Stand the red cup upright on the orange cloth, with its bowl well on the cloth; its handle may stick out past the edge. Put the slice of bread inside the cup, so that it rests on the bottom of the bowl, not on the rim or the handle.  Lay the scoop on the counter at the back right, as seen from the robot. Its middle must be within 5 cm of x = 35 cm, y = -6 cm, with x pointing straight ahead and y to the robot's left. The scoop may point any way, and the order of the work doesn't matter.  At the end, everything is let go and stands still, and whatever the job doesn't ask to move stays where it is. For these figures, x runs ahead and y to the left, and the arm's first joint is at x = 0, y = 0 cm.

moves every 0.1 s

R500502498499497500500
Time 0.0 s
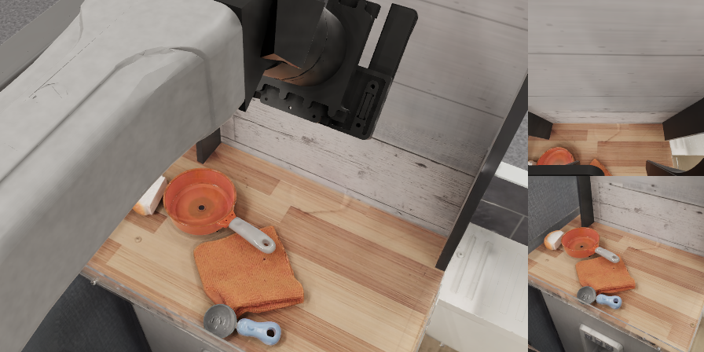C552 R512592342536569563588499452073

R499504497499495500500
R498510493497488500500
R497516489495482500500
R494523485493477500494
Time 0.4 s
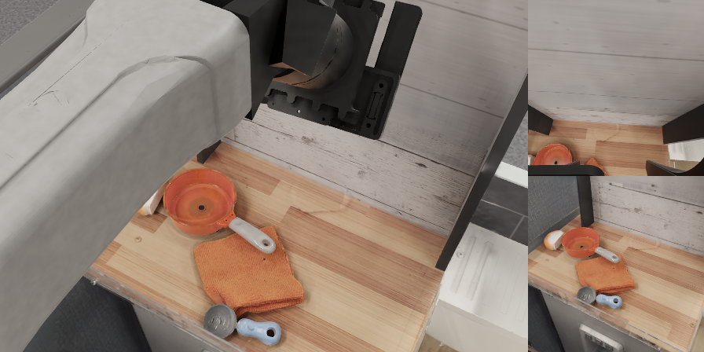C552 R513592341531569566591497459072

R491531483491473501494
R488534482489470501495
R486535481489469502500
R484536479488468503495
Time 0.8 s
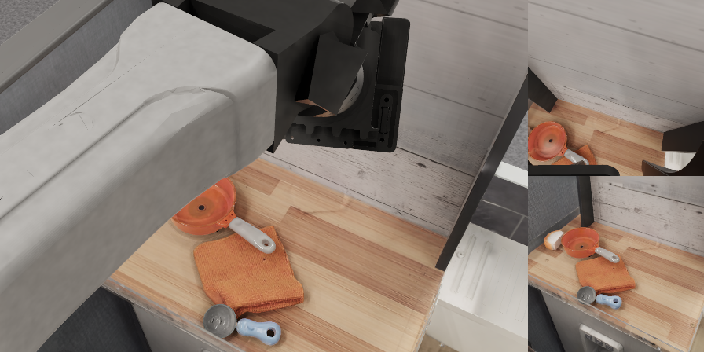C552 R514596338518571568598492483064

R482539477486468504500
R482542476485468505495
R482545476485468506500
R481547474484469506495
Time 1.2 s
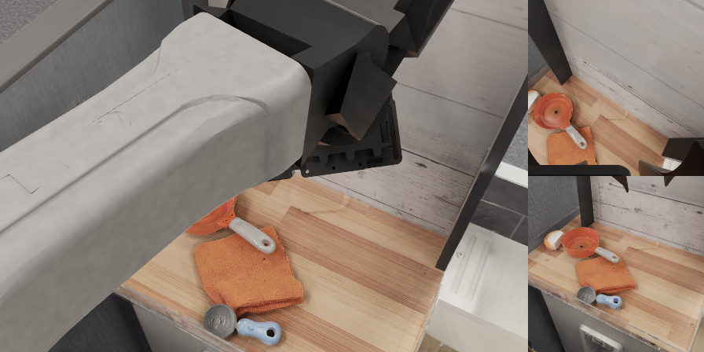C552 R513601334502575566599488511057

R481545473485469506500
R480543473485469506500
R481541473485469507500
R481541473485469507494
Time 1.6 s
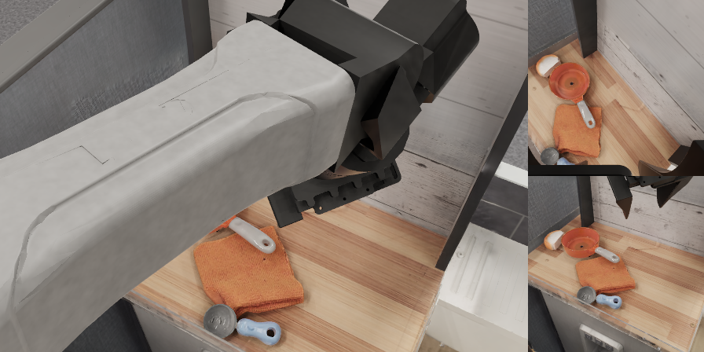C552 R511609329487582556592489538054

R481539472486470507494
R481537472487470507500
R481535471487470507500
R480536471486470507495
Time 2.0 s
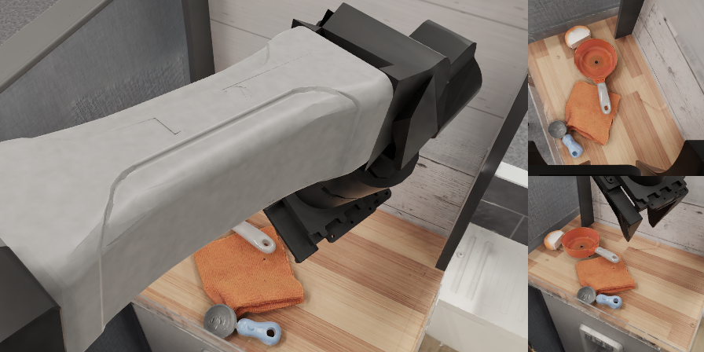C552 R510616325474586543577492563049

R481536470486471507495
R482535469486472506494
R484532469486474505500
R486528471487478505500
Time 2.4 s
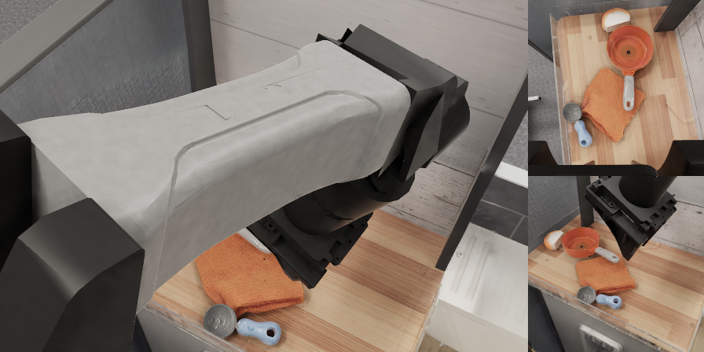C552 R508623321465589530559496580040

R487525473487481505500
R487523475488484505500
R487522476488486506500
R486521476488487506500
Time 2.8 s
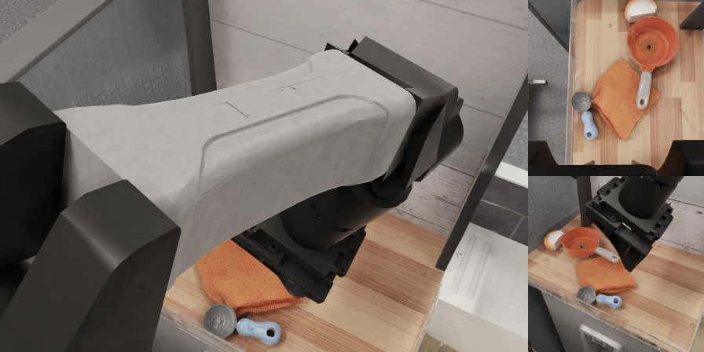C552 R508626318463590522548498588040

R486519478489489506500
R486518478489489506500
R486518478489489506500
R486516480489492507500
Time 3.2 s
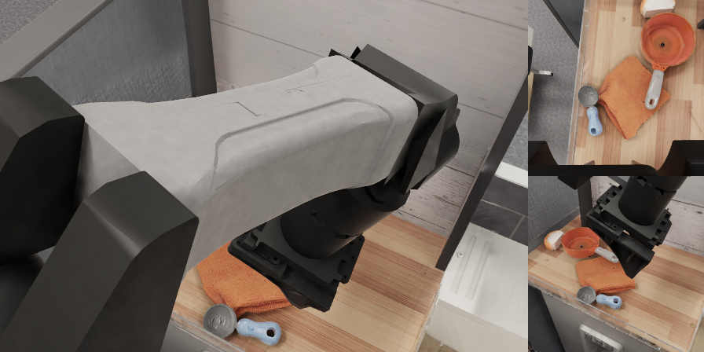C552 R508628317463591517540500591040

R486515481490494507500
R486513483491496507500
R485512484491496507500
R485511484491497507500
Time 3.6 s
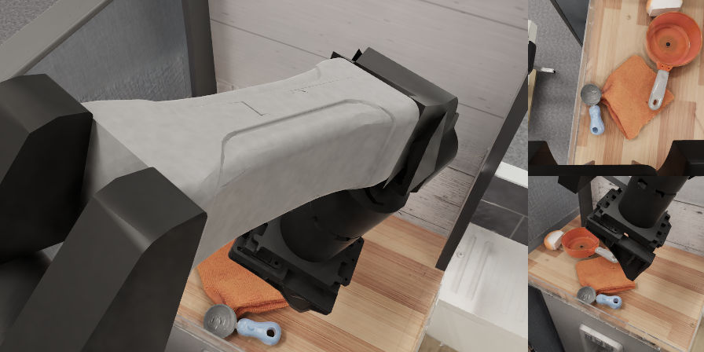C552 R508629316462591515538501592040

R485511484491497507500
R487510486492498506500
R492505491495499504500
R497502496
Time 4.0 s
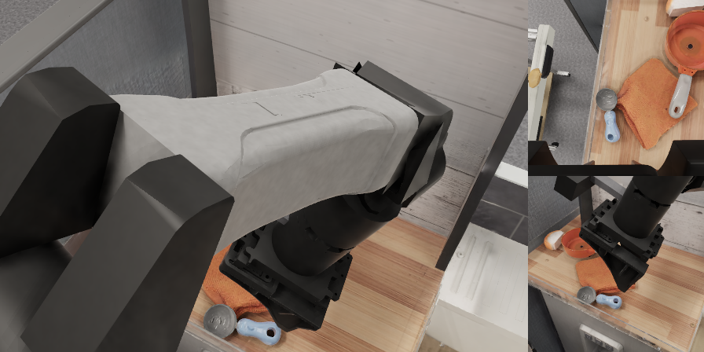C552 R505632312457590507536510593040

hold
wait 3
R499503501
R497506501
R492513501
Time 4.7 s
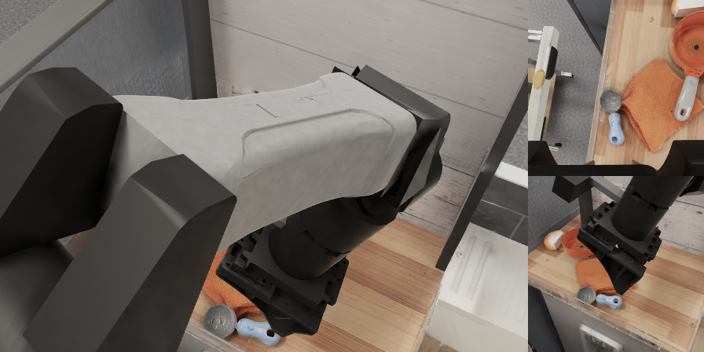C552 R503633311455589505535512593040

R490519503
R493522507503501497500
R498520511505502495500
R505513514506503494500
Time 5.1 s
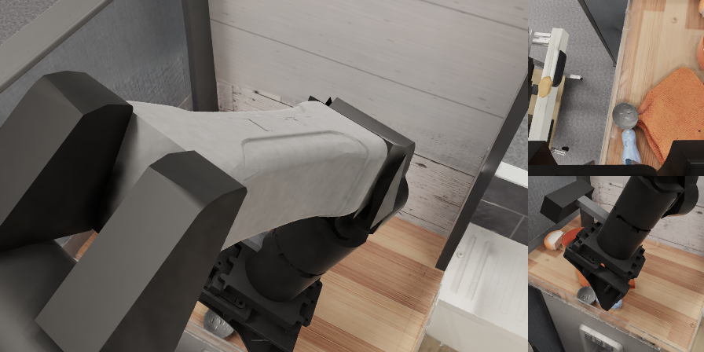C552 R497640308453588500533517593040

R508511515507503494500
R509510515507503495500
R508511514506503496500
R506510513505503496500
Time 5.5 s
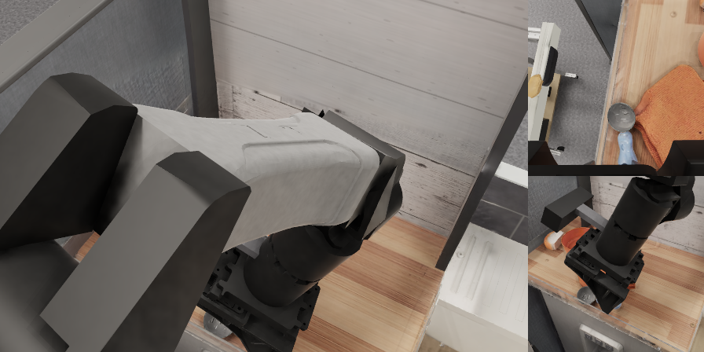C552 R498642309455589502533514593040

R506511513505503497500
R504512511504503497500
R503513510504502498500
R502514510504502498500
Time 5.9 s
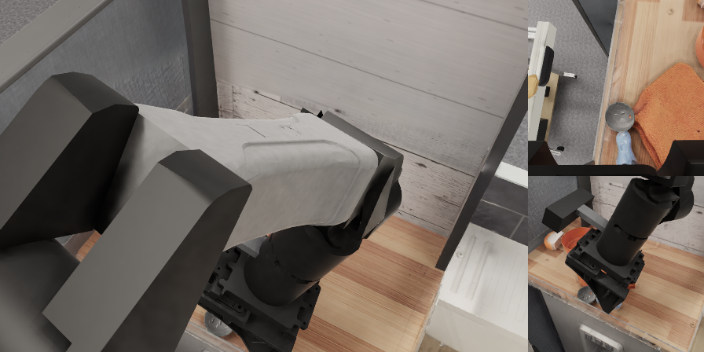C552 R498643309455589503535515593040

R502516510504501498500
R502516510505501498500
R502516510505501498500
R502516510505501498500
R503515511505501498500
R503515511505501498500
R503515511505501498500
R502516510505501498500
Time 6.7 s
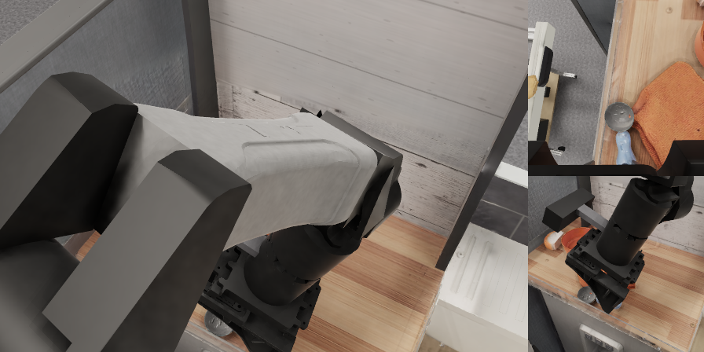C552 R498643309456590503536515592040

R502516510505500498500
R502516510505500498500
R503515511505500498500
R503515511505500498500
R503515511505500498500
R502516510505500499500
R503510510505500499500
R503503510505500499500
R503500510505500499500
R503497511505500499500
R504497511505500498500
R504497512505500498500
R504497512506500498500
R504497512506500498500
R504497512506500498500
R504497512506500498500
R504497512505500498500
R504497511505500499500
R504497509505501499500
R505497507503501498500
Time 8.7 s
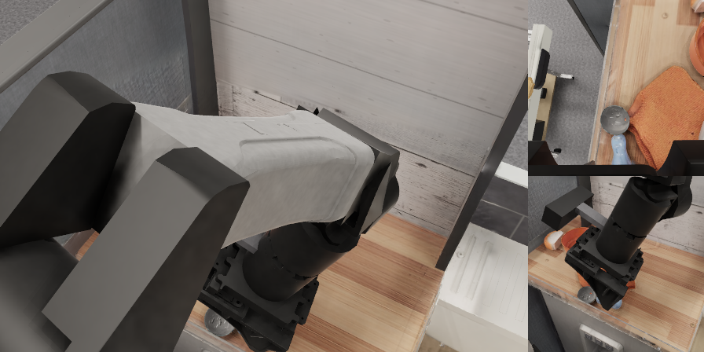C552 R498643311455589505535513593040

R505498504
R504498502
R502498500
R501499498
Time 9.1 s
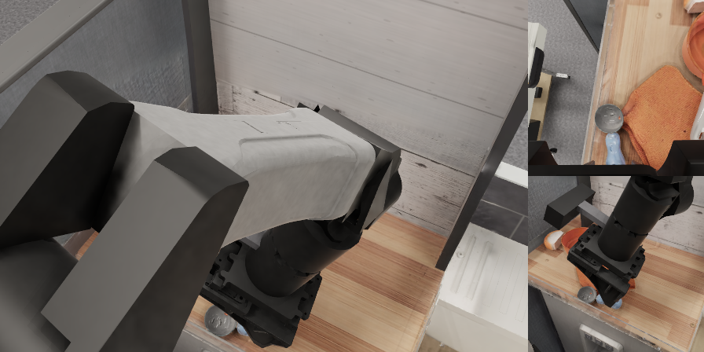C552 R499642313457590506535510593040

R501499498
R500499498
hold
hold
R500500498
R500500498
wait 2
R501504500
R502507502
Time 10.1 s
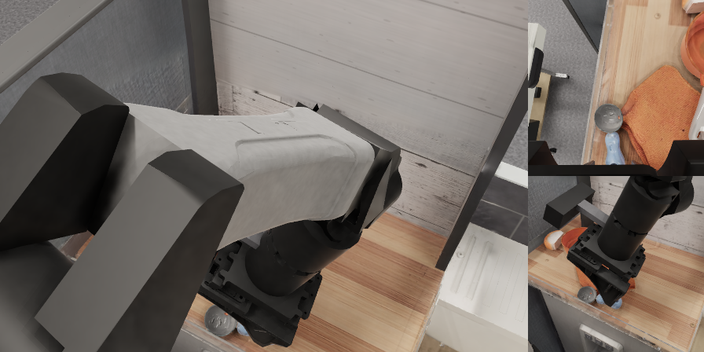C552 R499642313457590507536510593040

R502510501
R502512501
R500513499
R498516497
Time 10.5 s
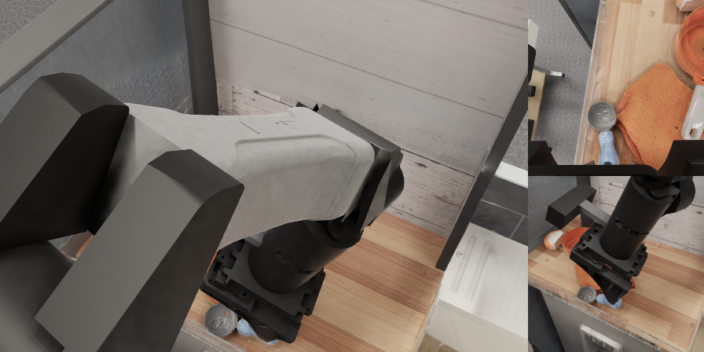C552 R500642314459591509536507593040

R496518494497500503500
R495518492496500503500
R494516491496500504500
R493515492496499503500
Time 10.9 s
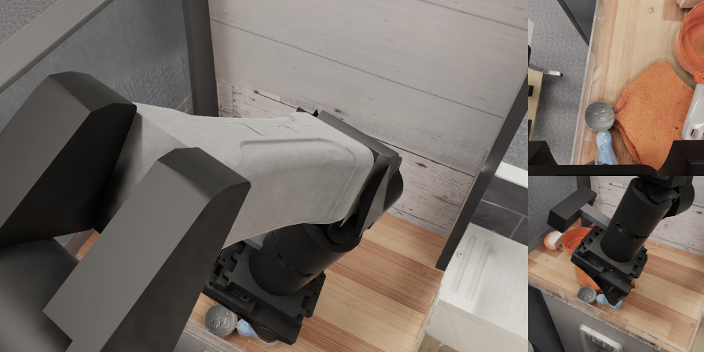C552 R500644315459591510536506593040

R493514492496499503500
R493513491496499503500
R494512491496499504500
R494512492496499503500
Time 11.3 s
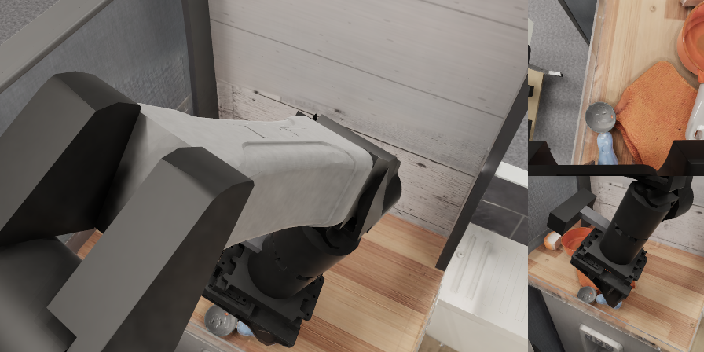C552 R500645314458591509536508593040

R495510493497499503500
R497506496
R500502499
hold
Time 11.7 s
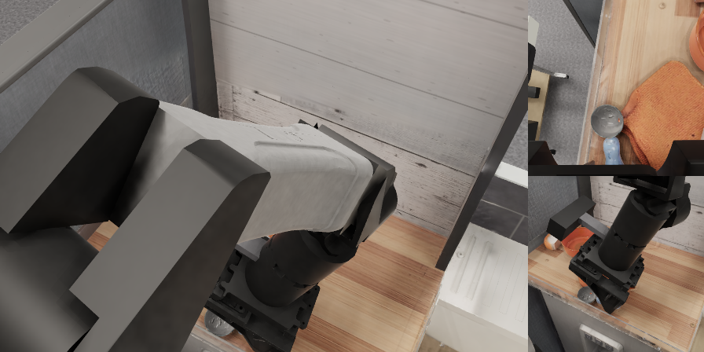C552 R499647312457590507536510593040

hold
hold
hold
R500500500500501500466
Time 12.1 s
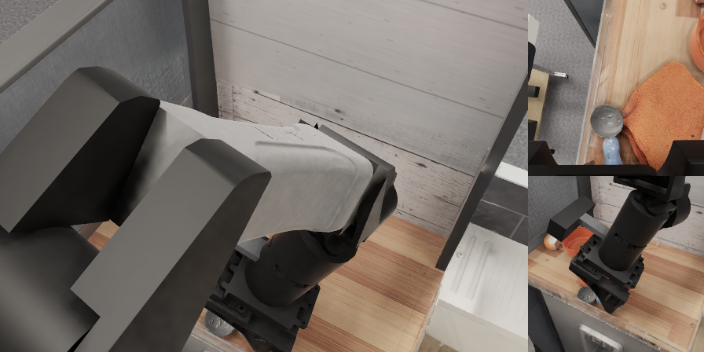C552 R499647313457590507535510593034

R500500500500501500466
R500500499500501500478
R500500500500501500487
R500500500500501500487
R500500500500501500487
R501495500
R501491500
R503480502
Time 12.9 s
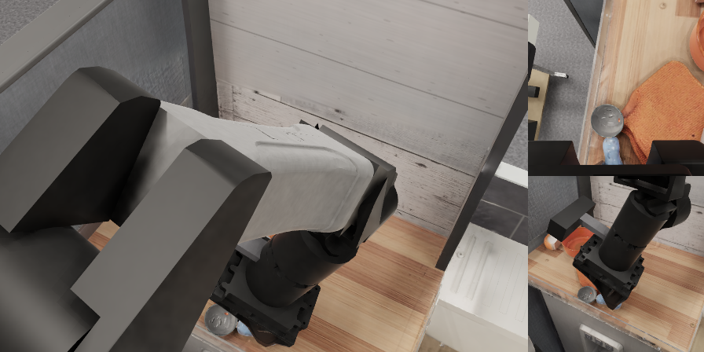C552 R499647312457590507535510593020

R506469505
R507464506
R505464504
R499473498
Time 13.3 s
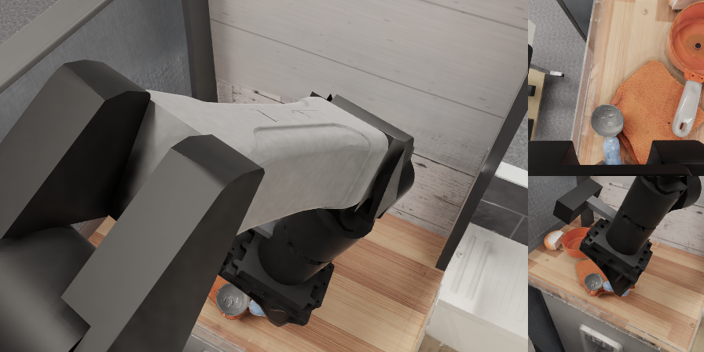C552 R502641316458590509536508593020

R495480495
R494485494
R496486496
R497486498
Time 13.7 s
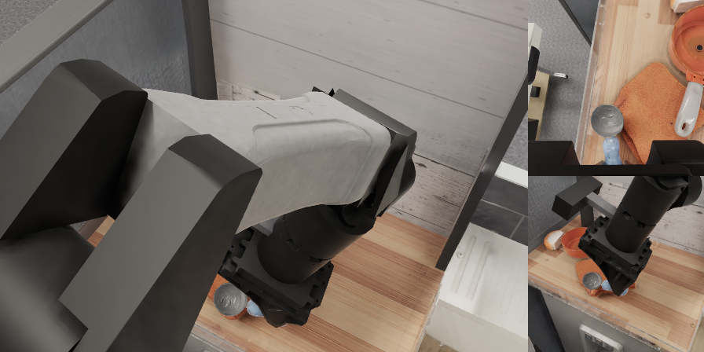C552 R501640315457590507536510593020

R498486498
R499487499
R499492500
R499497499
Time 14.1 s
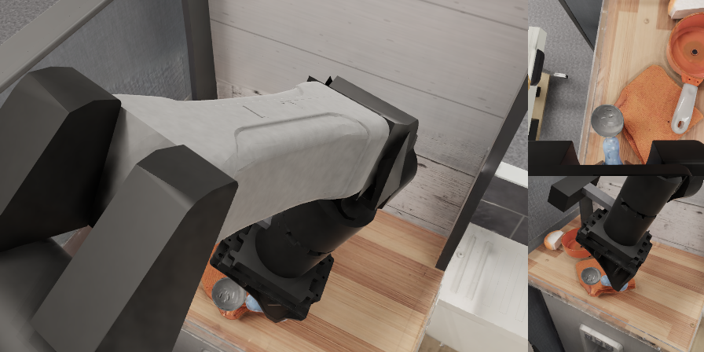C552 R501637314457590508536509593020

hold
hold
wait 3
R502500502500502500490
R503500504500505500490
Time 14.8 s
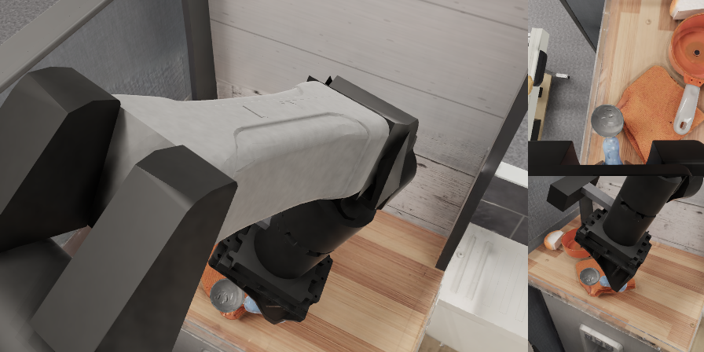C552 R501636314457590507536510593020

R507499507500513500490
R511499510500520500490
R514499513500526500490
R516499517502529500490
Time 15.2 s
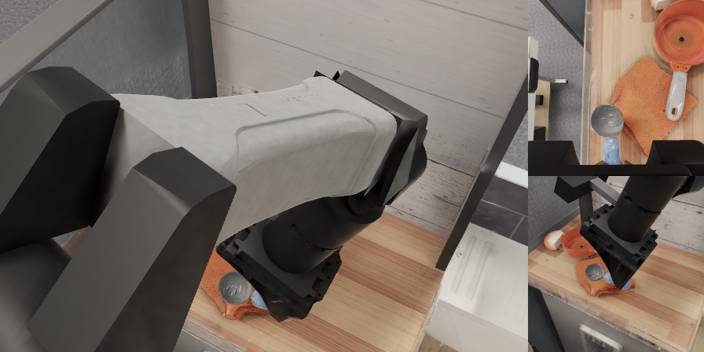C552 R503635314459591511550512586020

R517501520503531500490
R517503522503532501490
R518505523504532501490
R518506524504532501490
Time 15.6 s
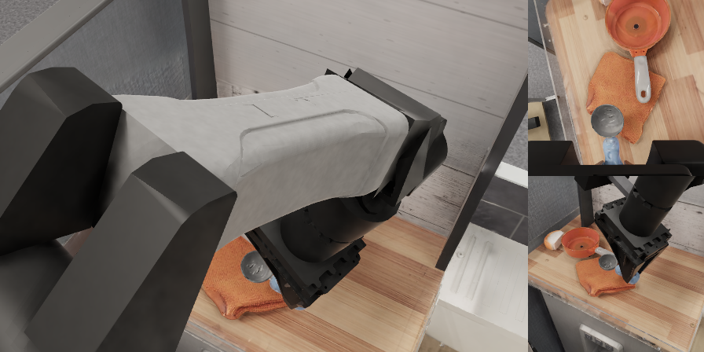C552 R507634317465591521572512568020

R518508523504533501490
R518509523504533501490
R519510523504533502490
R518512522503533502490
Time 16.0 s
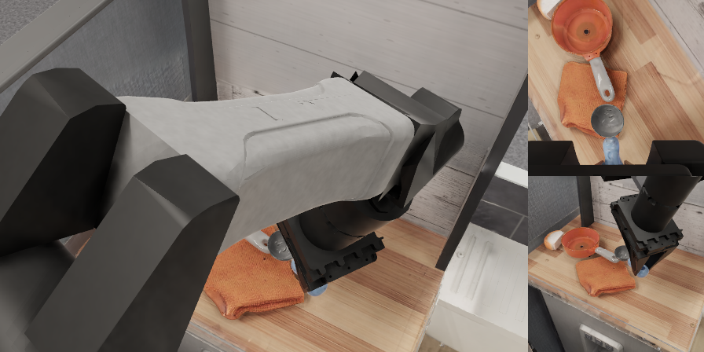C552 R512635322475592531589509544020

R518515521503533502490
R518517520502532502490
R518521518502530501490
R516525514501528502490
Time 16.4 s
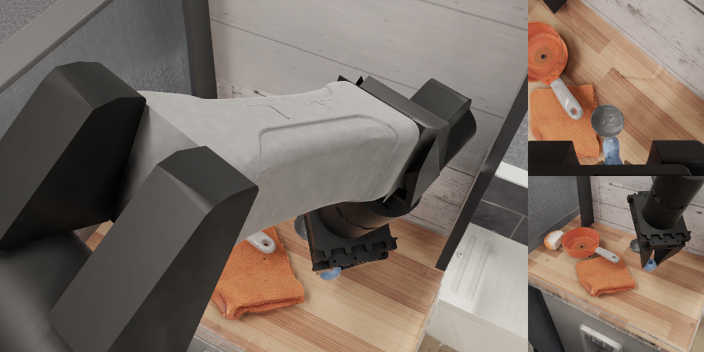C552 R516636327484591539598509518020

R511524509500521502490
R508524505500515502490
R506524503500510501490
R504524502500507501490
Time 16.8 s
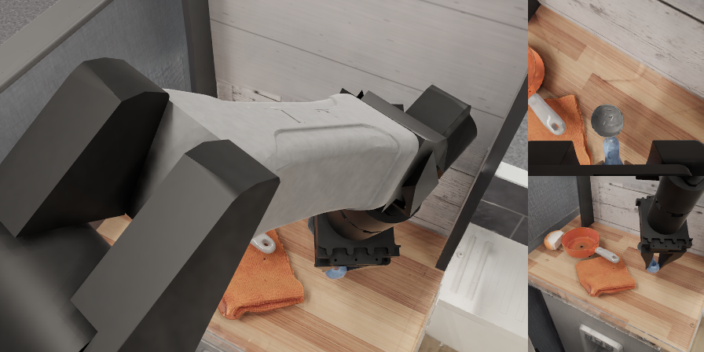C552 R518640329489590541599509505020

R503525501499506501490
R503523501499505501490
R502523501500504501490
R501522500500503501490
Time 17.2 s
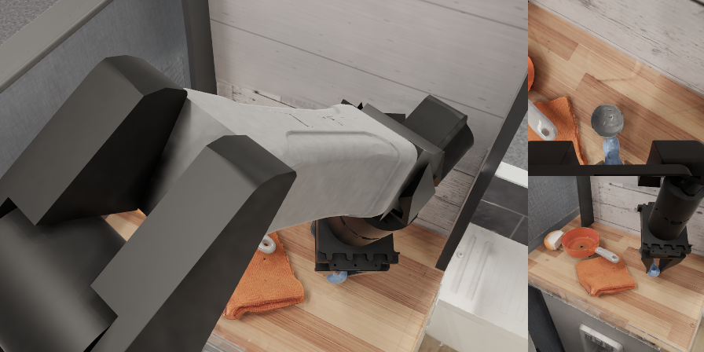C552 R519643329491590542600509503020

R501520500
R501517500
R501515500
R500514500
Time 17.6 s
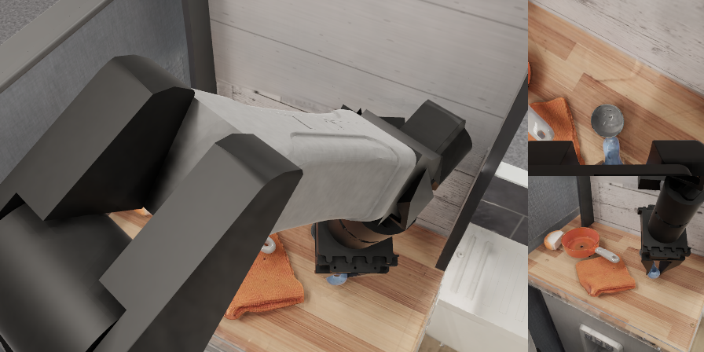C552 R519644329491590542600509503020

R500514499
R499512498
R500508499
R501502501
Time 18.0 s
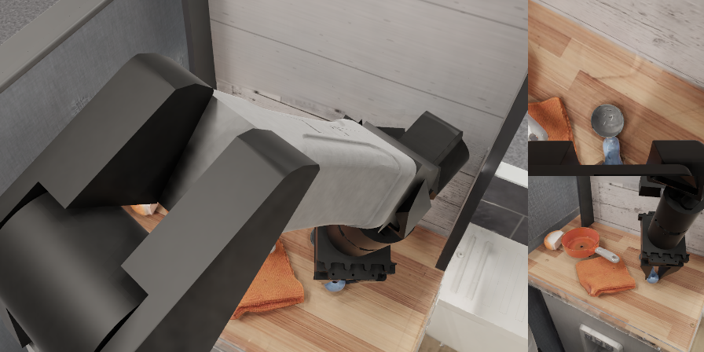C552 R519647329491590542599510501020

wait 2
R499501499
R499501499
R499501499
R499501499
R499501499
R499501499
R499501499
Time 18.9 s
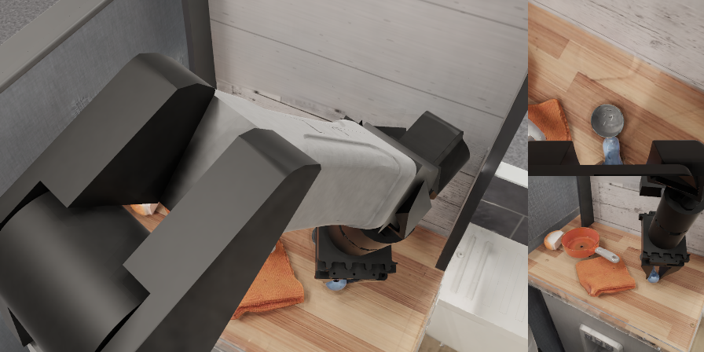C552 R519647329491590542600510500020

R499501499499500501521
R499501499499500501521
R499500499499500501518
hold
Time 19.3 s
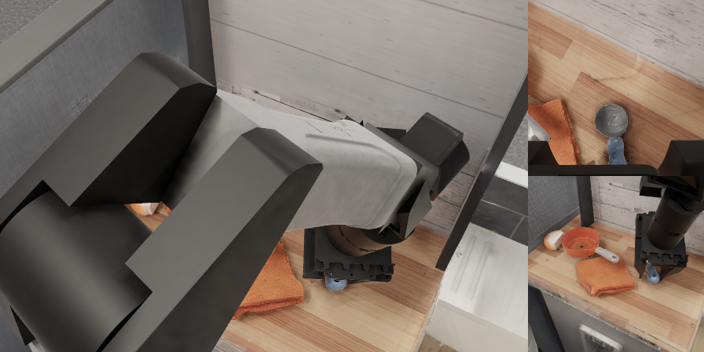C552 R518647329489590542599512500039

R502500499
R503500499
R503496499
R503491498
R501482499500497498500
R499473499500495498500
R493469503501488497500
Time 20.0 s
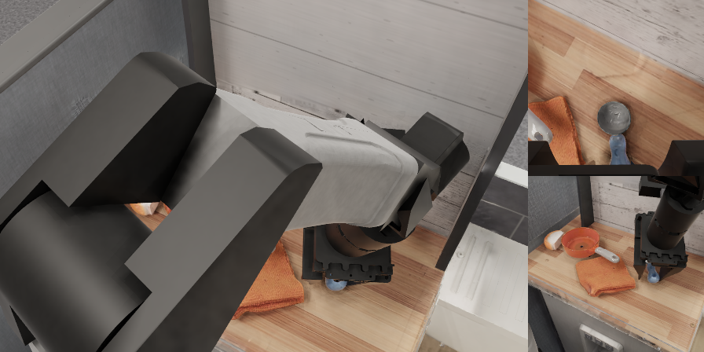C552 R517647328488591540599513501039

R488466508503483496500
R482467513505477495500
R477469516507473496500
R474470518508471497500
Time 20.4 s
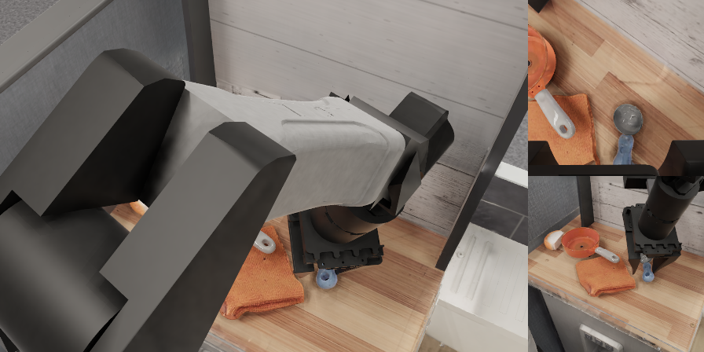C552 R513643330482591538598511519039

R474470518509470498500
R474470519509470498500
R473469520510470498500
R473469519510471498500
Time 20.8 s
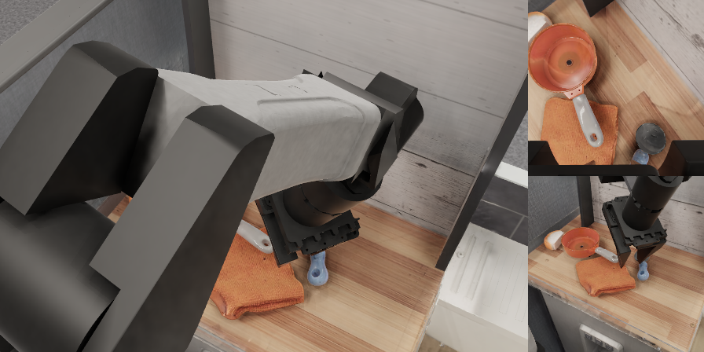C552 R506641334473590535589510544039

R475471517509473498500
R479472515509477498500
R482473514508480498500
R484474512508483499500
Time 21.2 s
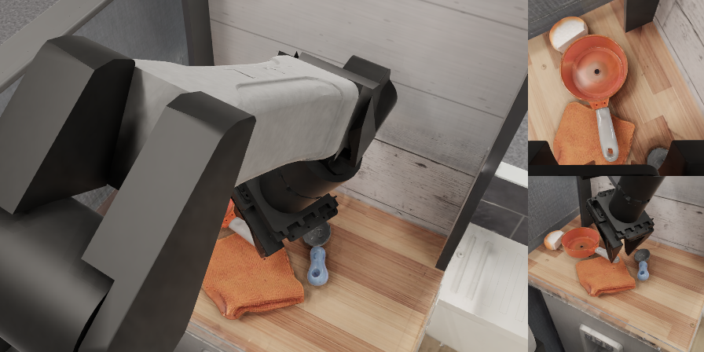C552 R501639336467589531579508561039

R485474512508485499500
R486476511508486499500
R487477511507488499500
R487476511507488499500
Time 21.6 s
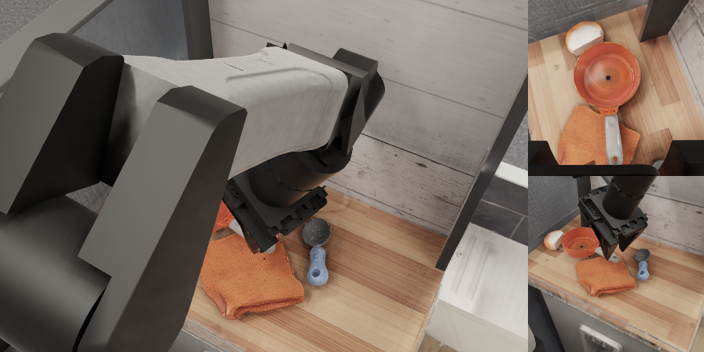C552 R499638337464589529572506569039

R487476511507488500500
R489477510507490500500
R491479508506493500500
R492480507505495500500
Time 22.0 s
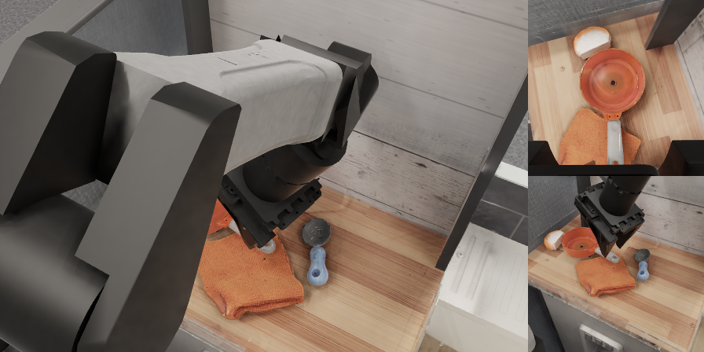C552 R498637338463588529568505573039

R493480507505495500500
R493480507505495500500
R494480508505496500500
R494483507505497500500
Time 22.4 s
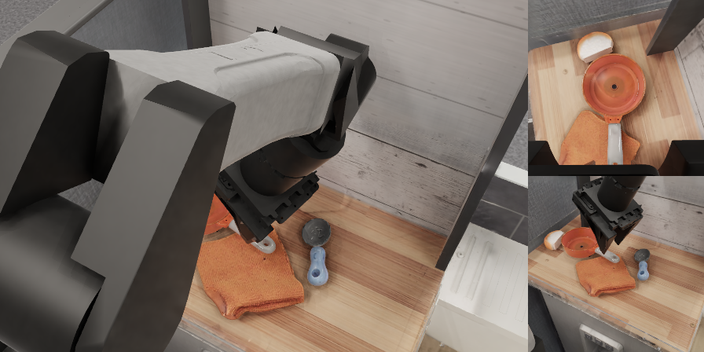C552 R497634339462588529566504575039

R496487504504498500500
R498493501
R499498500
hold
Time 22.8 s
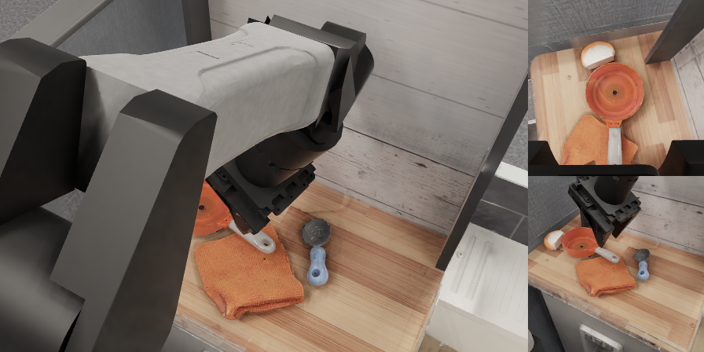C552 R496632340461587531565502576039

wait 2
R499504502
R497507504
R493515508
R491522511
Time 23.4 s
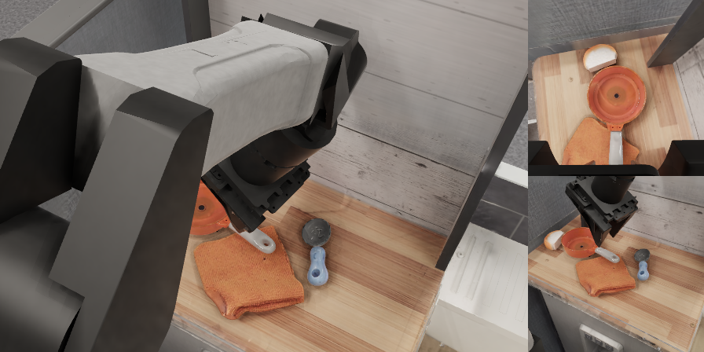C552 R494632341461587531564502577039

R493522509
R496527506
R500529505499502500500
R500531505
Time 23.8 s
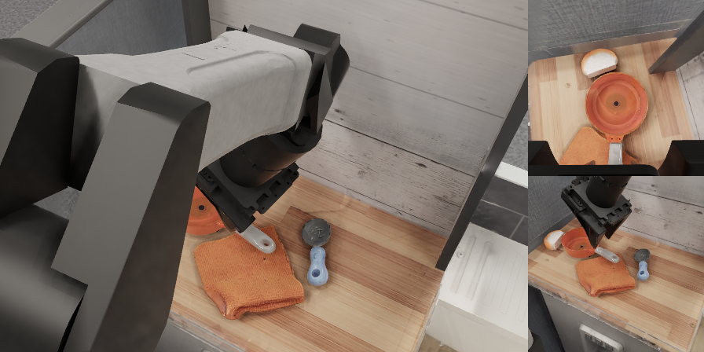C552 R492635343461586532563500578039

R500528504
R501526503498502500500
R502524502498503500500
R502525500498503500500
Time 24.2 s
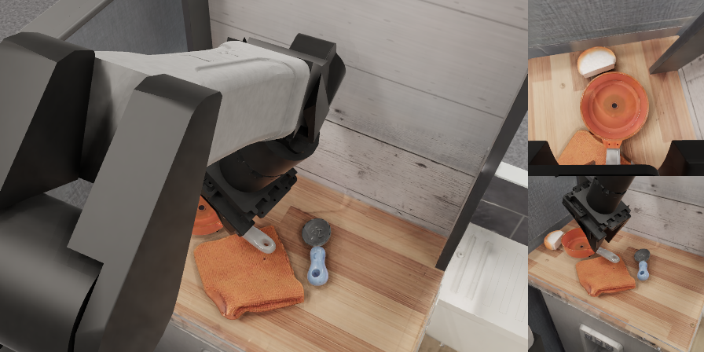C552 R492638344461586532563500578039

R501526499497503501500
R501524498497502501500
R501524499497502500500
R501523498498502500500
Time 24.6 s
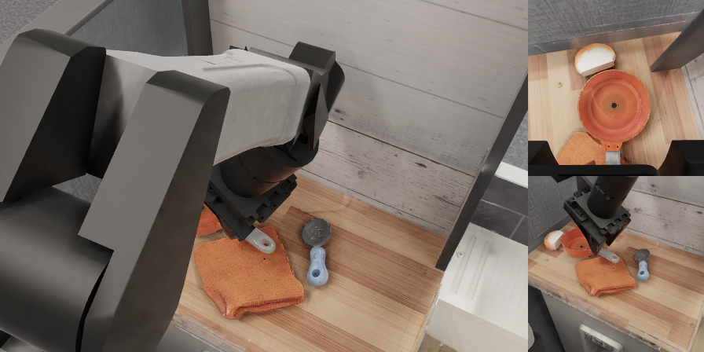C552 R492641344461586532563500578039

R501522498498502500500
R501520498497502500500
R501518499497502500500
R501517498497502500500
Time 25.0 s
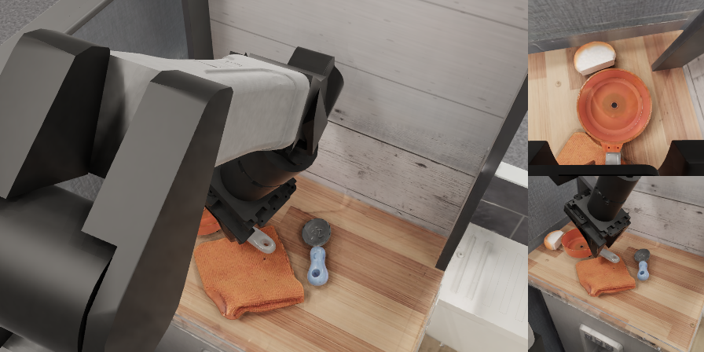C552 R492642344461586532563500578039

R501516498497502500500
R501516498497502500500
R501514498497502500500
R501509498
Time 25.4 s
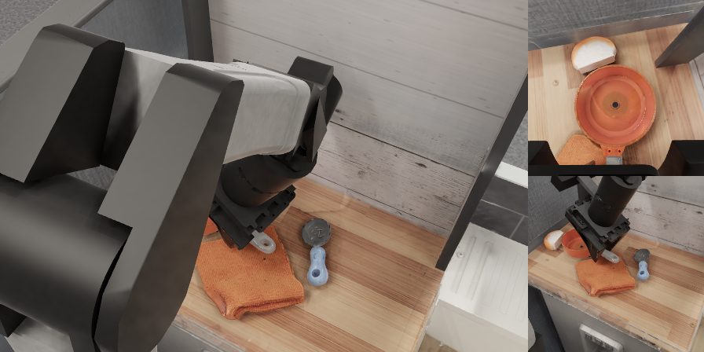C552 R491645344460586531564502577039

R502504499
R503501500
hold
hold
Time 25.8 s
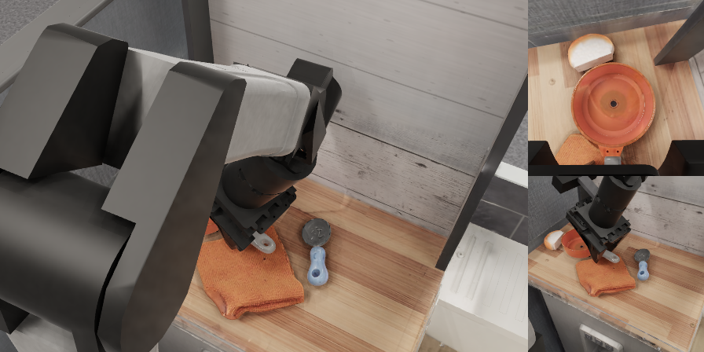C552 R492646344461587531565502576039

hold
hold
R500500499500500501467
R500500499500500501467
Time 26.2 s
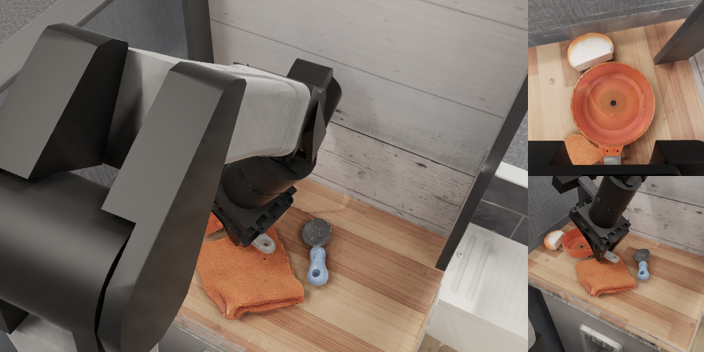C552 R492646344461587531565502576021

R500500499500500501480
R499500499500500501492
R499500500500500501492
R498500500500500501492
R499496499
R499493498
R500484495
R501476493
R501472491
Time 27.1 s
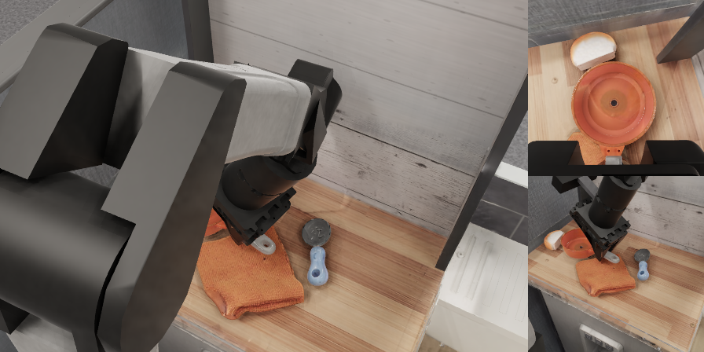C552 R492646342461587529565504576015

R503468492
R504470497503499499490
R504475501504499499490
R503480502504499499490
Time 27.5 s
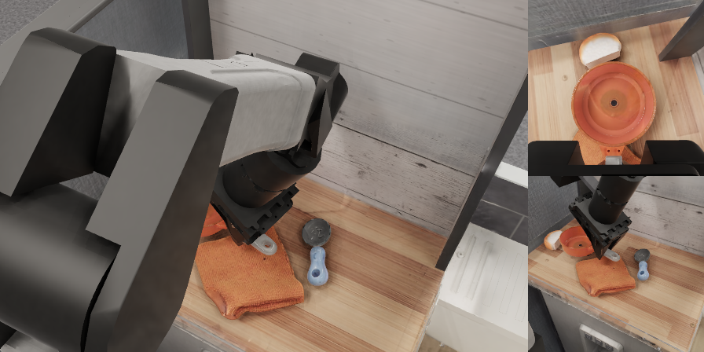C552 R492642340460587528565505576015

R502482502504499499490
R503482503504499499490
R503482503504500499490
R503484504504500499490
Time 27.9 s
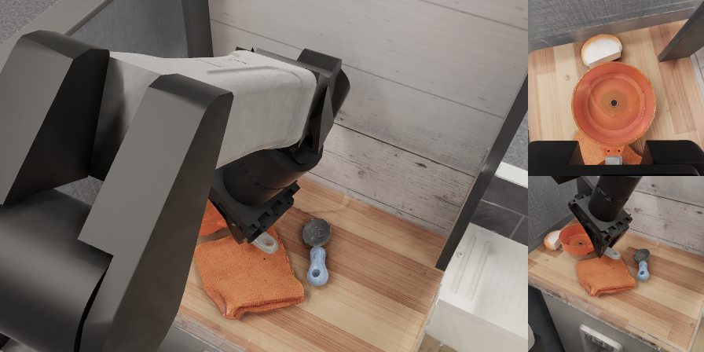C552 R492640340461587529565504576015

R501489504503500499490
R499495502
hold
R498501499
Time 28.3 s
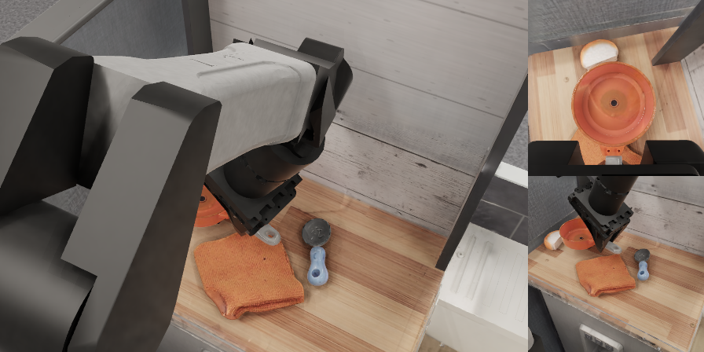C552 R493638341461587530565502576015

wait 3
R502502494500502500490
R505502487500505500490
R510503473500510500490
R513505461500515500490
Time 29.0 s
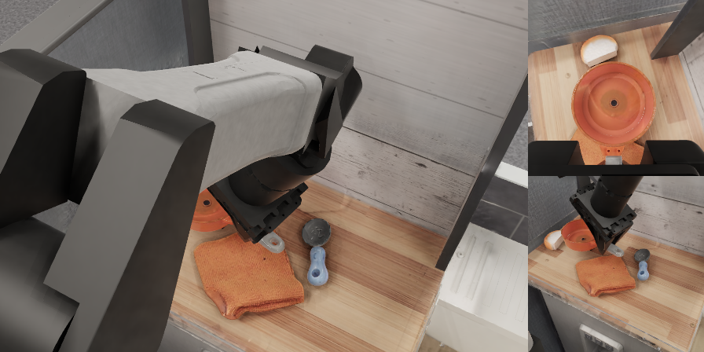C552 R495637337463587533569502573015

R513507461500515500490
R512508465500515500490
R511509471500513500490
R510510474500512500490
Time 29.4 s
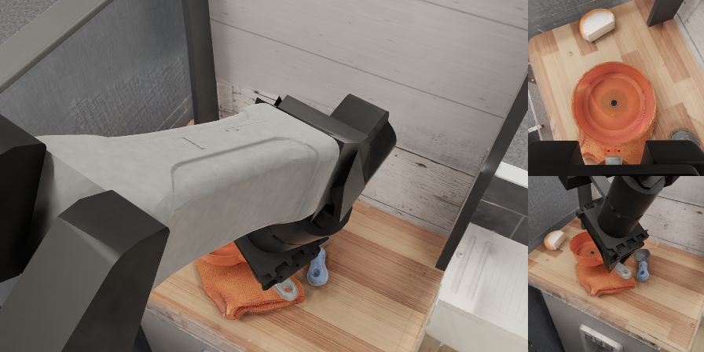C552 R499638325468587538579503562015

R509510479500511500490
R506509486501507499490
R505511491501505499490
R504512493501504499490
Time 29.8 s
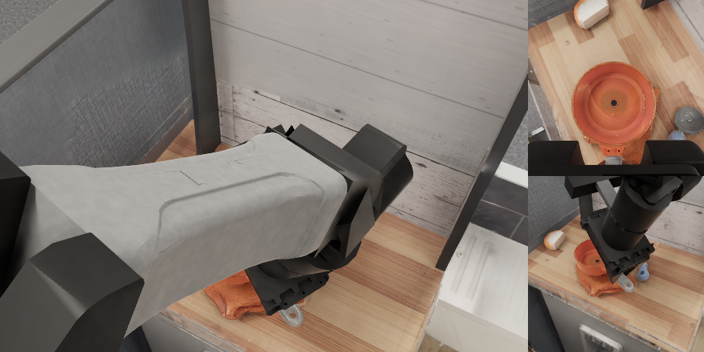C552 R500639320470587539583504556015

R505513495501504499490
R505514495501504498490
R505513496502504498490
R505511497502503498490
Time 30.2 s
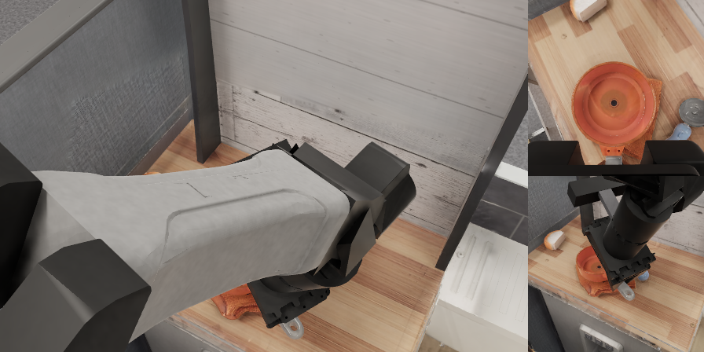C552 R501641317470587540584504553015

R505511499502502498490
R504511501502501498490
R503511502
R503510501
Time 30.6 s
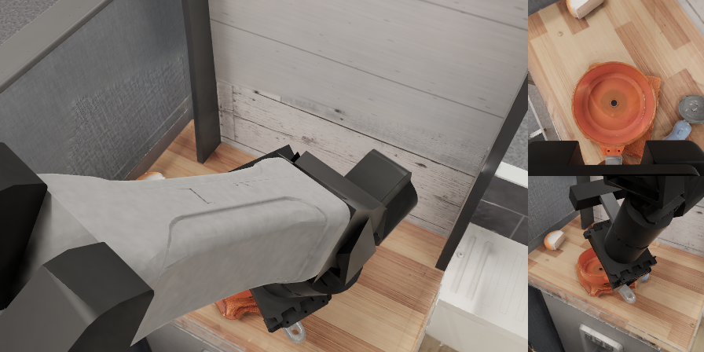C552 R501642317471587541585503553015

R503508501
R502508500
R502508500
R502508500
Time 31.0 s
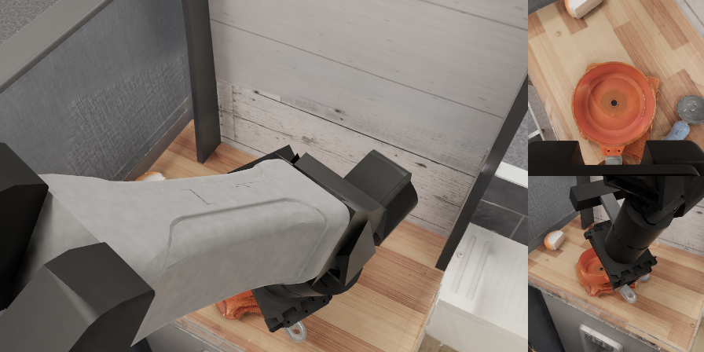C552 R502643318472587541585502553015

R501507500
R501506500
R501504500
R500503499
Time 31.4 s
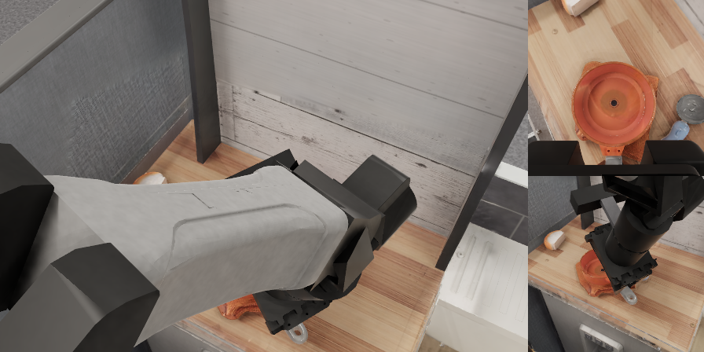C552 R502644318473587542585501552015

R499502499
R499502498
R499501499
hold
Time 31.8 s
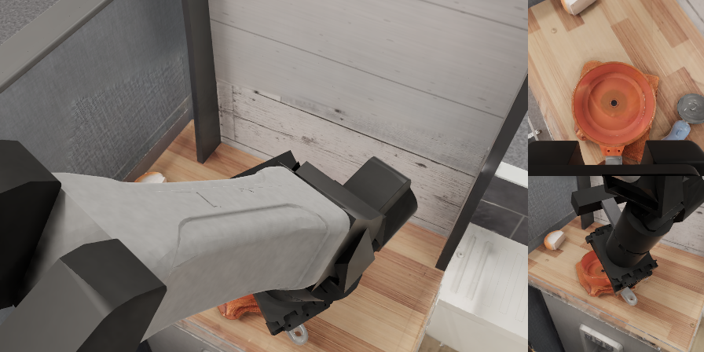C552 R502644318473587542585502552015

hold
hold
hold
R499500499500500500517
R499500499500500500517
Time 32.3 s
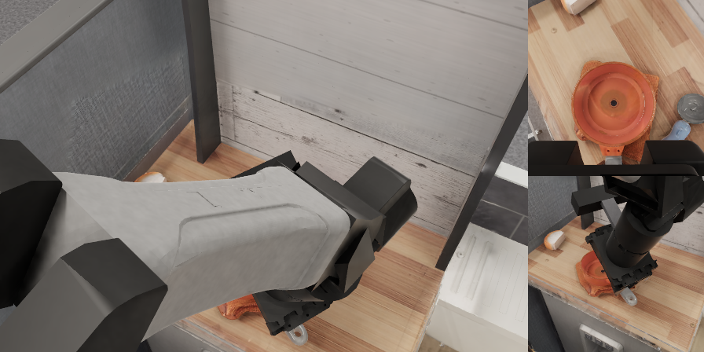C552 R502644318473587542585502552025

R499500499500500500515
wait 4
R500495500
R501491500
R501481500
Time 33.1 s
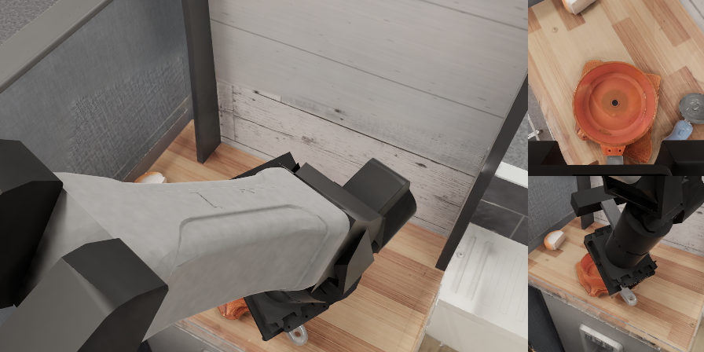C552 R502645317472587541585502552032

R502470499500501500500
R507465503502505500500
R512465507505508500500
R514475510506513502506
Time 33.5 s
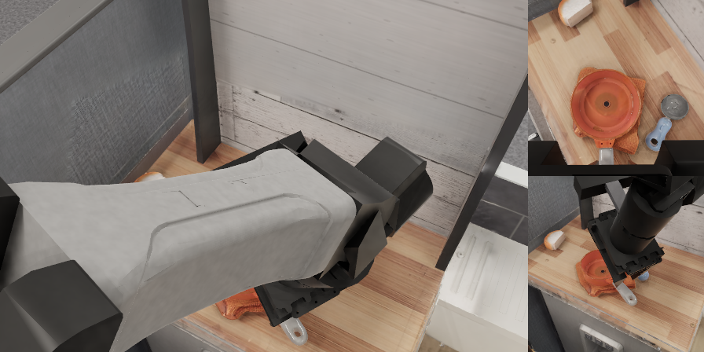C552 R505637319475586545587500549033

R515484512507518504506
R517488516508520505507
R521489521510520503500
R522491521510517501500
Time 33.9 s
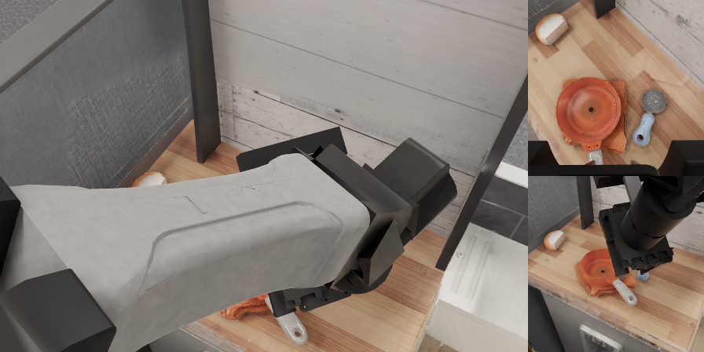C552 R508636321479582554594502533039

R520493520509515501500
R517495517507513501500
R514497514506511502500
R512499512505510502500
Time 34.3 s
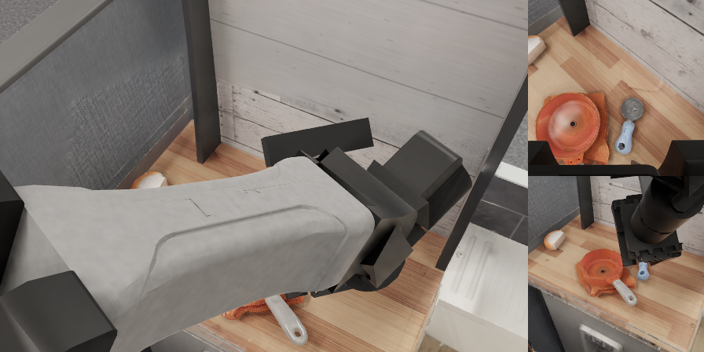C552 R512634325485578561597500523039

R510500509504509502500
R509501509504509502505
R509501508503509503505
R507501506502507502500
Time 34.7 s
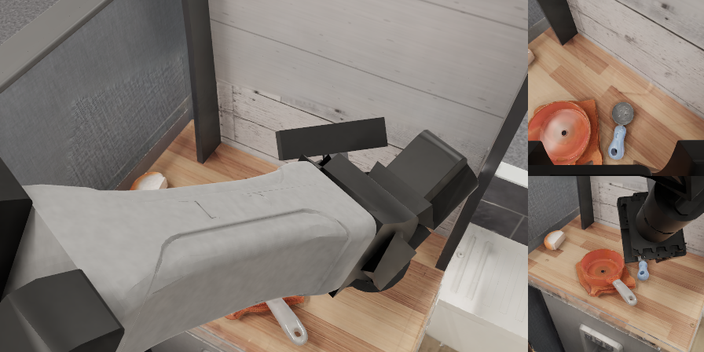C552 R514634327489576564599501516044

R506501505502505502500
R504501503501503501500
R503502502
R502502502
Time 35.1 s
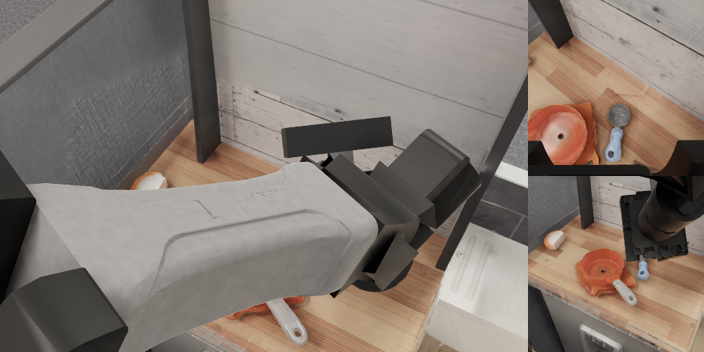C552 R515634328490575565599500515044

R502503502
R501502501
hold
hold
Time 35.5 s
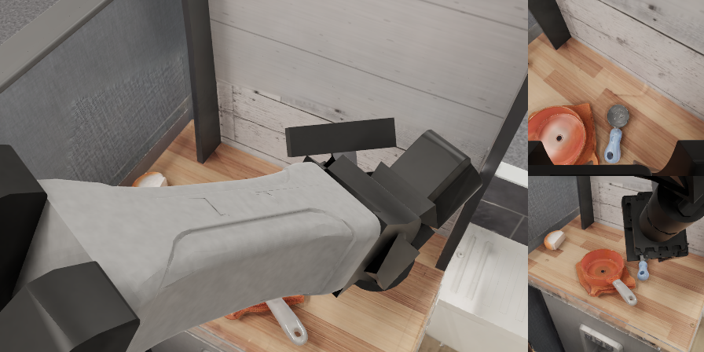C552 R515634328490575566599501513044

hold
hold
R500503503
R499505507
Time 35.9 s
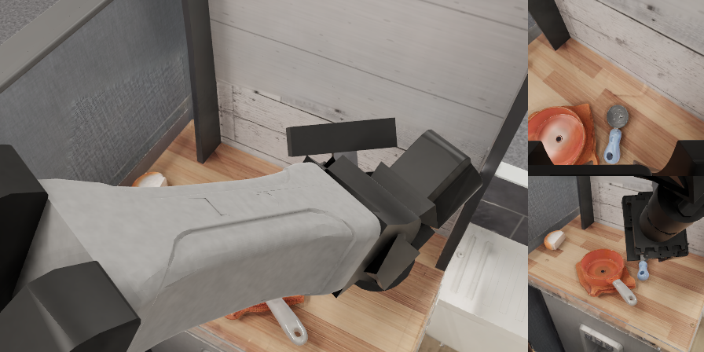C552 R515634329490575566599502513044

R499511514
R498516519
R498513517
R500514512
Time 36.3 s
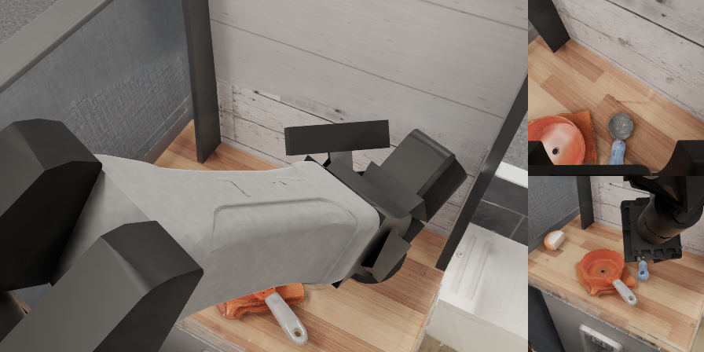C552 R514639333488574566599504513044

R504513508500502497500
R504514507499502497500
R503514505499501497500
R503511505499500497500
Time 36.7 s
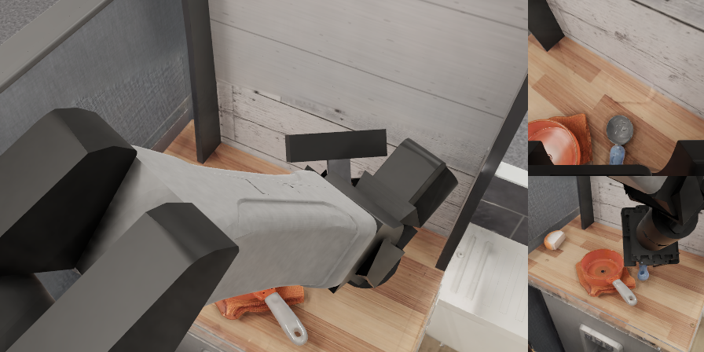C552 R514643334489574566599505512044

R503509503499500496500
R503509503499500497500
R502508502499500497500
R502508502498500497500
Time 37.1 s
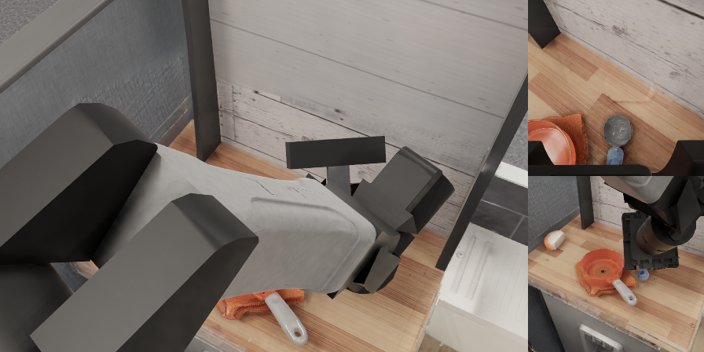C552 R514646334489574567599504511044

R501508501498500497500
R501506501498500497500
R501504501
R501503501
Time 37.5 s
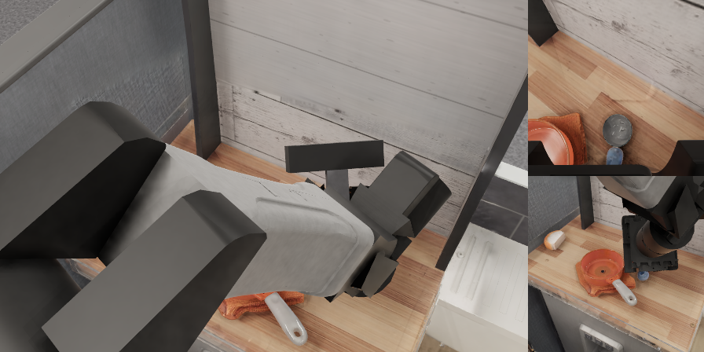C552 R515647335490574567599503511044

R501502501
R500502501
R500502500
R500502500
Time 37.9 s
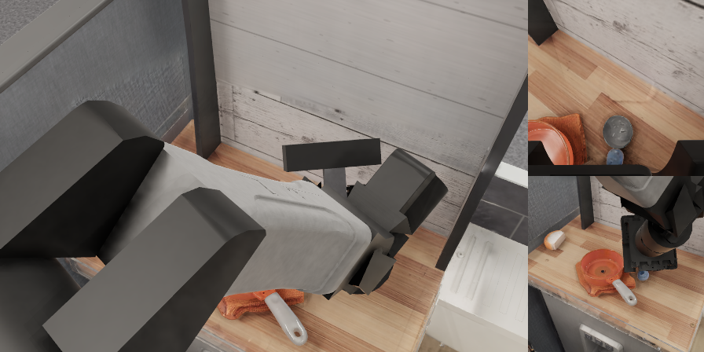C552 R514647335491574566599502512044

hold
hold
hold
hold
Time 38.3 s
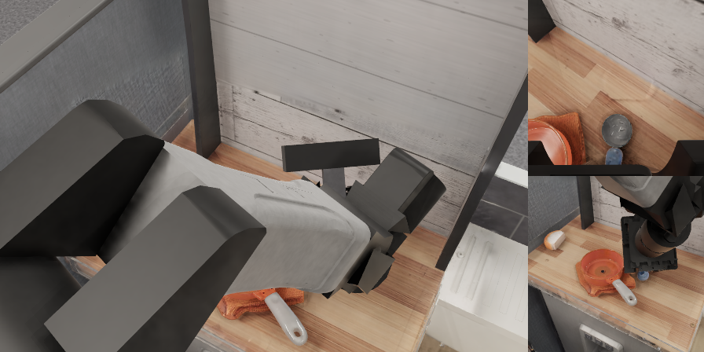C552 R515647335492575565599501511044

hold
R500500501501499500462
R500499501501499500462
R500499501501499500476
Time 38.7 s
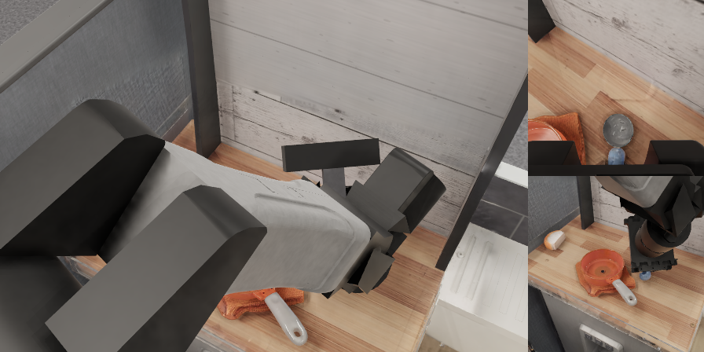C552 R515647335492575565599501511019

R500499501501499500489
R500499501501499501489
R500499500501499501489
R501497500
R502494501
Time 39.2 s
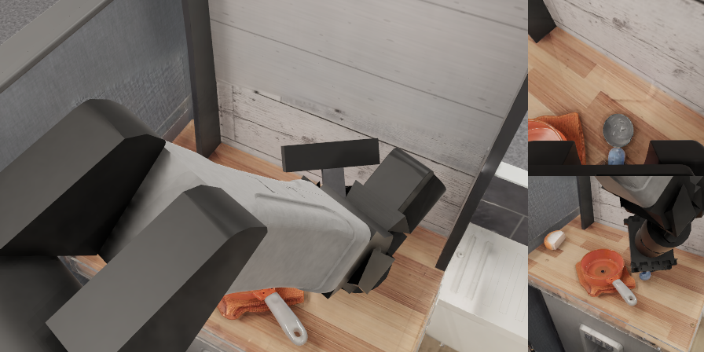C552 R515647335491575566599501512018

R506489500
R511484499
R513483498
R512485497
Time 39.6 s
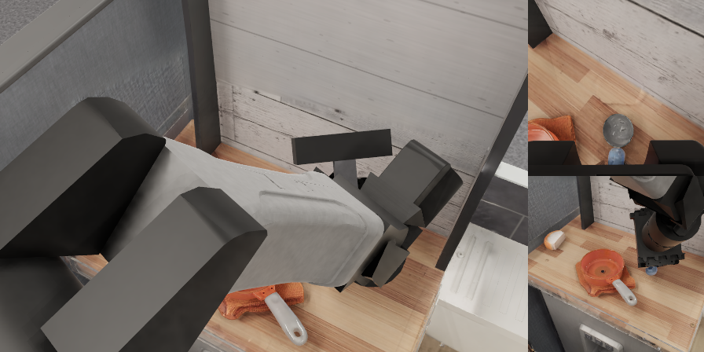C552 R518644336493574567599499512018

R504491496
R499496495498500503490
R497497496498500503490
R498497496498500503490
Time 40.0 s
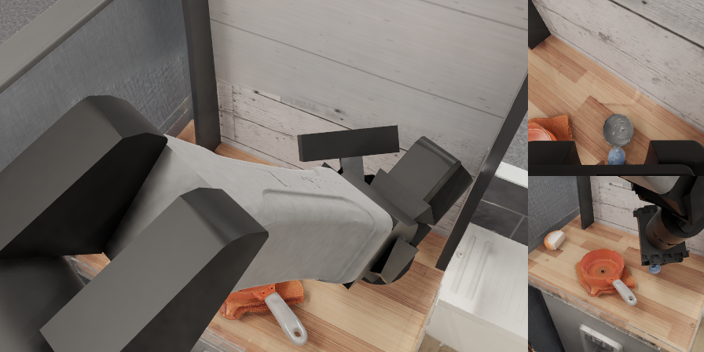C552 R519643335492574567599500512018

R498497497498500503490
R499496497
R500496498
R500498499
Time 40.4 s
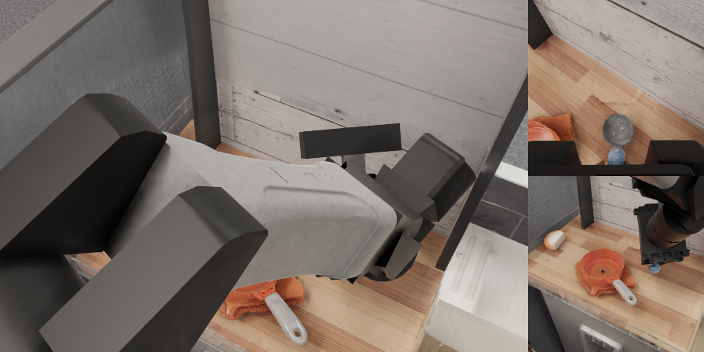C552 R519642335491575566599502512018

hold
hold
hold
hold
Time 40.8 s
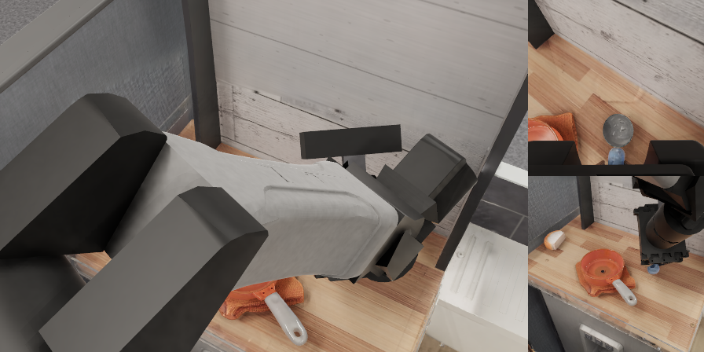C552 R519643334490575565599503512018

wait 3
R504500500
R507502500
R511504499
R512506499
R511506499
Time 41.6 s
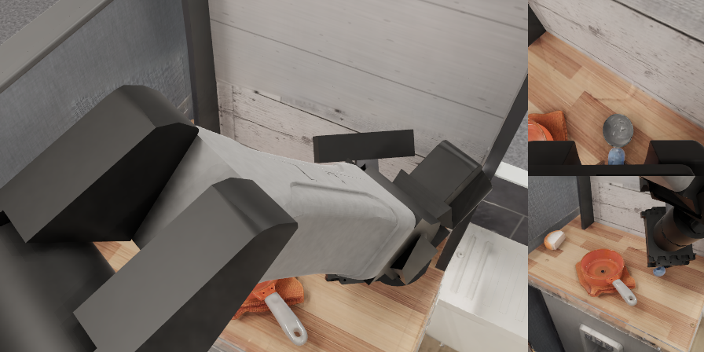C552 R522644334490575565599503511018

R508503500
R506503501
R505504501
R506506500
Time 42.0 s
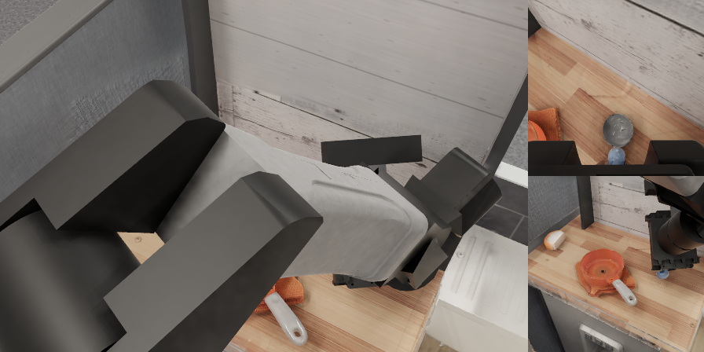C552 R523646333489576565599504512018

R506505501
R506503502502500498490
R506502504502499497490
R505500504503499497490
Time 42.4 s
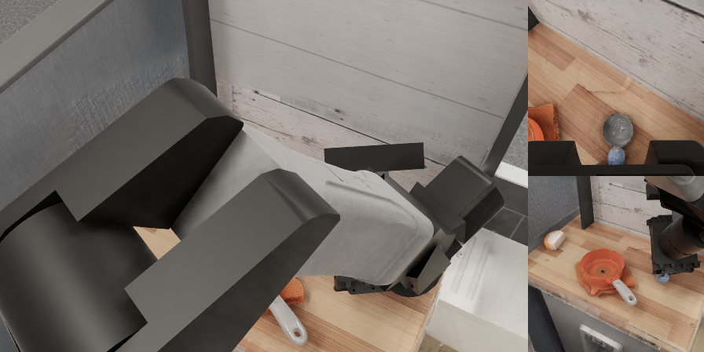C552 R524647333488576564599505512018

R506500504502500497490
R506500504502500497490
R505500504502500497490
R505500504502500497490
R505500504502500497490
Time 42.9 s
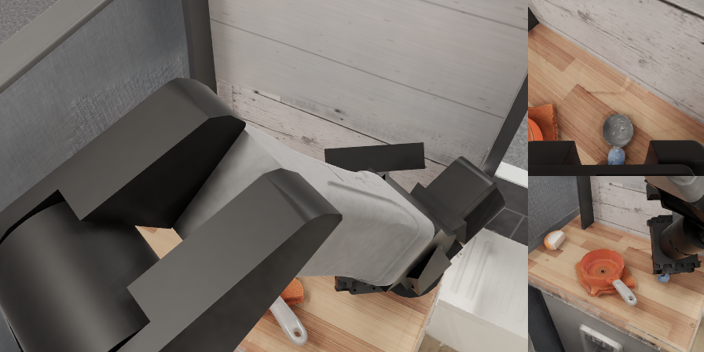C552 R524647333489575565599504512018

R505500503502500497490
R503500502
hold
R499502499
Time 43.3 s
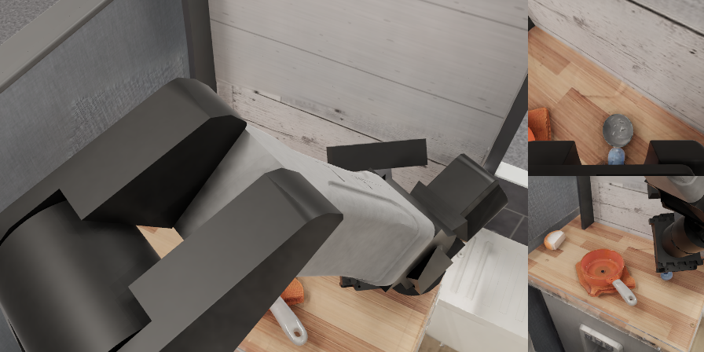C552 R526647334491574566599501512018

R497502498
R497502498
R496503497
R497502498
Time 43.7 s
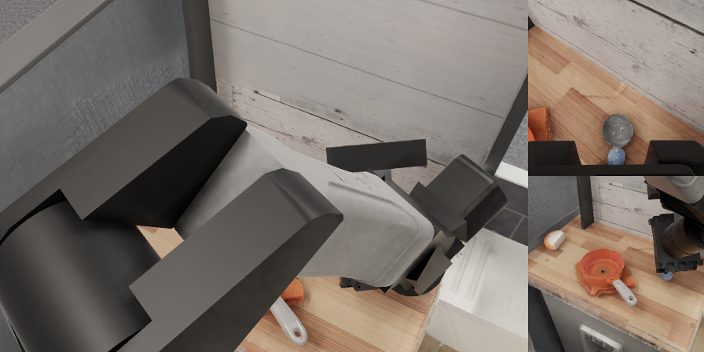C552 R525647334491574566599502512018

R497501498
hold
hold
R499500499500500500522
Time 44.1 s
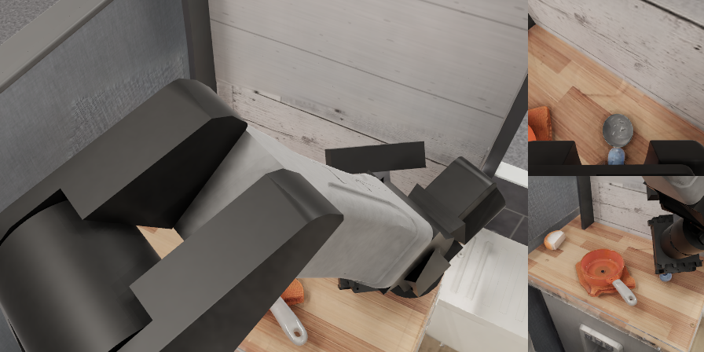C552 R525647334491575566599502512019

R499500500500500500522
R499500500500500500519
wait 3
R498496496
R495492493
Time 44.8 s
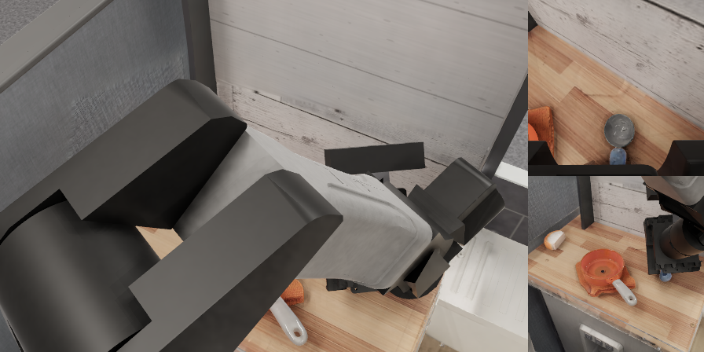C552 R524647334490574566599503512040

R491480490499499499500
R489468489499498500500
R482462494500493500500
R476462499500488501500
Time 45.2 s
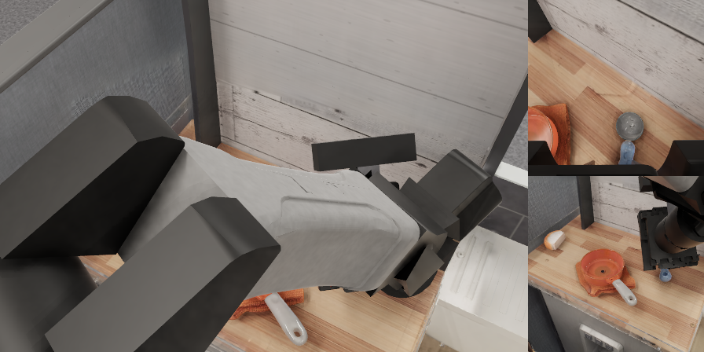C552 R522641331489574566599501515040

R467466507500481501509
R457470513501475502509
R450475517502472503512
R449479518502472503505
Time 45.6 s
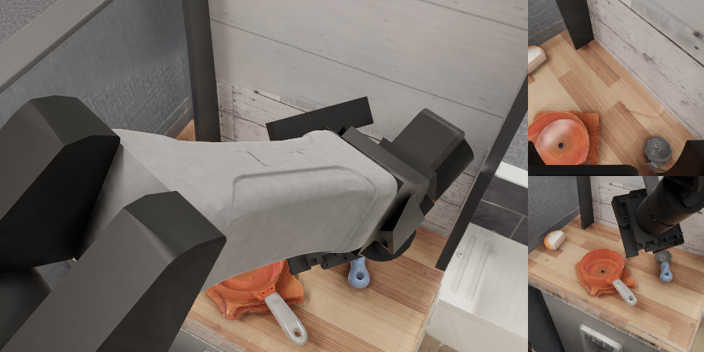C552 R511636335475575562593500537053

R464483512502480503500
R465485514503481502506
R463487516503480502506
R468488514503483502505
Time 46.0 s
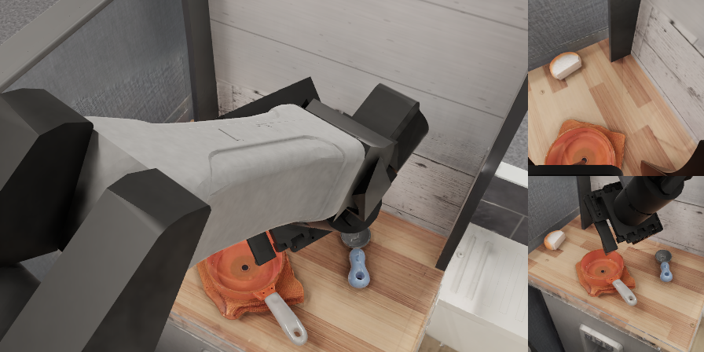C552 R500634339463574556583500555062

R464488517503480502507
R463490518502480503506
R470491515501483503500
R465495518501482503504
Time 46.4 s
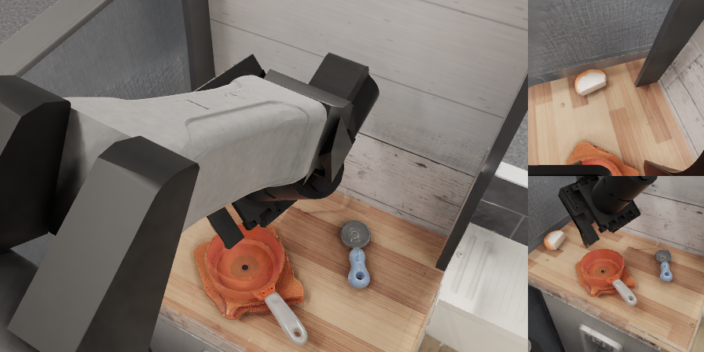C552 R490633345453573550571497571069

R464498518500481503500
R471498514500485503500
R469502517500485503500
R472504516500487503500
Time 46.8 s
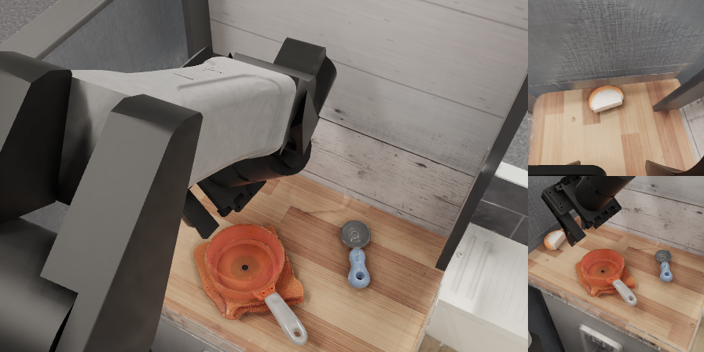C552 R481635349445572542559498581072

R475505516500488503500
R476504517502489503500
R481502516503492502500
R485501517504493502500
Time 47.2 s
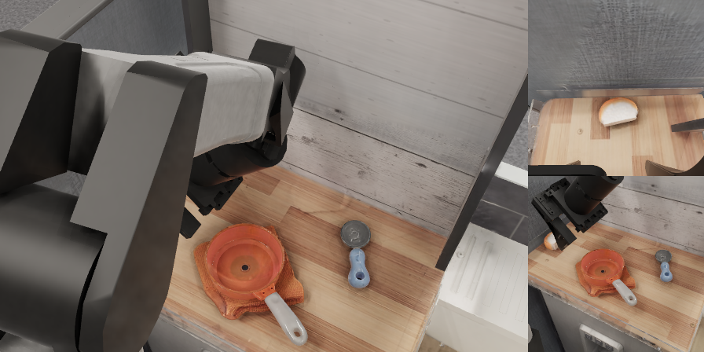C552 R474639350440572534550501586072

R487500518504494501500
R489499517504494501500
R490497517504495501500
R491497516505496501500
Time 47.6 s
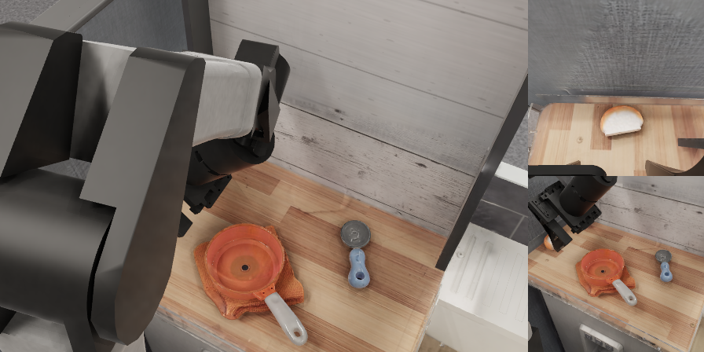C552 R471640352439572532546500589072

R491497515504496502500
R490498513504496502500
R491499511503496502500
R493497511503497502500
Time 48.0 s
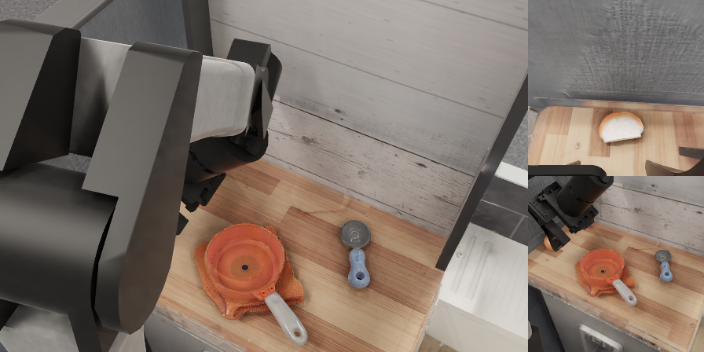C552 R470641353438572531544499590072

R494496510503497502500
R495496509502498502500
R495496509503498502500
R495496509502498502500
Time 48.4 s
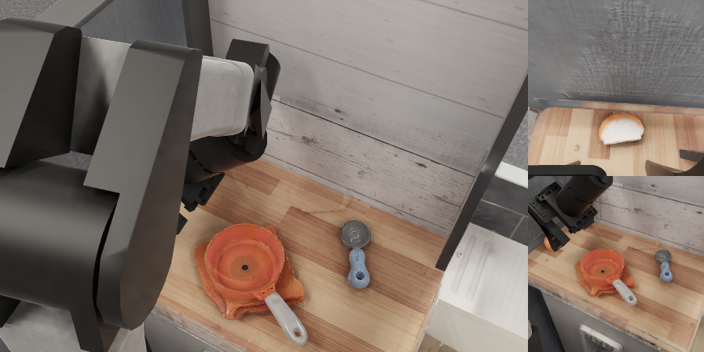C552 R469641353437571531543499590072

R496495508502498501500
R498496507
R499497503
hold
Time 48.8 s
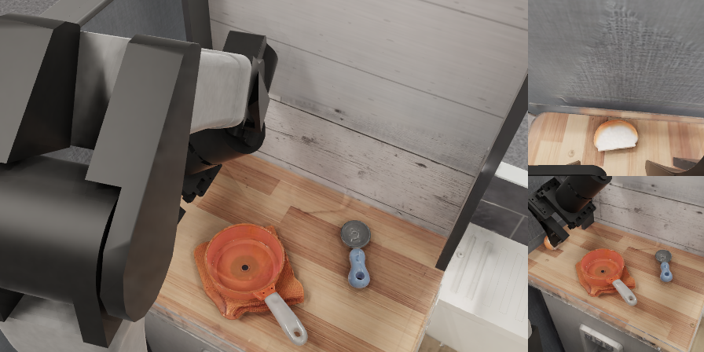C552 R468640356436570531542497591072

hold
hold
R500501498
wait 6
R500503502
R499505505
R496510509
R494512512
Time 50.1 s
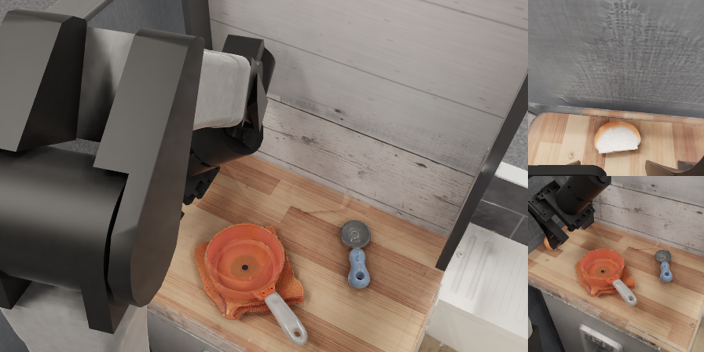C552 R467643356435571529541500591072

R496509513
R496507513503502499500
R497505512503503499500
R496506511503503499500
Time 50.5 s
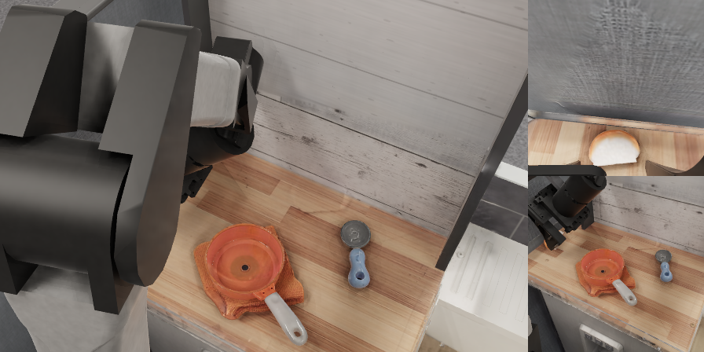C552 R465644359435570530540498592072

R498507507
R497508504
R496509501499503499500
R495510500498503499500
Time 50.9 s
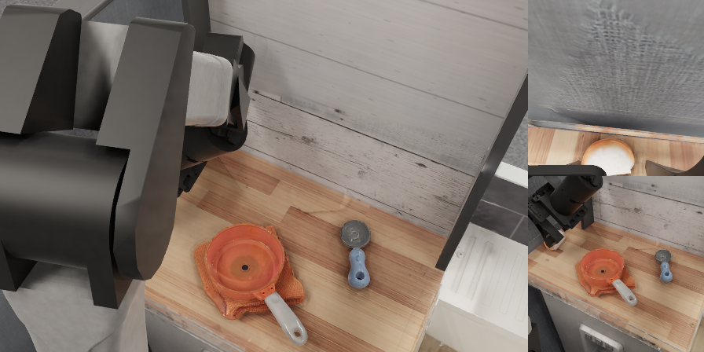C552 R463645361435569531540496592072

R496511498498503499500
R498511496498503499500
R501510496498503499500
R502509496498503499500
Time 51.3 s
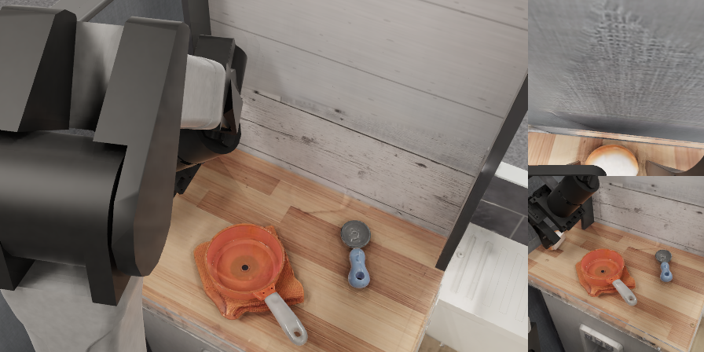C552 R461645361434569531540497592072

R502507497498503498500
R502508497498502498500
R502508496498502498500
R502507497
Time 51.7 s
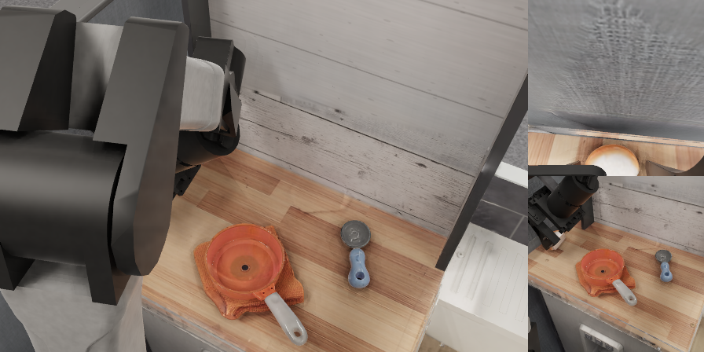C552 R461646360435570531541497591072

R502505498
R501502500
hold
hold
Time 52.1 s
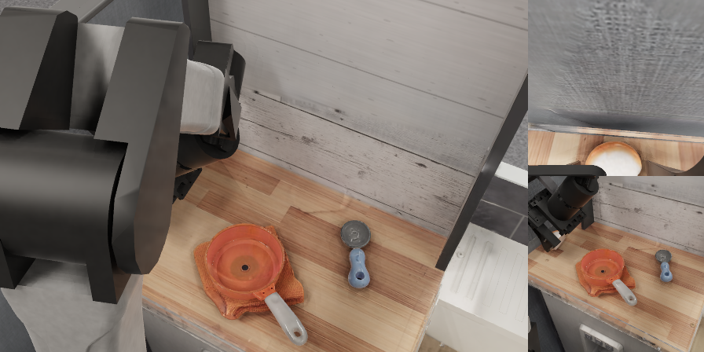C552 R462647360436571531542498591072

hold
R500500500501500500474
R500500500501500500474
R501499501501500500485
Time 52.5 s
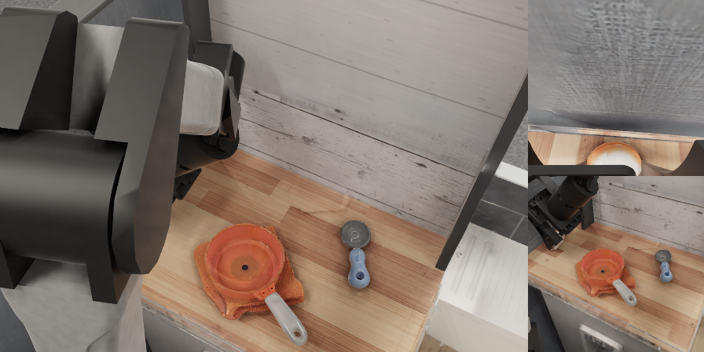C552 R461647360436570531542498591054

R501500500501500500493
R501500500500500500493
R501500500500500500493
R501497496
R501495493
R503487488
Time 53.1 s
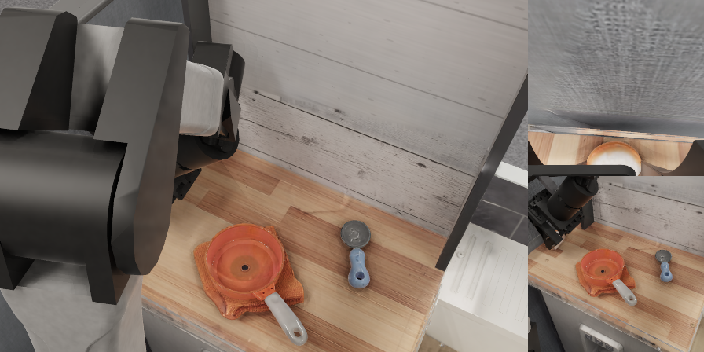C552 R461647360436570532542498591054

R504479483
R507469481
R511460482
R513461487
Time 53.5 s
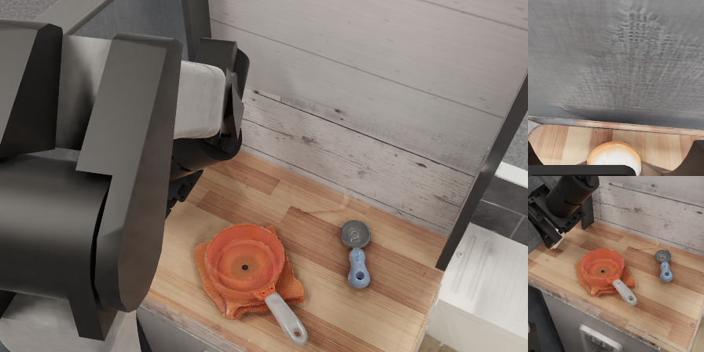C552 R463643356437571531542497591054

R512465493
R507472497
R503478497
R500482496
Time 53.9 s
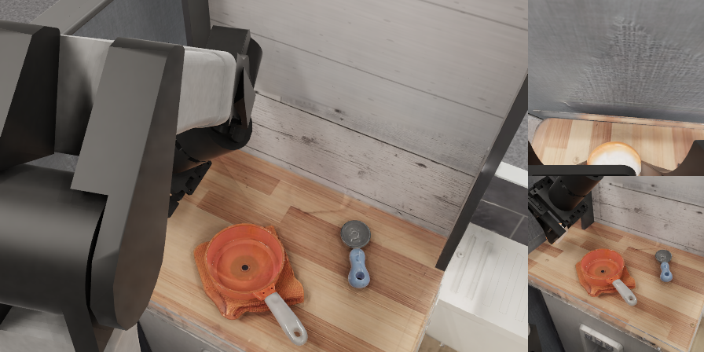C552 R465639355437571530542498591054

R500482497
R501482499
R501482500
R501483501
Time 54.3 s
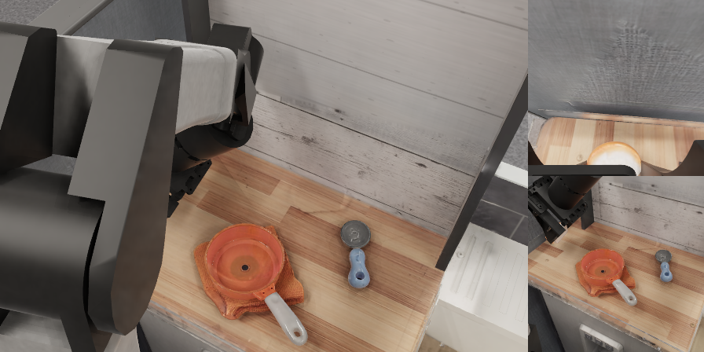C552 R466637354437572530542499591054

R500486501
R498493500
R497499499
R498501499
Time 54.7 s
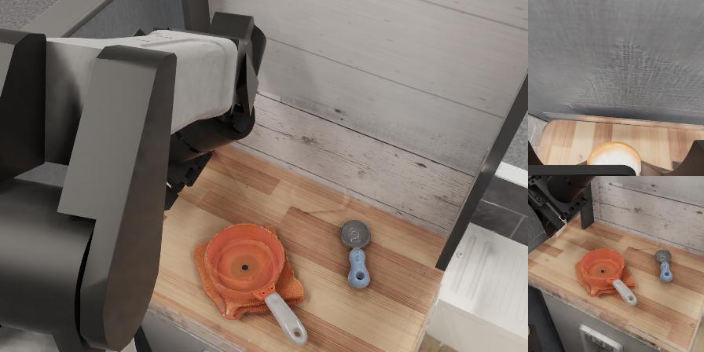C552 R466634355436570531542498591054

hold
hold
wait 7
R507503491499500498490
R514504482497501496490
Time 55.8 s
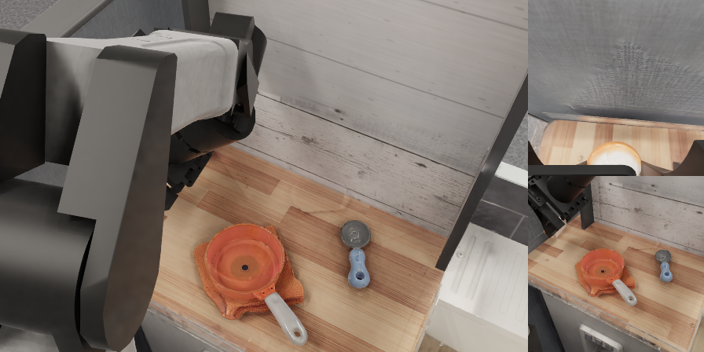C552 R466634354436570531542498591053

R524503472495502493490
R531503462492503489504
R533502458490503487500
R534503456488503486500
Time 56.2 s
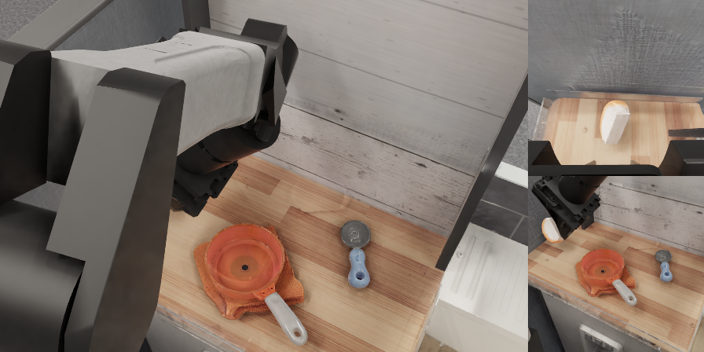C552 R475633348443576532546497589043

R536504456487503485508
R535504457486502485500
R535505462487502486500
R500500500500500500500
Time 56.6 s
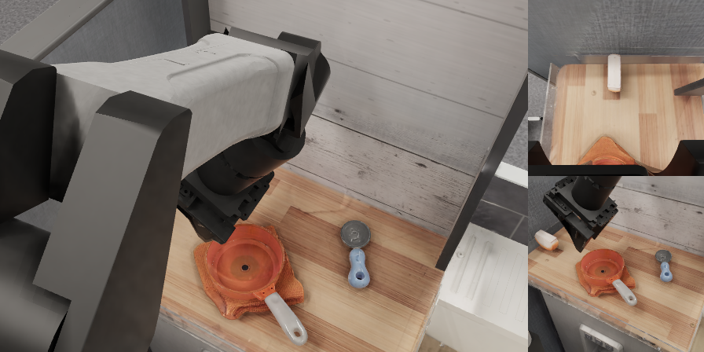C552 R485634339452584526550501587046

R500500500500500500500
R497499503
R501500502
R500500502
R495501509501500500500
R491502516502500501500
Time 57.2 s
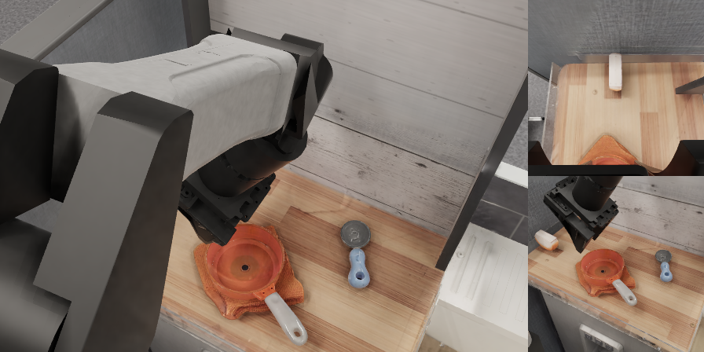C552 R484633339451583526549502587046

R481507524503500504500
R472511532505500506500
R475513529504501506500
R472515528505502506500
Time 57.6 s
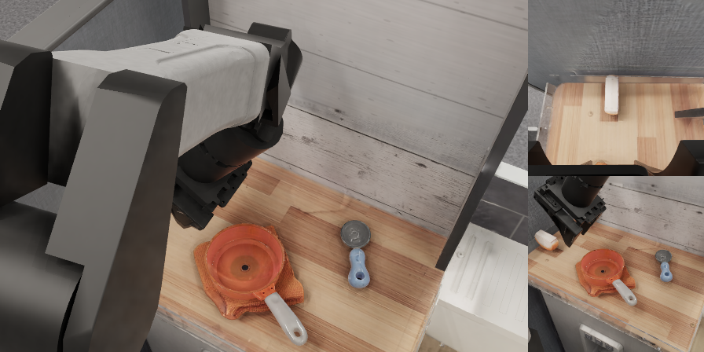C552 R477635346447580528548501588046

R470518525504502507500
R473519519503502506500
R473522514501502506500
R477522511501502505500
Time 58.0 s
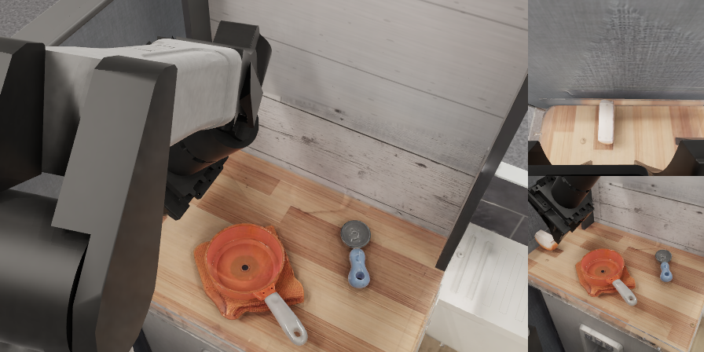C552 R470637352444576532548500587046

R482519508500502503500
R482519507
R484518506
R485518505
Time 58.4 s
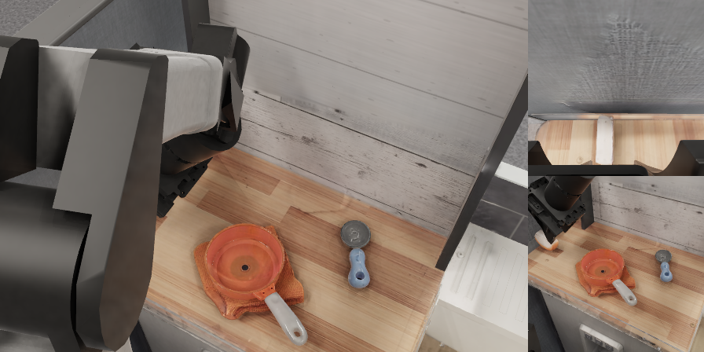C552 R465639354442575533549499587046

R487519503
R489518502
R490518501
R490518500
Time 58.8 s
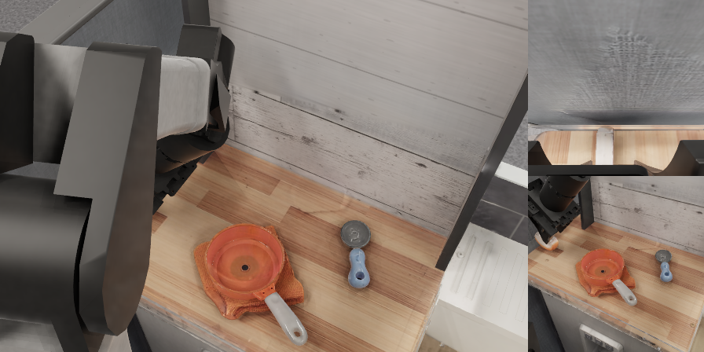C552 R462641356441574533549499587046

R493517499
R493518497
R494518496498501499500
R495518495497501499500
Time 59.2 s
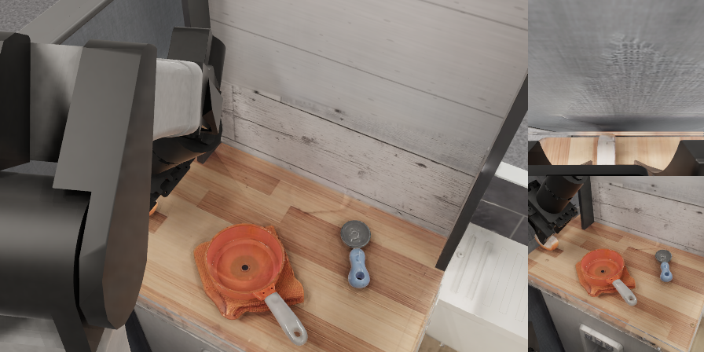C552 R460642356441573533549500587046

R497516496497501499500
R498514497498501498500
R498514497
R498514496498501498500
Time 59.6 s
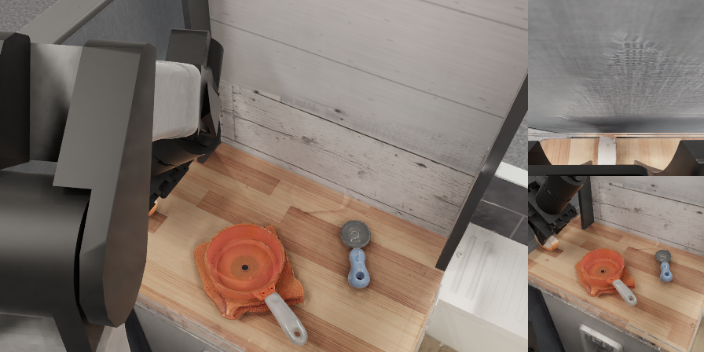C552 R459642356441573534549500587046

R499514495497501498500
R500512496497501498500
R501508498
R501504500
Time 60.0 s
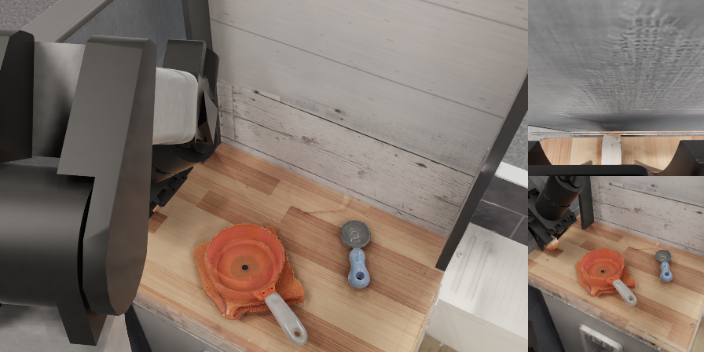C552 R459646355442575532549501587046

hold
hold
hold
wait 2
R499500498500500501490
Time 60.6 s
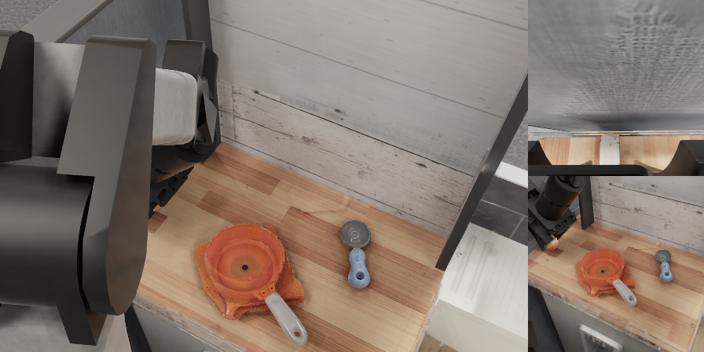C552 R459646355443575533550500587042

R498500496500500501490
R498500497500500501468
R498498499500500501474
R499496502501500500481
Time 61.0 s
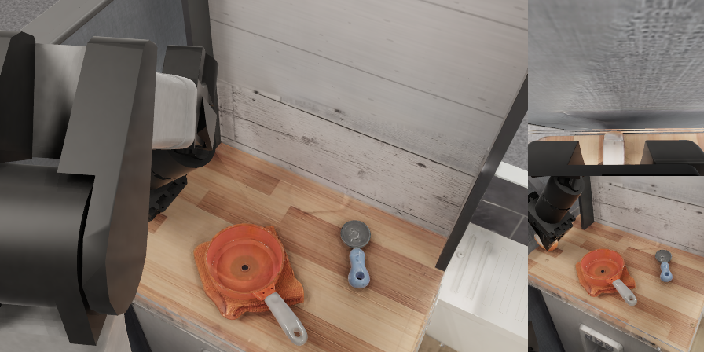C552 R459647354442575532550502587015

R499495502501500500492
R499495502501500500492
R499495502501500500492
R499493499
R500491496
R503483492
R506475487
R512467485
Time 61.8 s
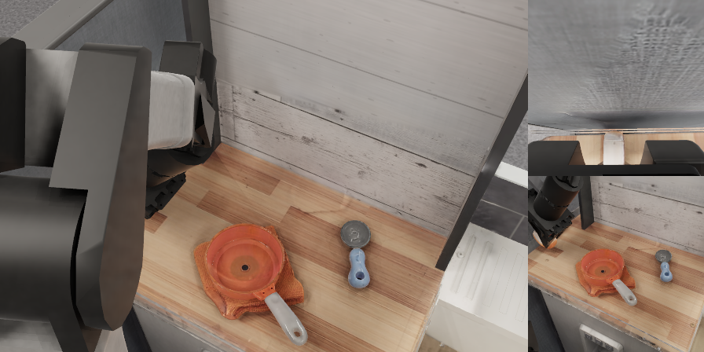C552 R459644353443575532550501587015

R516464483
R518468489
R515470496
R508477498501497502490
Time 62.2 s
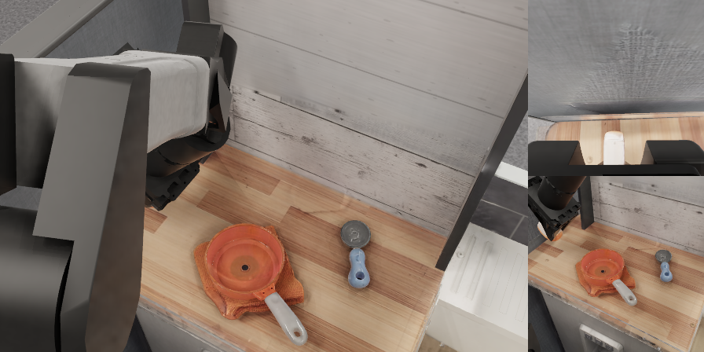C552 R464637352444576533551501586015

R503483497501497502490
R500488494500498503490
R500489496501498503490
R501488498502499502490
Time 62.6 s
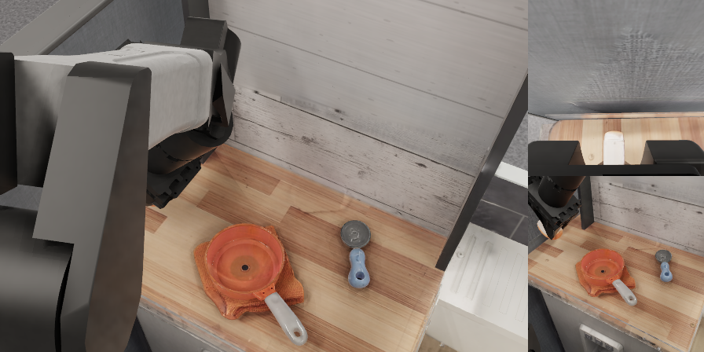C552 R464636351443576531550502587015

R501488499
R501488499
R500490501
R500493502
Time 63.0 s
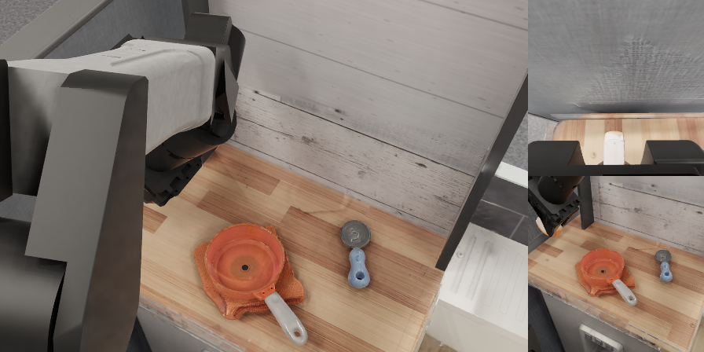C552 R464634351442575532549501587015

R500497501
hold
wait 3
R508501499501501498490
R515502498502501495490
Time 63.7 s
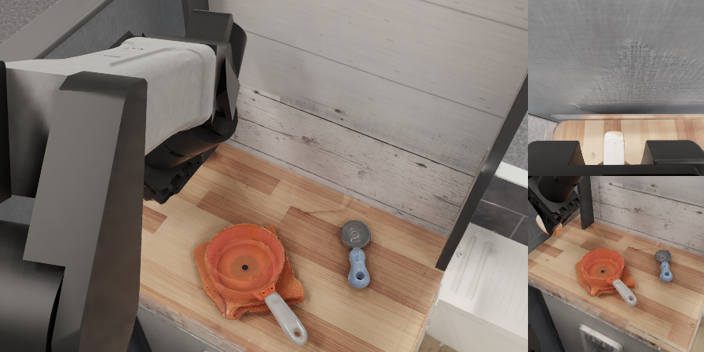C552 R465633351442575533550500587015

R528502492505502489490
R536502486508502483490
R543505479509503478490
R546507477510504474490
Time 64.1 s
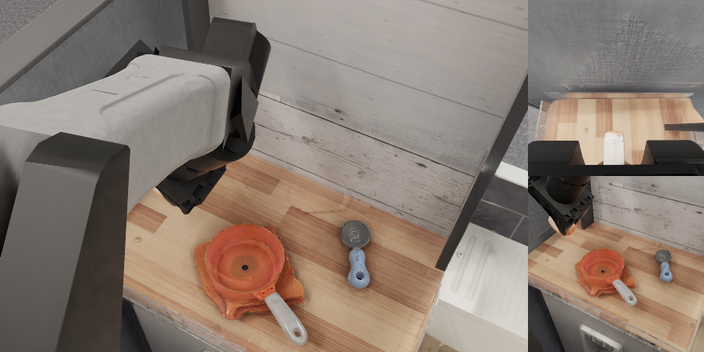C552 R475631346453578541552487585015

R535508487508503479490
R537507490509503478490
R541505491511503476490
R546506486512504474490
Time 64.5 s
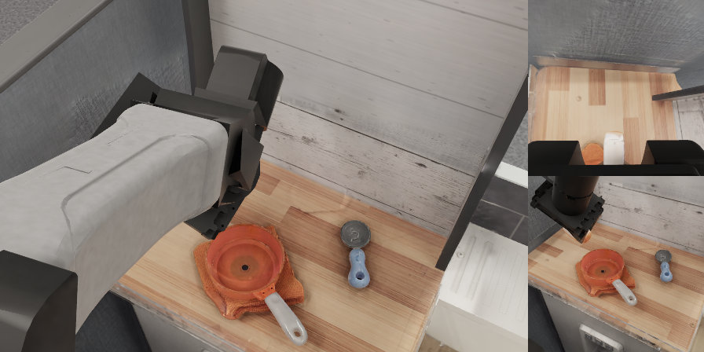C552 R484631340469581550550469581015

R547504485512504473490
R535503494509502479490
R529508497507502483490
R524513498506501485490
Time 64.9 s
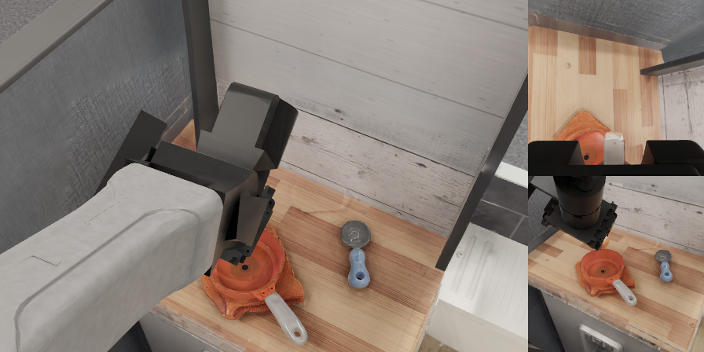C552 R493632337484580558546454576015

R519520497504502489490
R514521498503501492490
R511516503503501493490
R509515504502501494490
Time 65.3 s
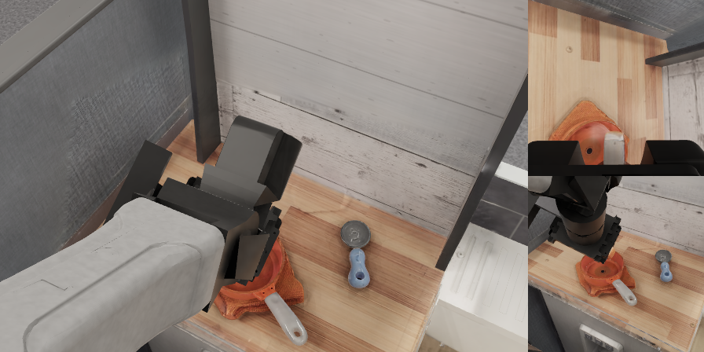C552 R496636335488579560544450575015

R507516503501501496490
R506518501500501496490
R504520499499501497490
R503521496499501498490
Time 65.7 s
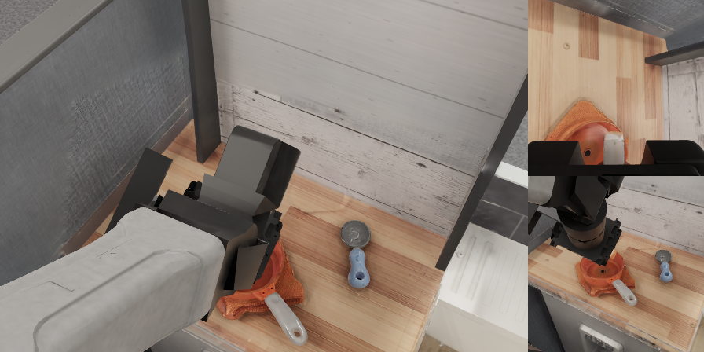C552 R496638336489578562543448574015

R503520496498501498490
R503518496498501498490
R504515498499501498490
R504513498
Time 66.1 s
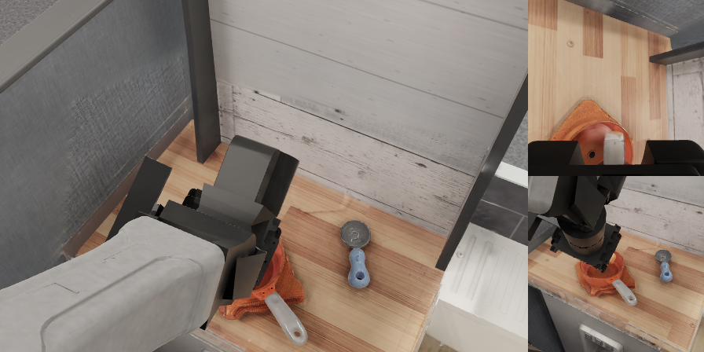C552 R496640335489578562542448574015

R503512498
R503512498
R503512498
R502511497498501498490
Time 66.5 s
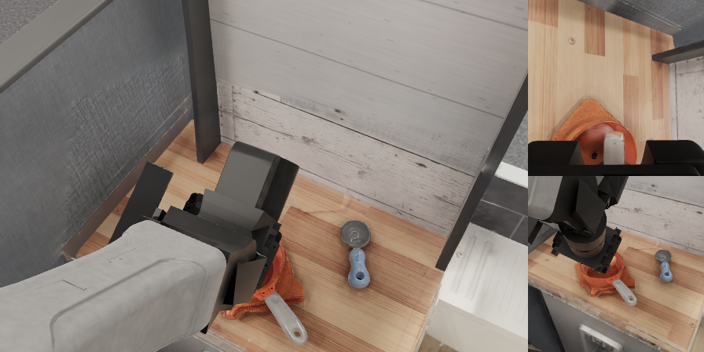C552 R496642335489578561542448574015

R503506498
R503501500
R501499502
hold
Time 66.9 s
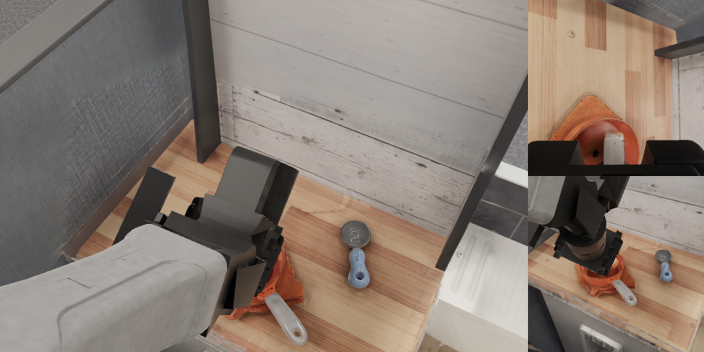C552 R497642334492579561542447574015

hold
hold
hold
R499501499499500501515
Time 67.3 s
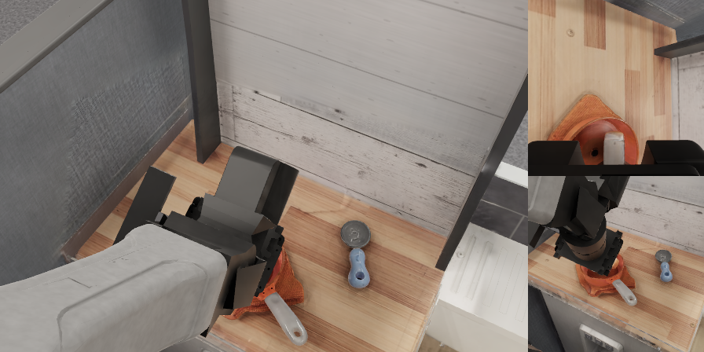C552 R497642334492579561542447574016

R499501499499500501515
R499501500499500501514
R499500500
hold
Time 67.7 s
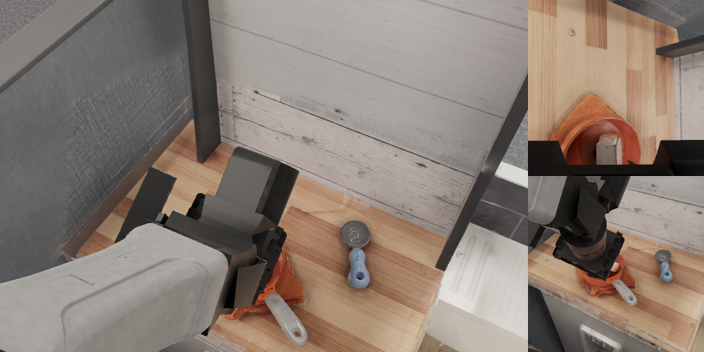C552 R497643334492579561542448574031

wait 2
R498498497
R497498494
R496496490
R495493485
R495490481
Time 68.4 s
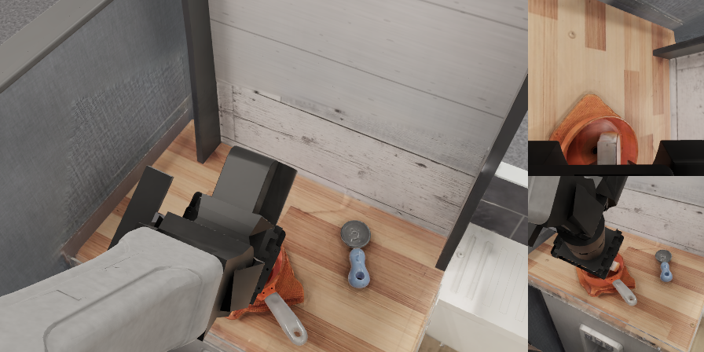C552 R497640334492578562542446573031

R493492478
R493492474498500502500
R491492471497499503500
R491485469497499503511
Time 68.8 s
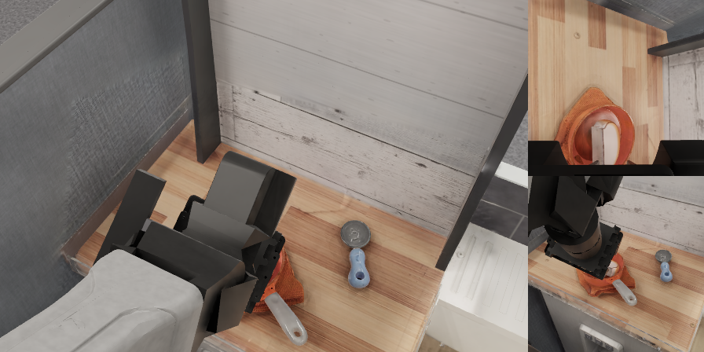C552 R497635328495577563542444572033

R490478469497498504511
R493467474497498503529
R496456480498497503520
R499459487499497503522
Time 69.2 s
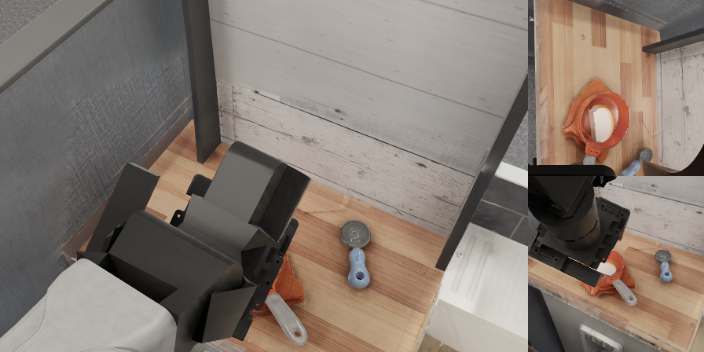C552 R498624323495578563543445572067

R500468491498497503508
R496485492497496504506
R493496493497496504500
R492502493497497504500
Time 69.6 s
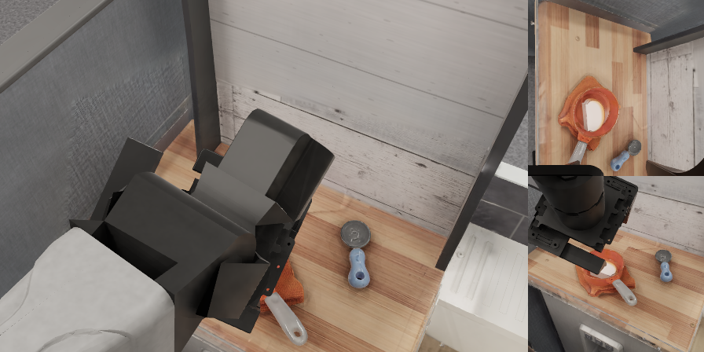C552 R499618321494579562542446573074

R493501495499498504500
R495500497500499503500
R496499498
R497498499
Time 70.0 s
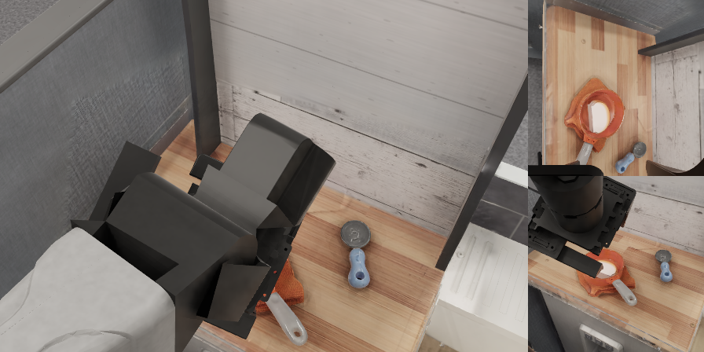C552 R498619320492579561543448574074

R498498499
R499497500
R501497501
R501497501
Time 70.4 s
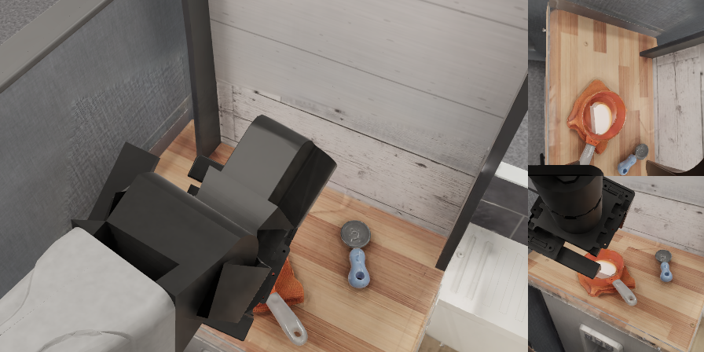C552 R498619320490579560543449574074

R501497501
R501498501
R501498500
hold
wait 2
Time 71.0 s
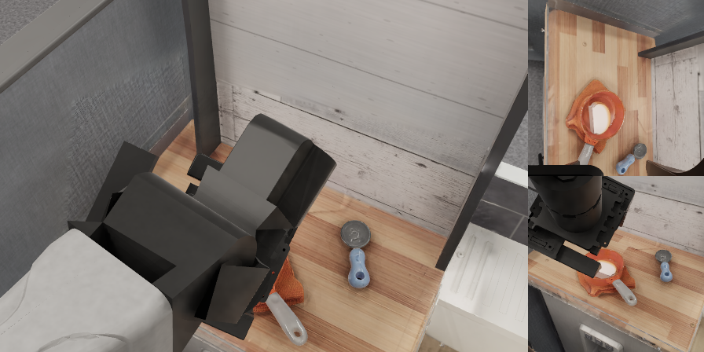C552 R498618320491579561543448574074

hold
hold
hold
hold
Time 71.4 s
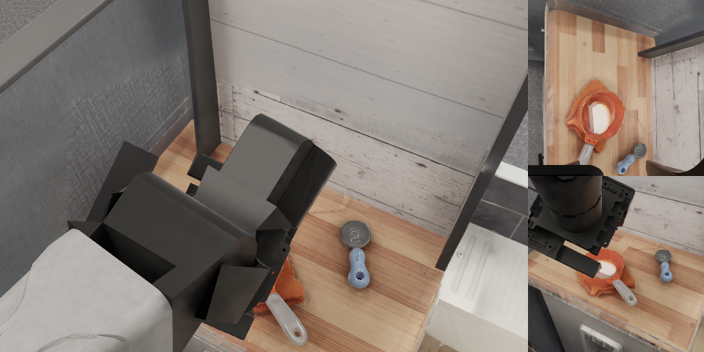C552 R498618320491579561543448574074

hold
hold
hold
hold
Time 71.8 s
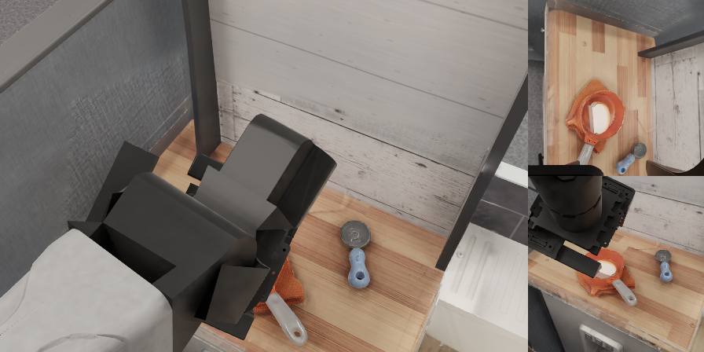C552 R498618320491579561543448574074

hold
hold
hold
hold
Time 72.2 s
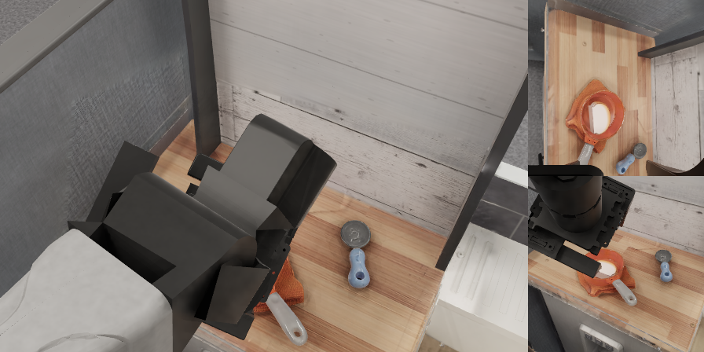C552 R498618320491579561543448574074

done
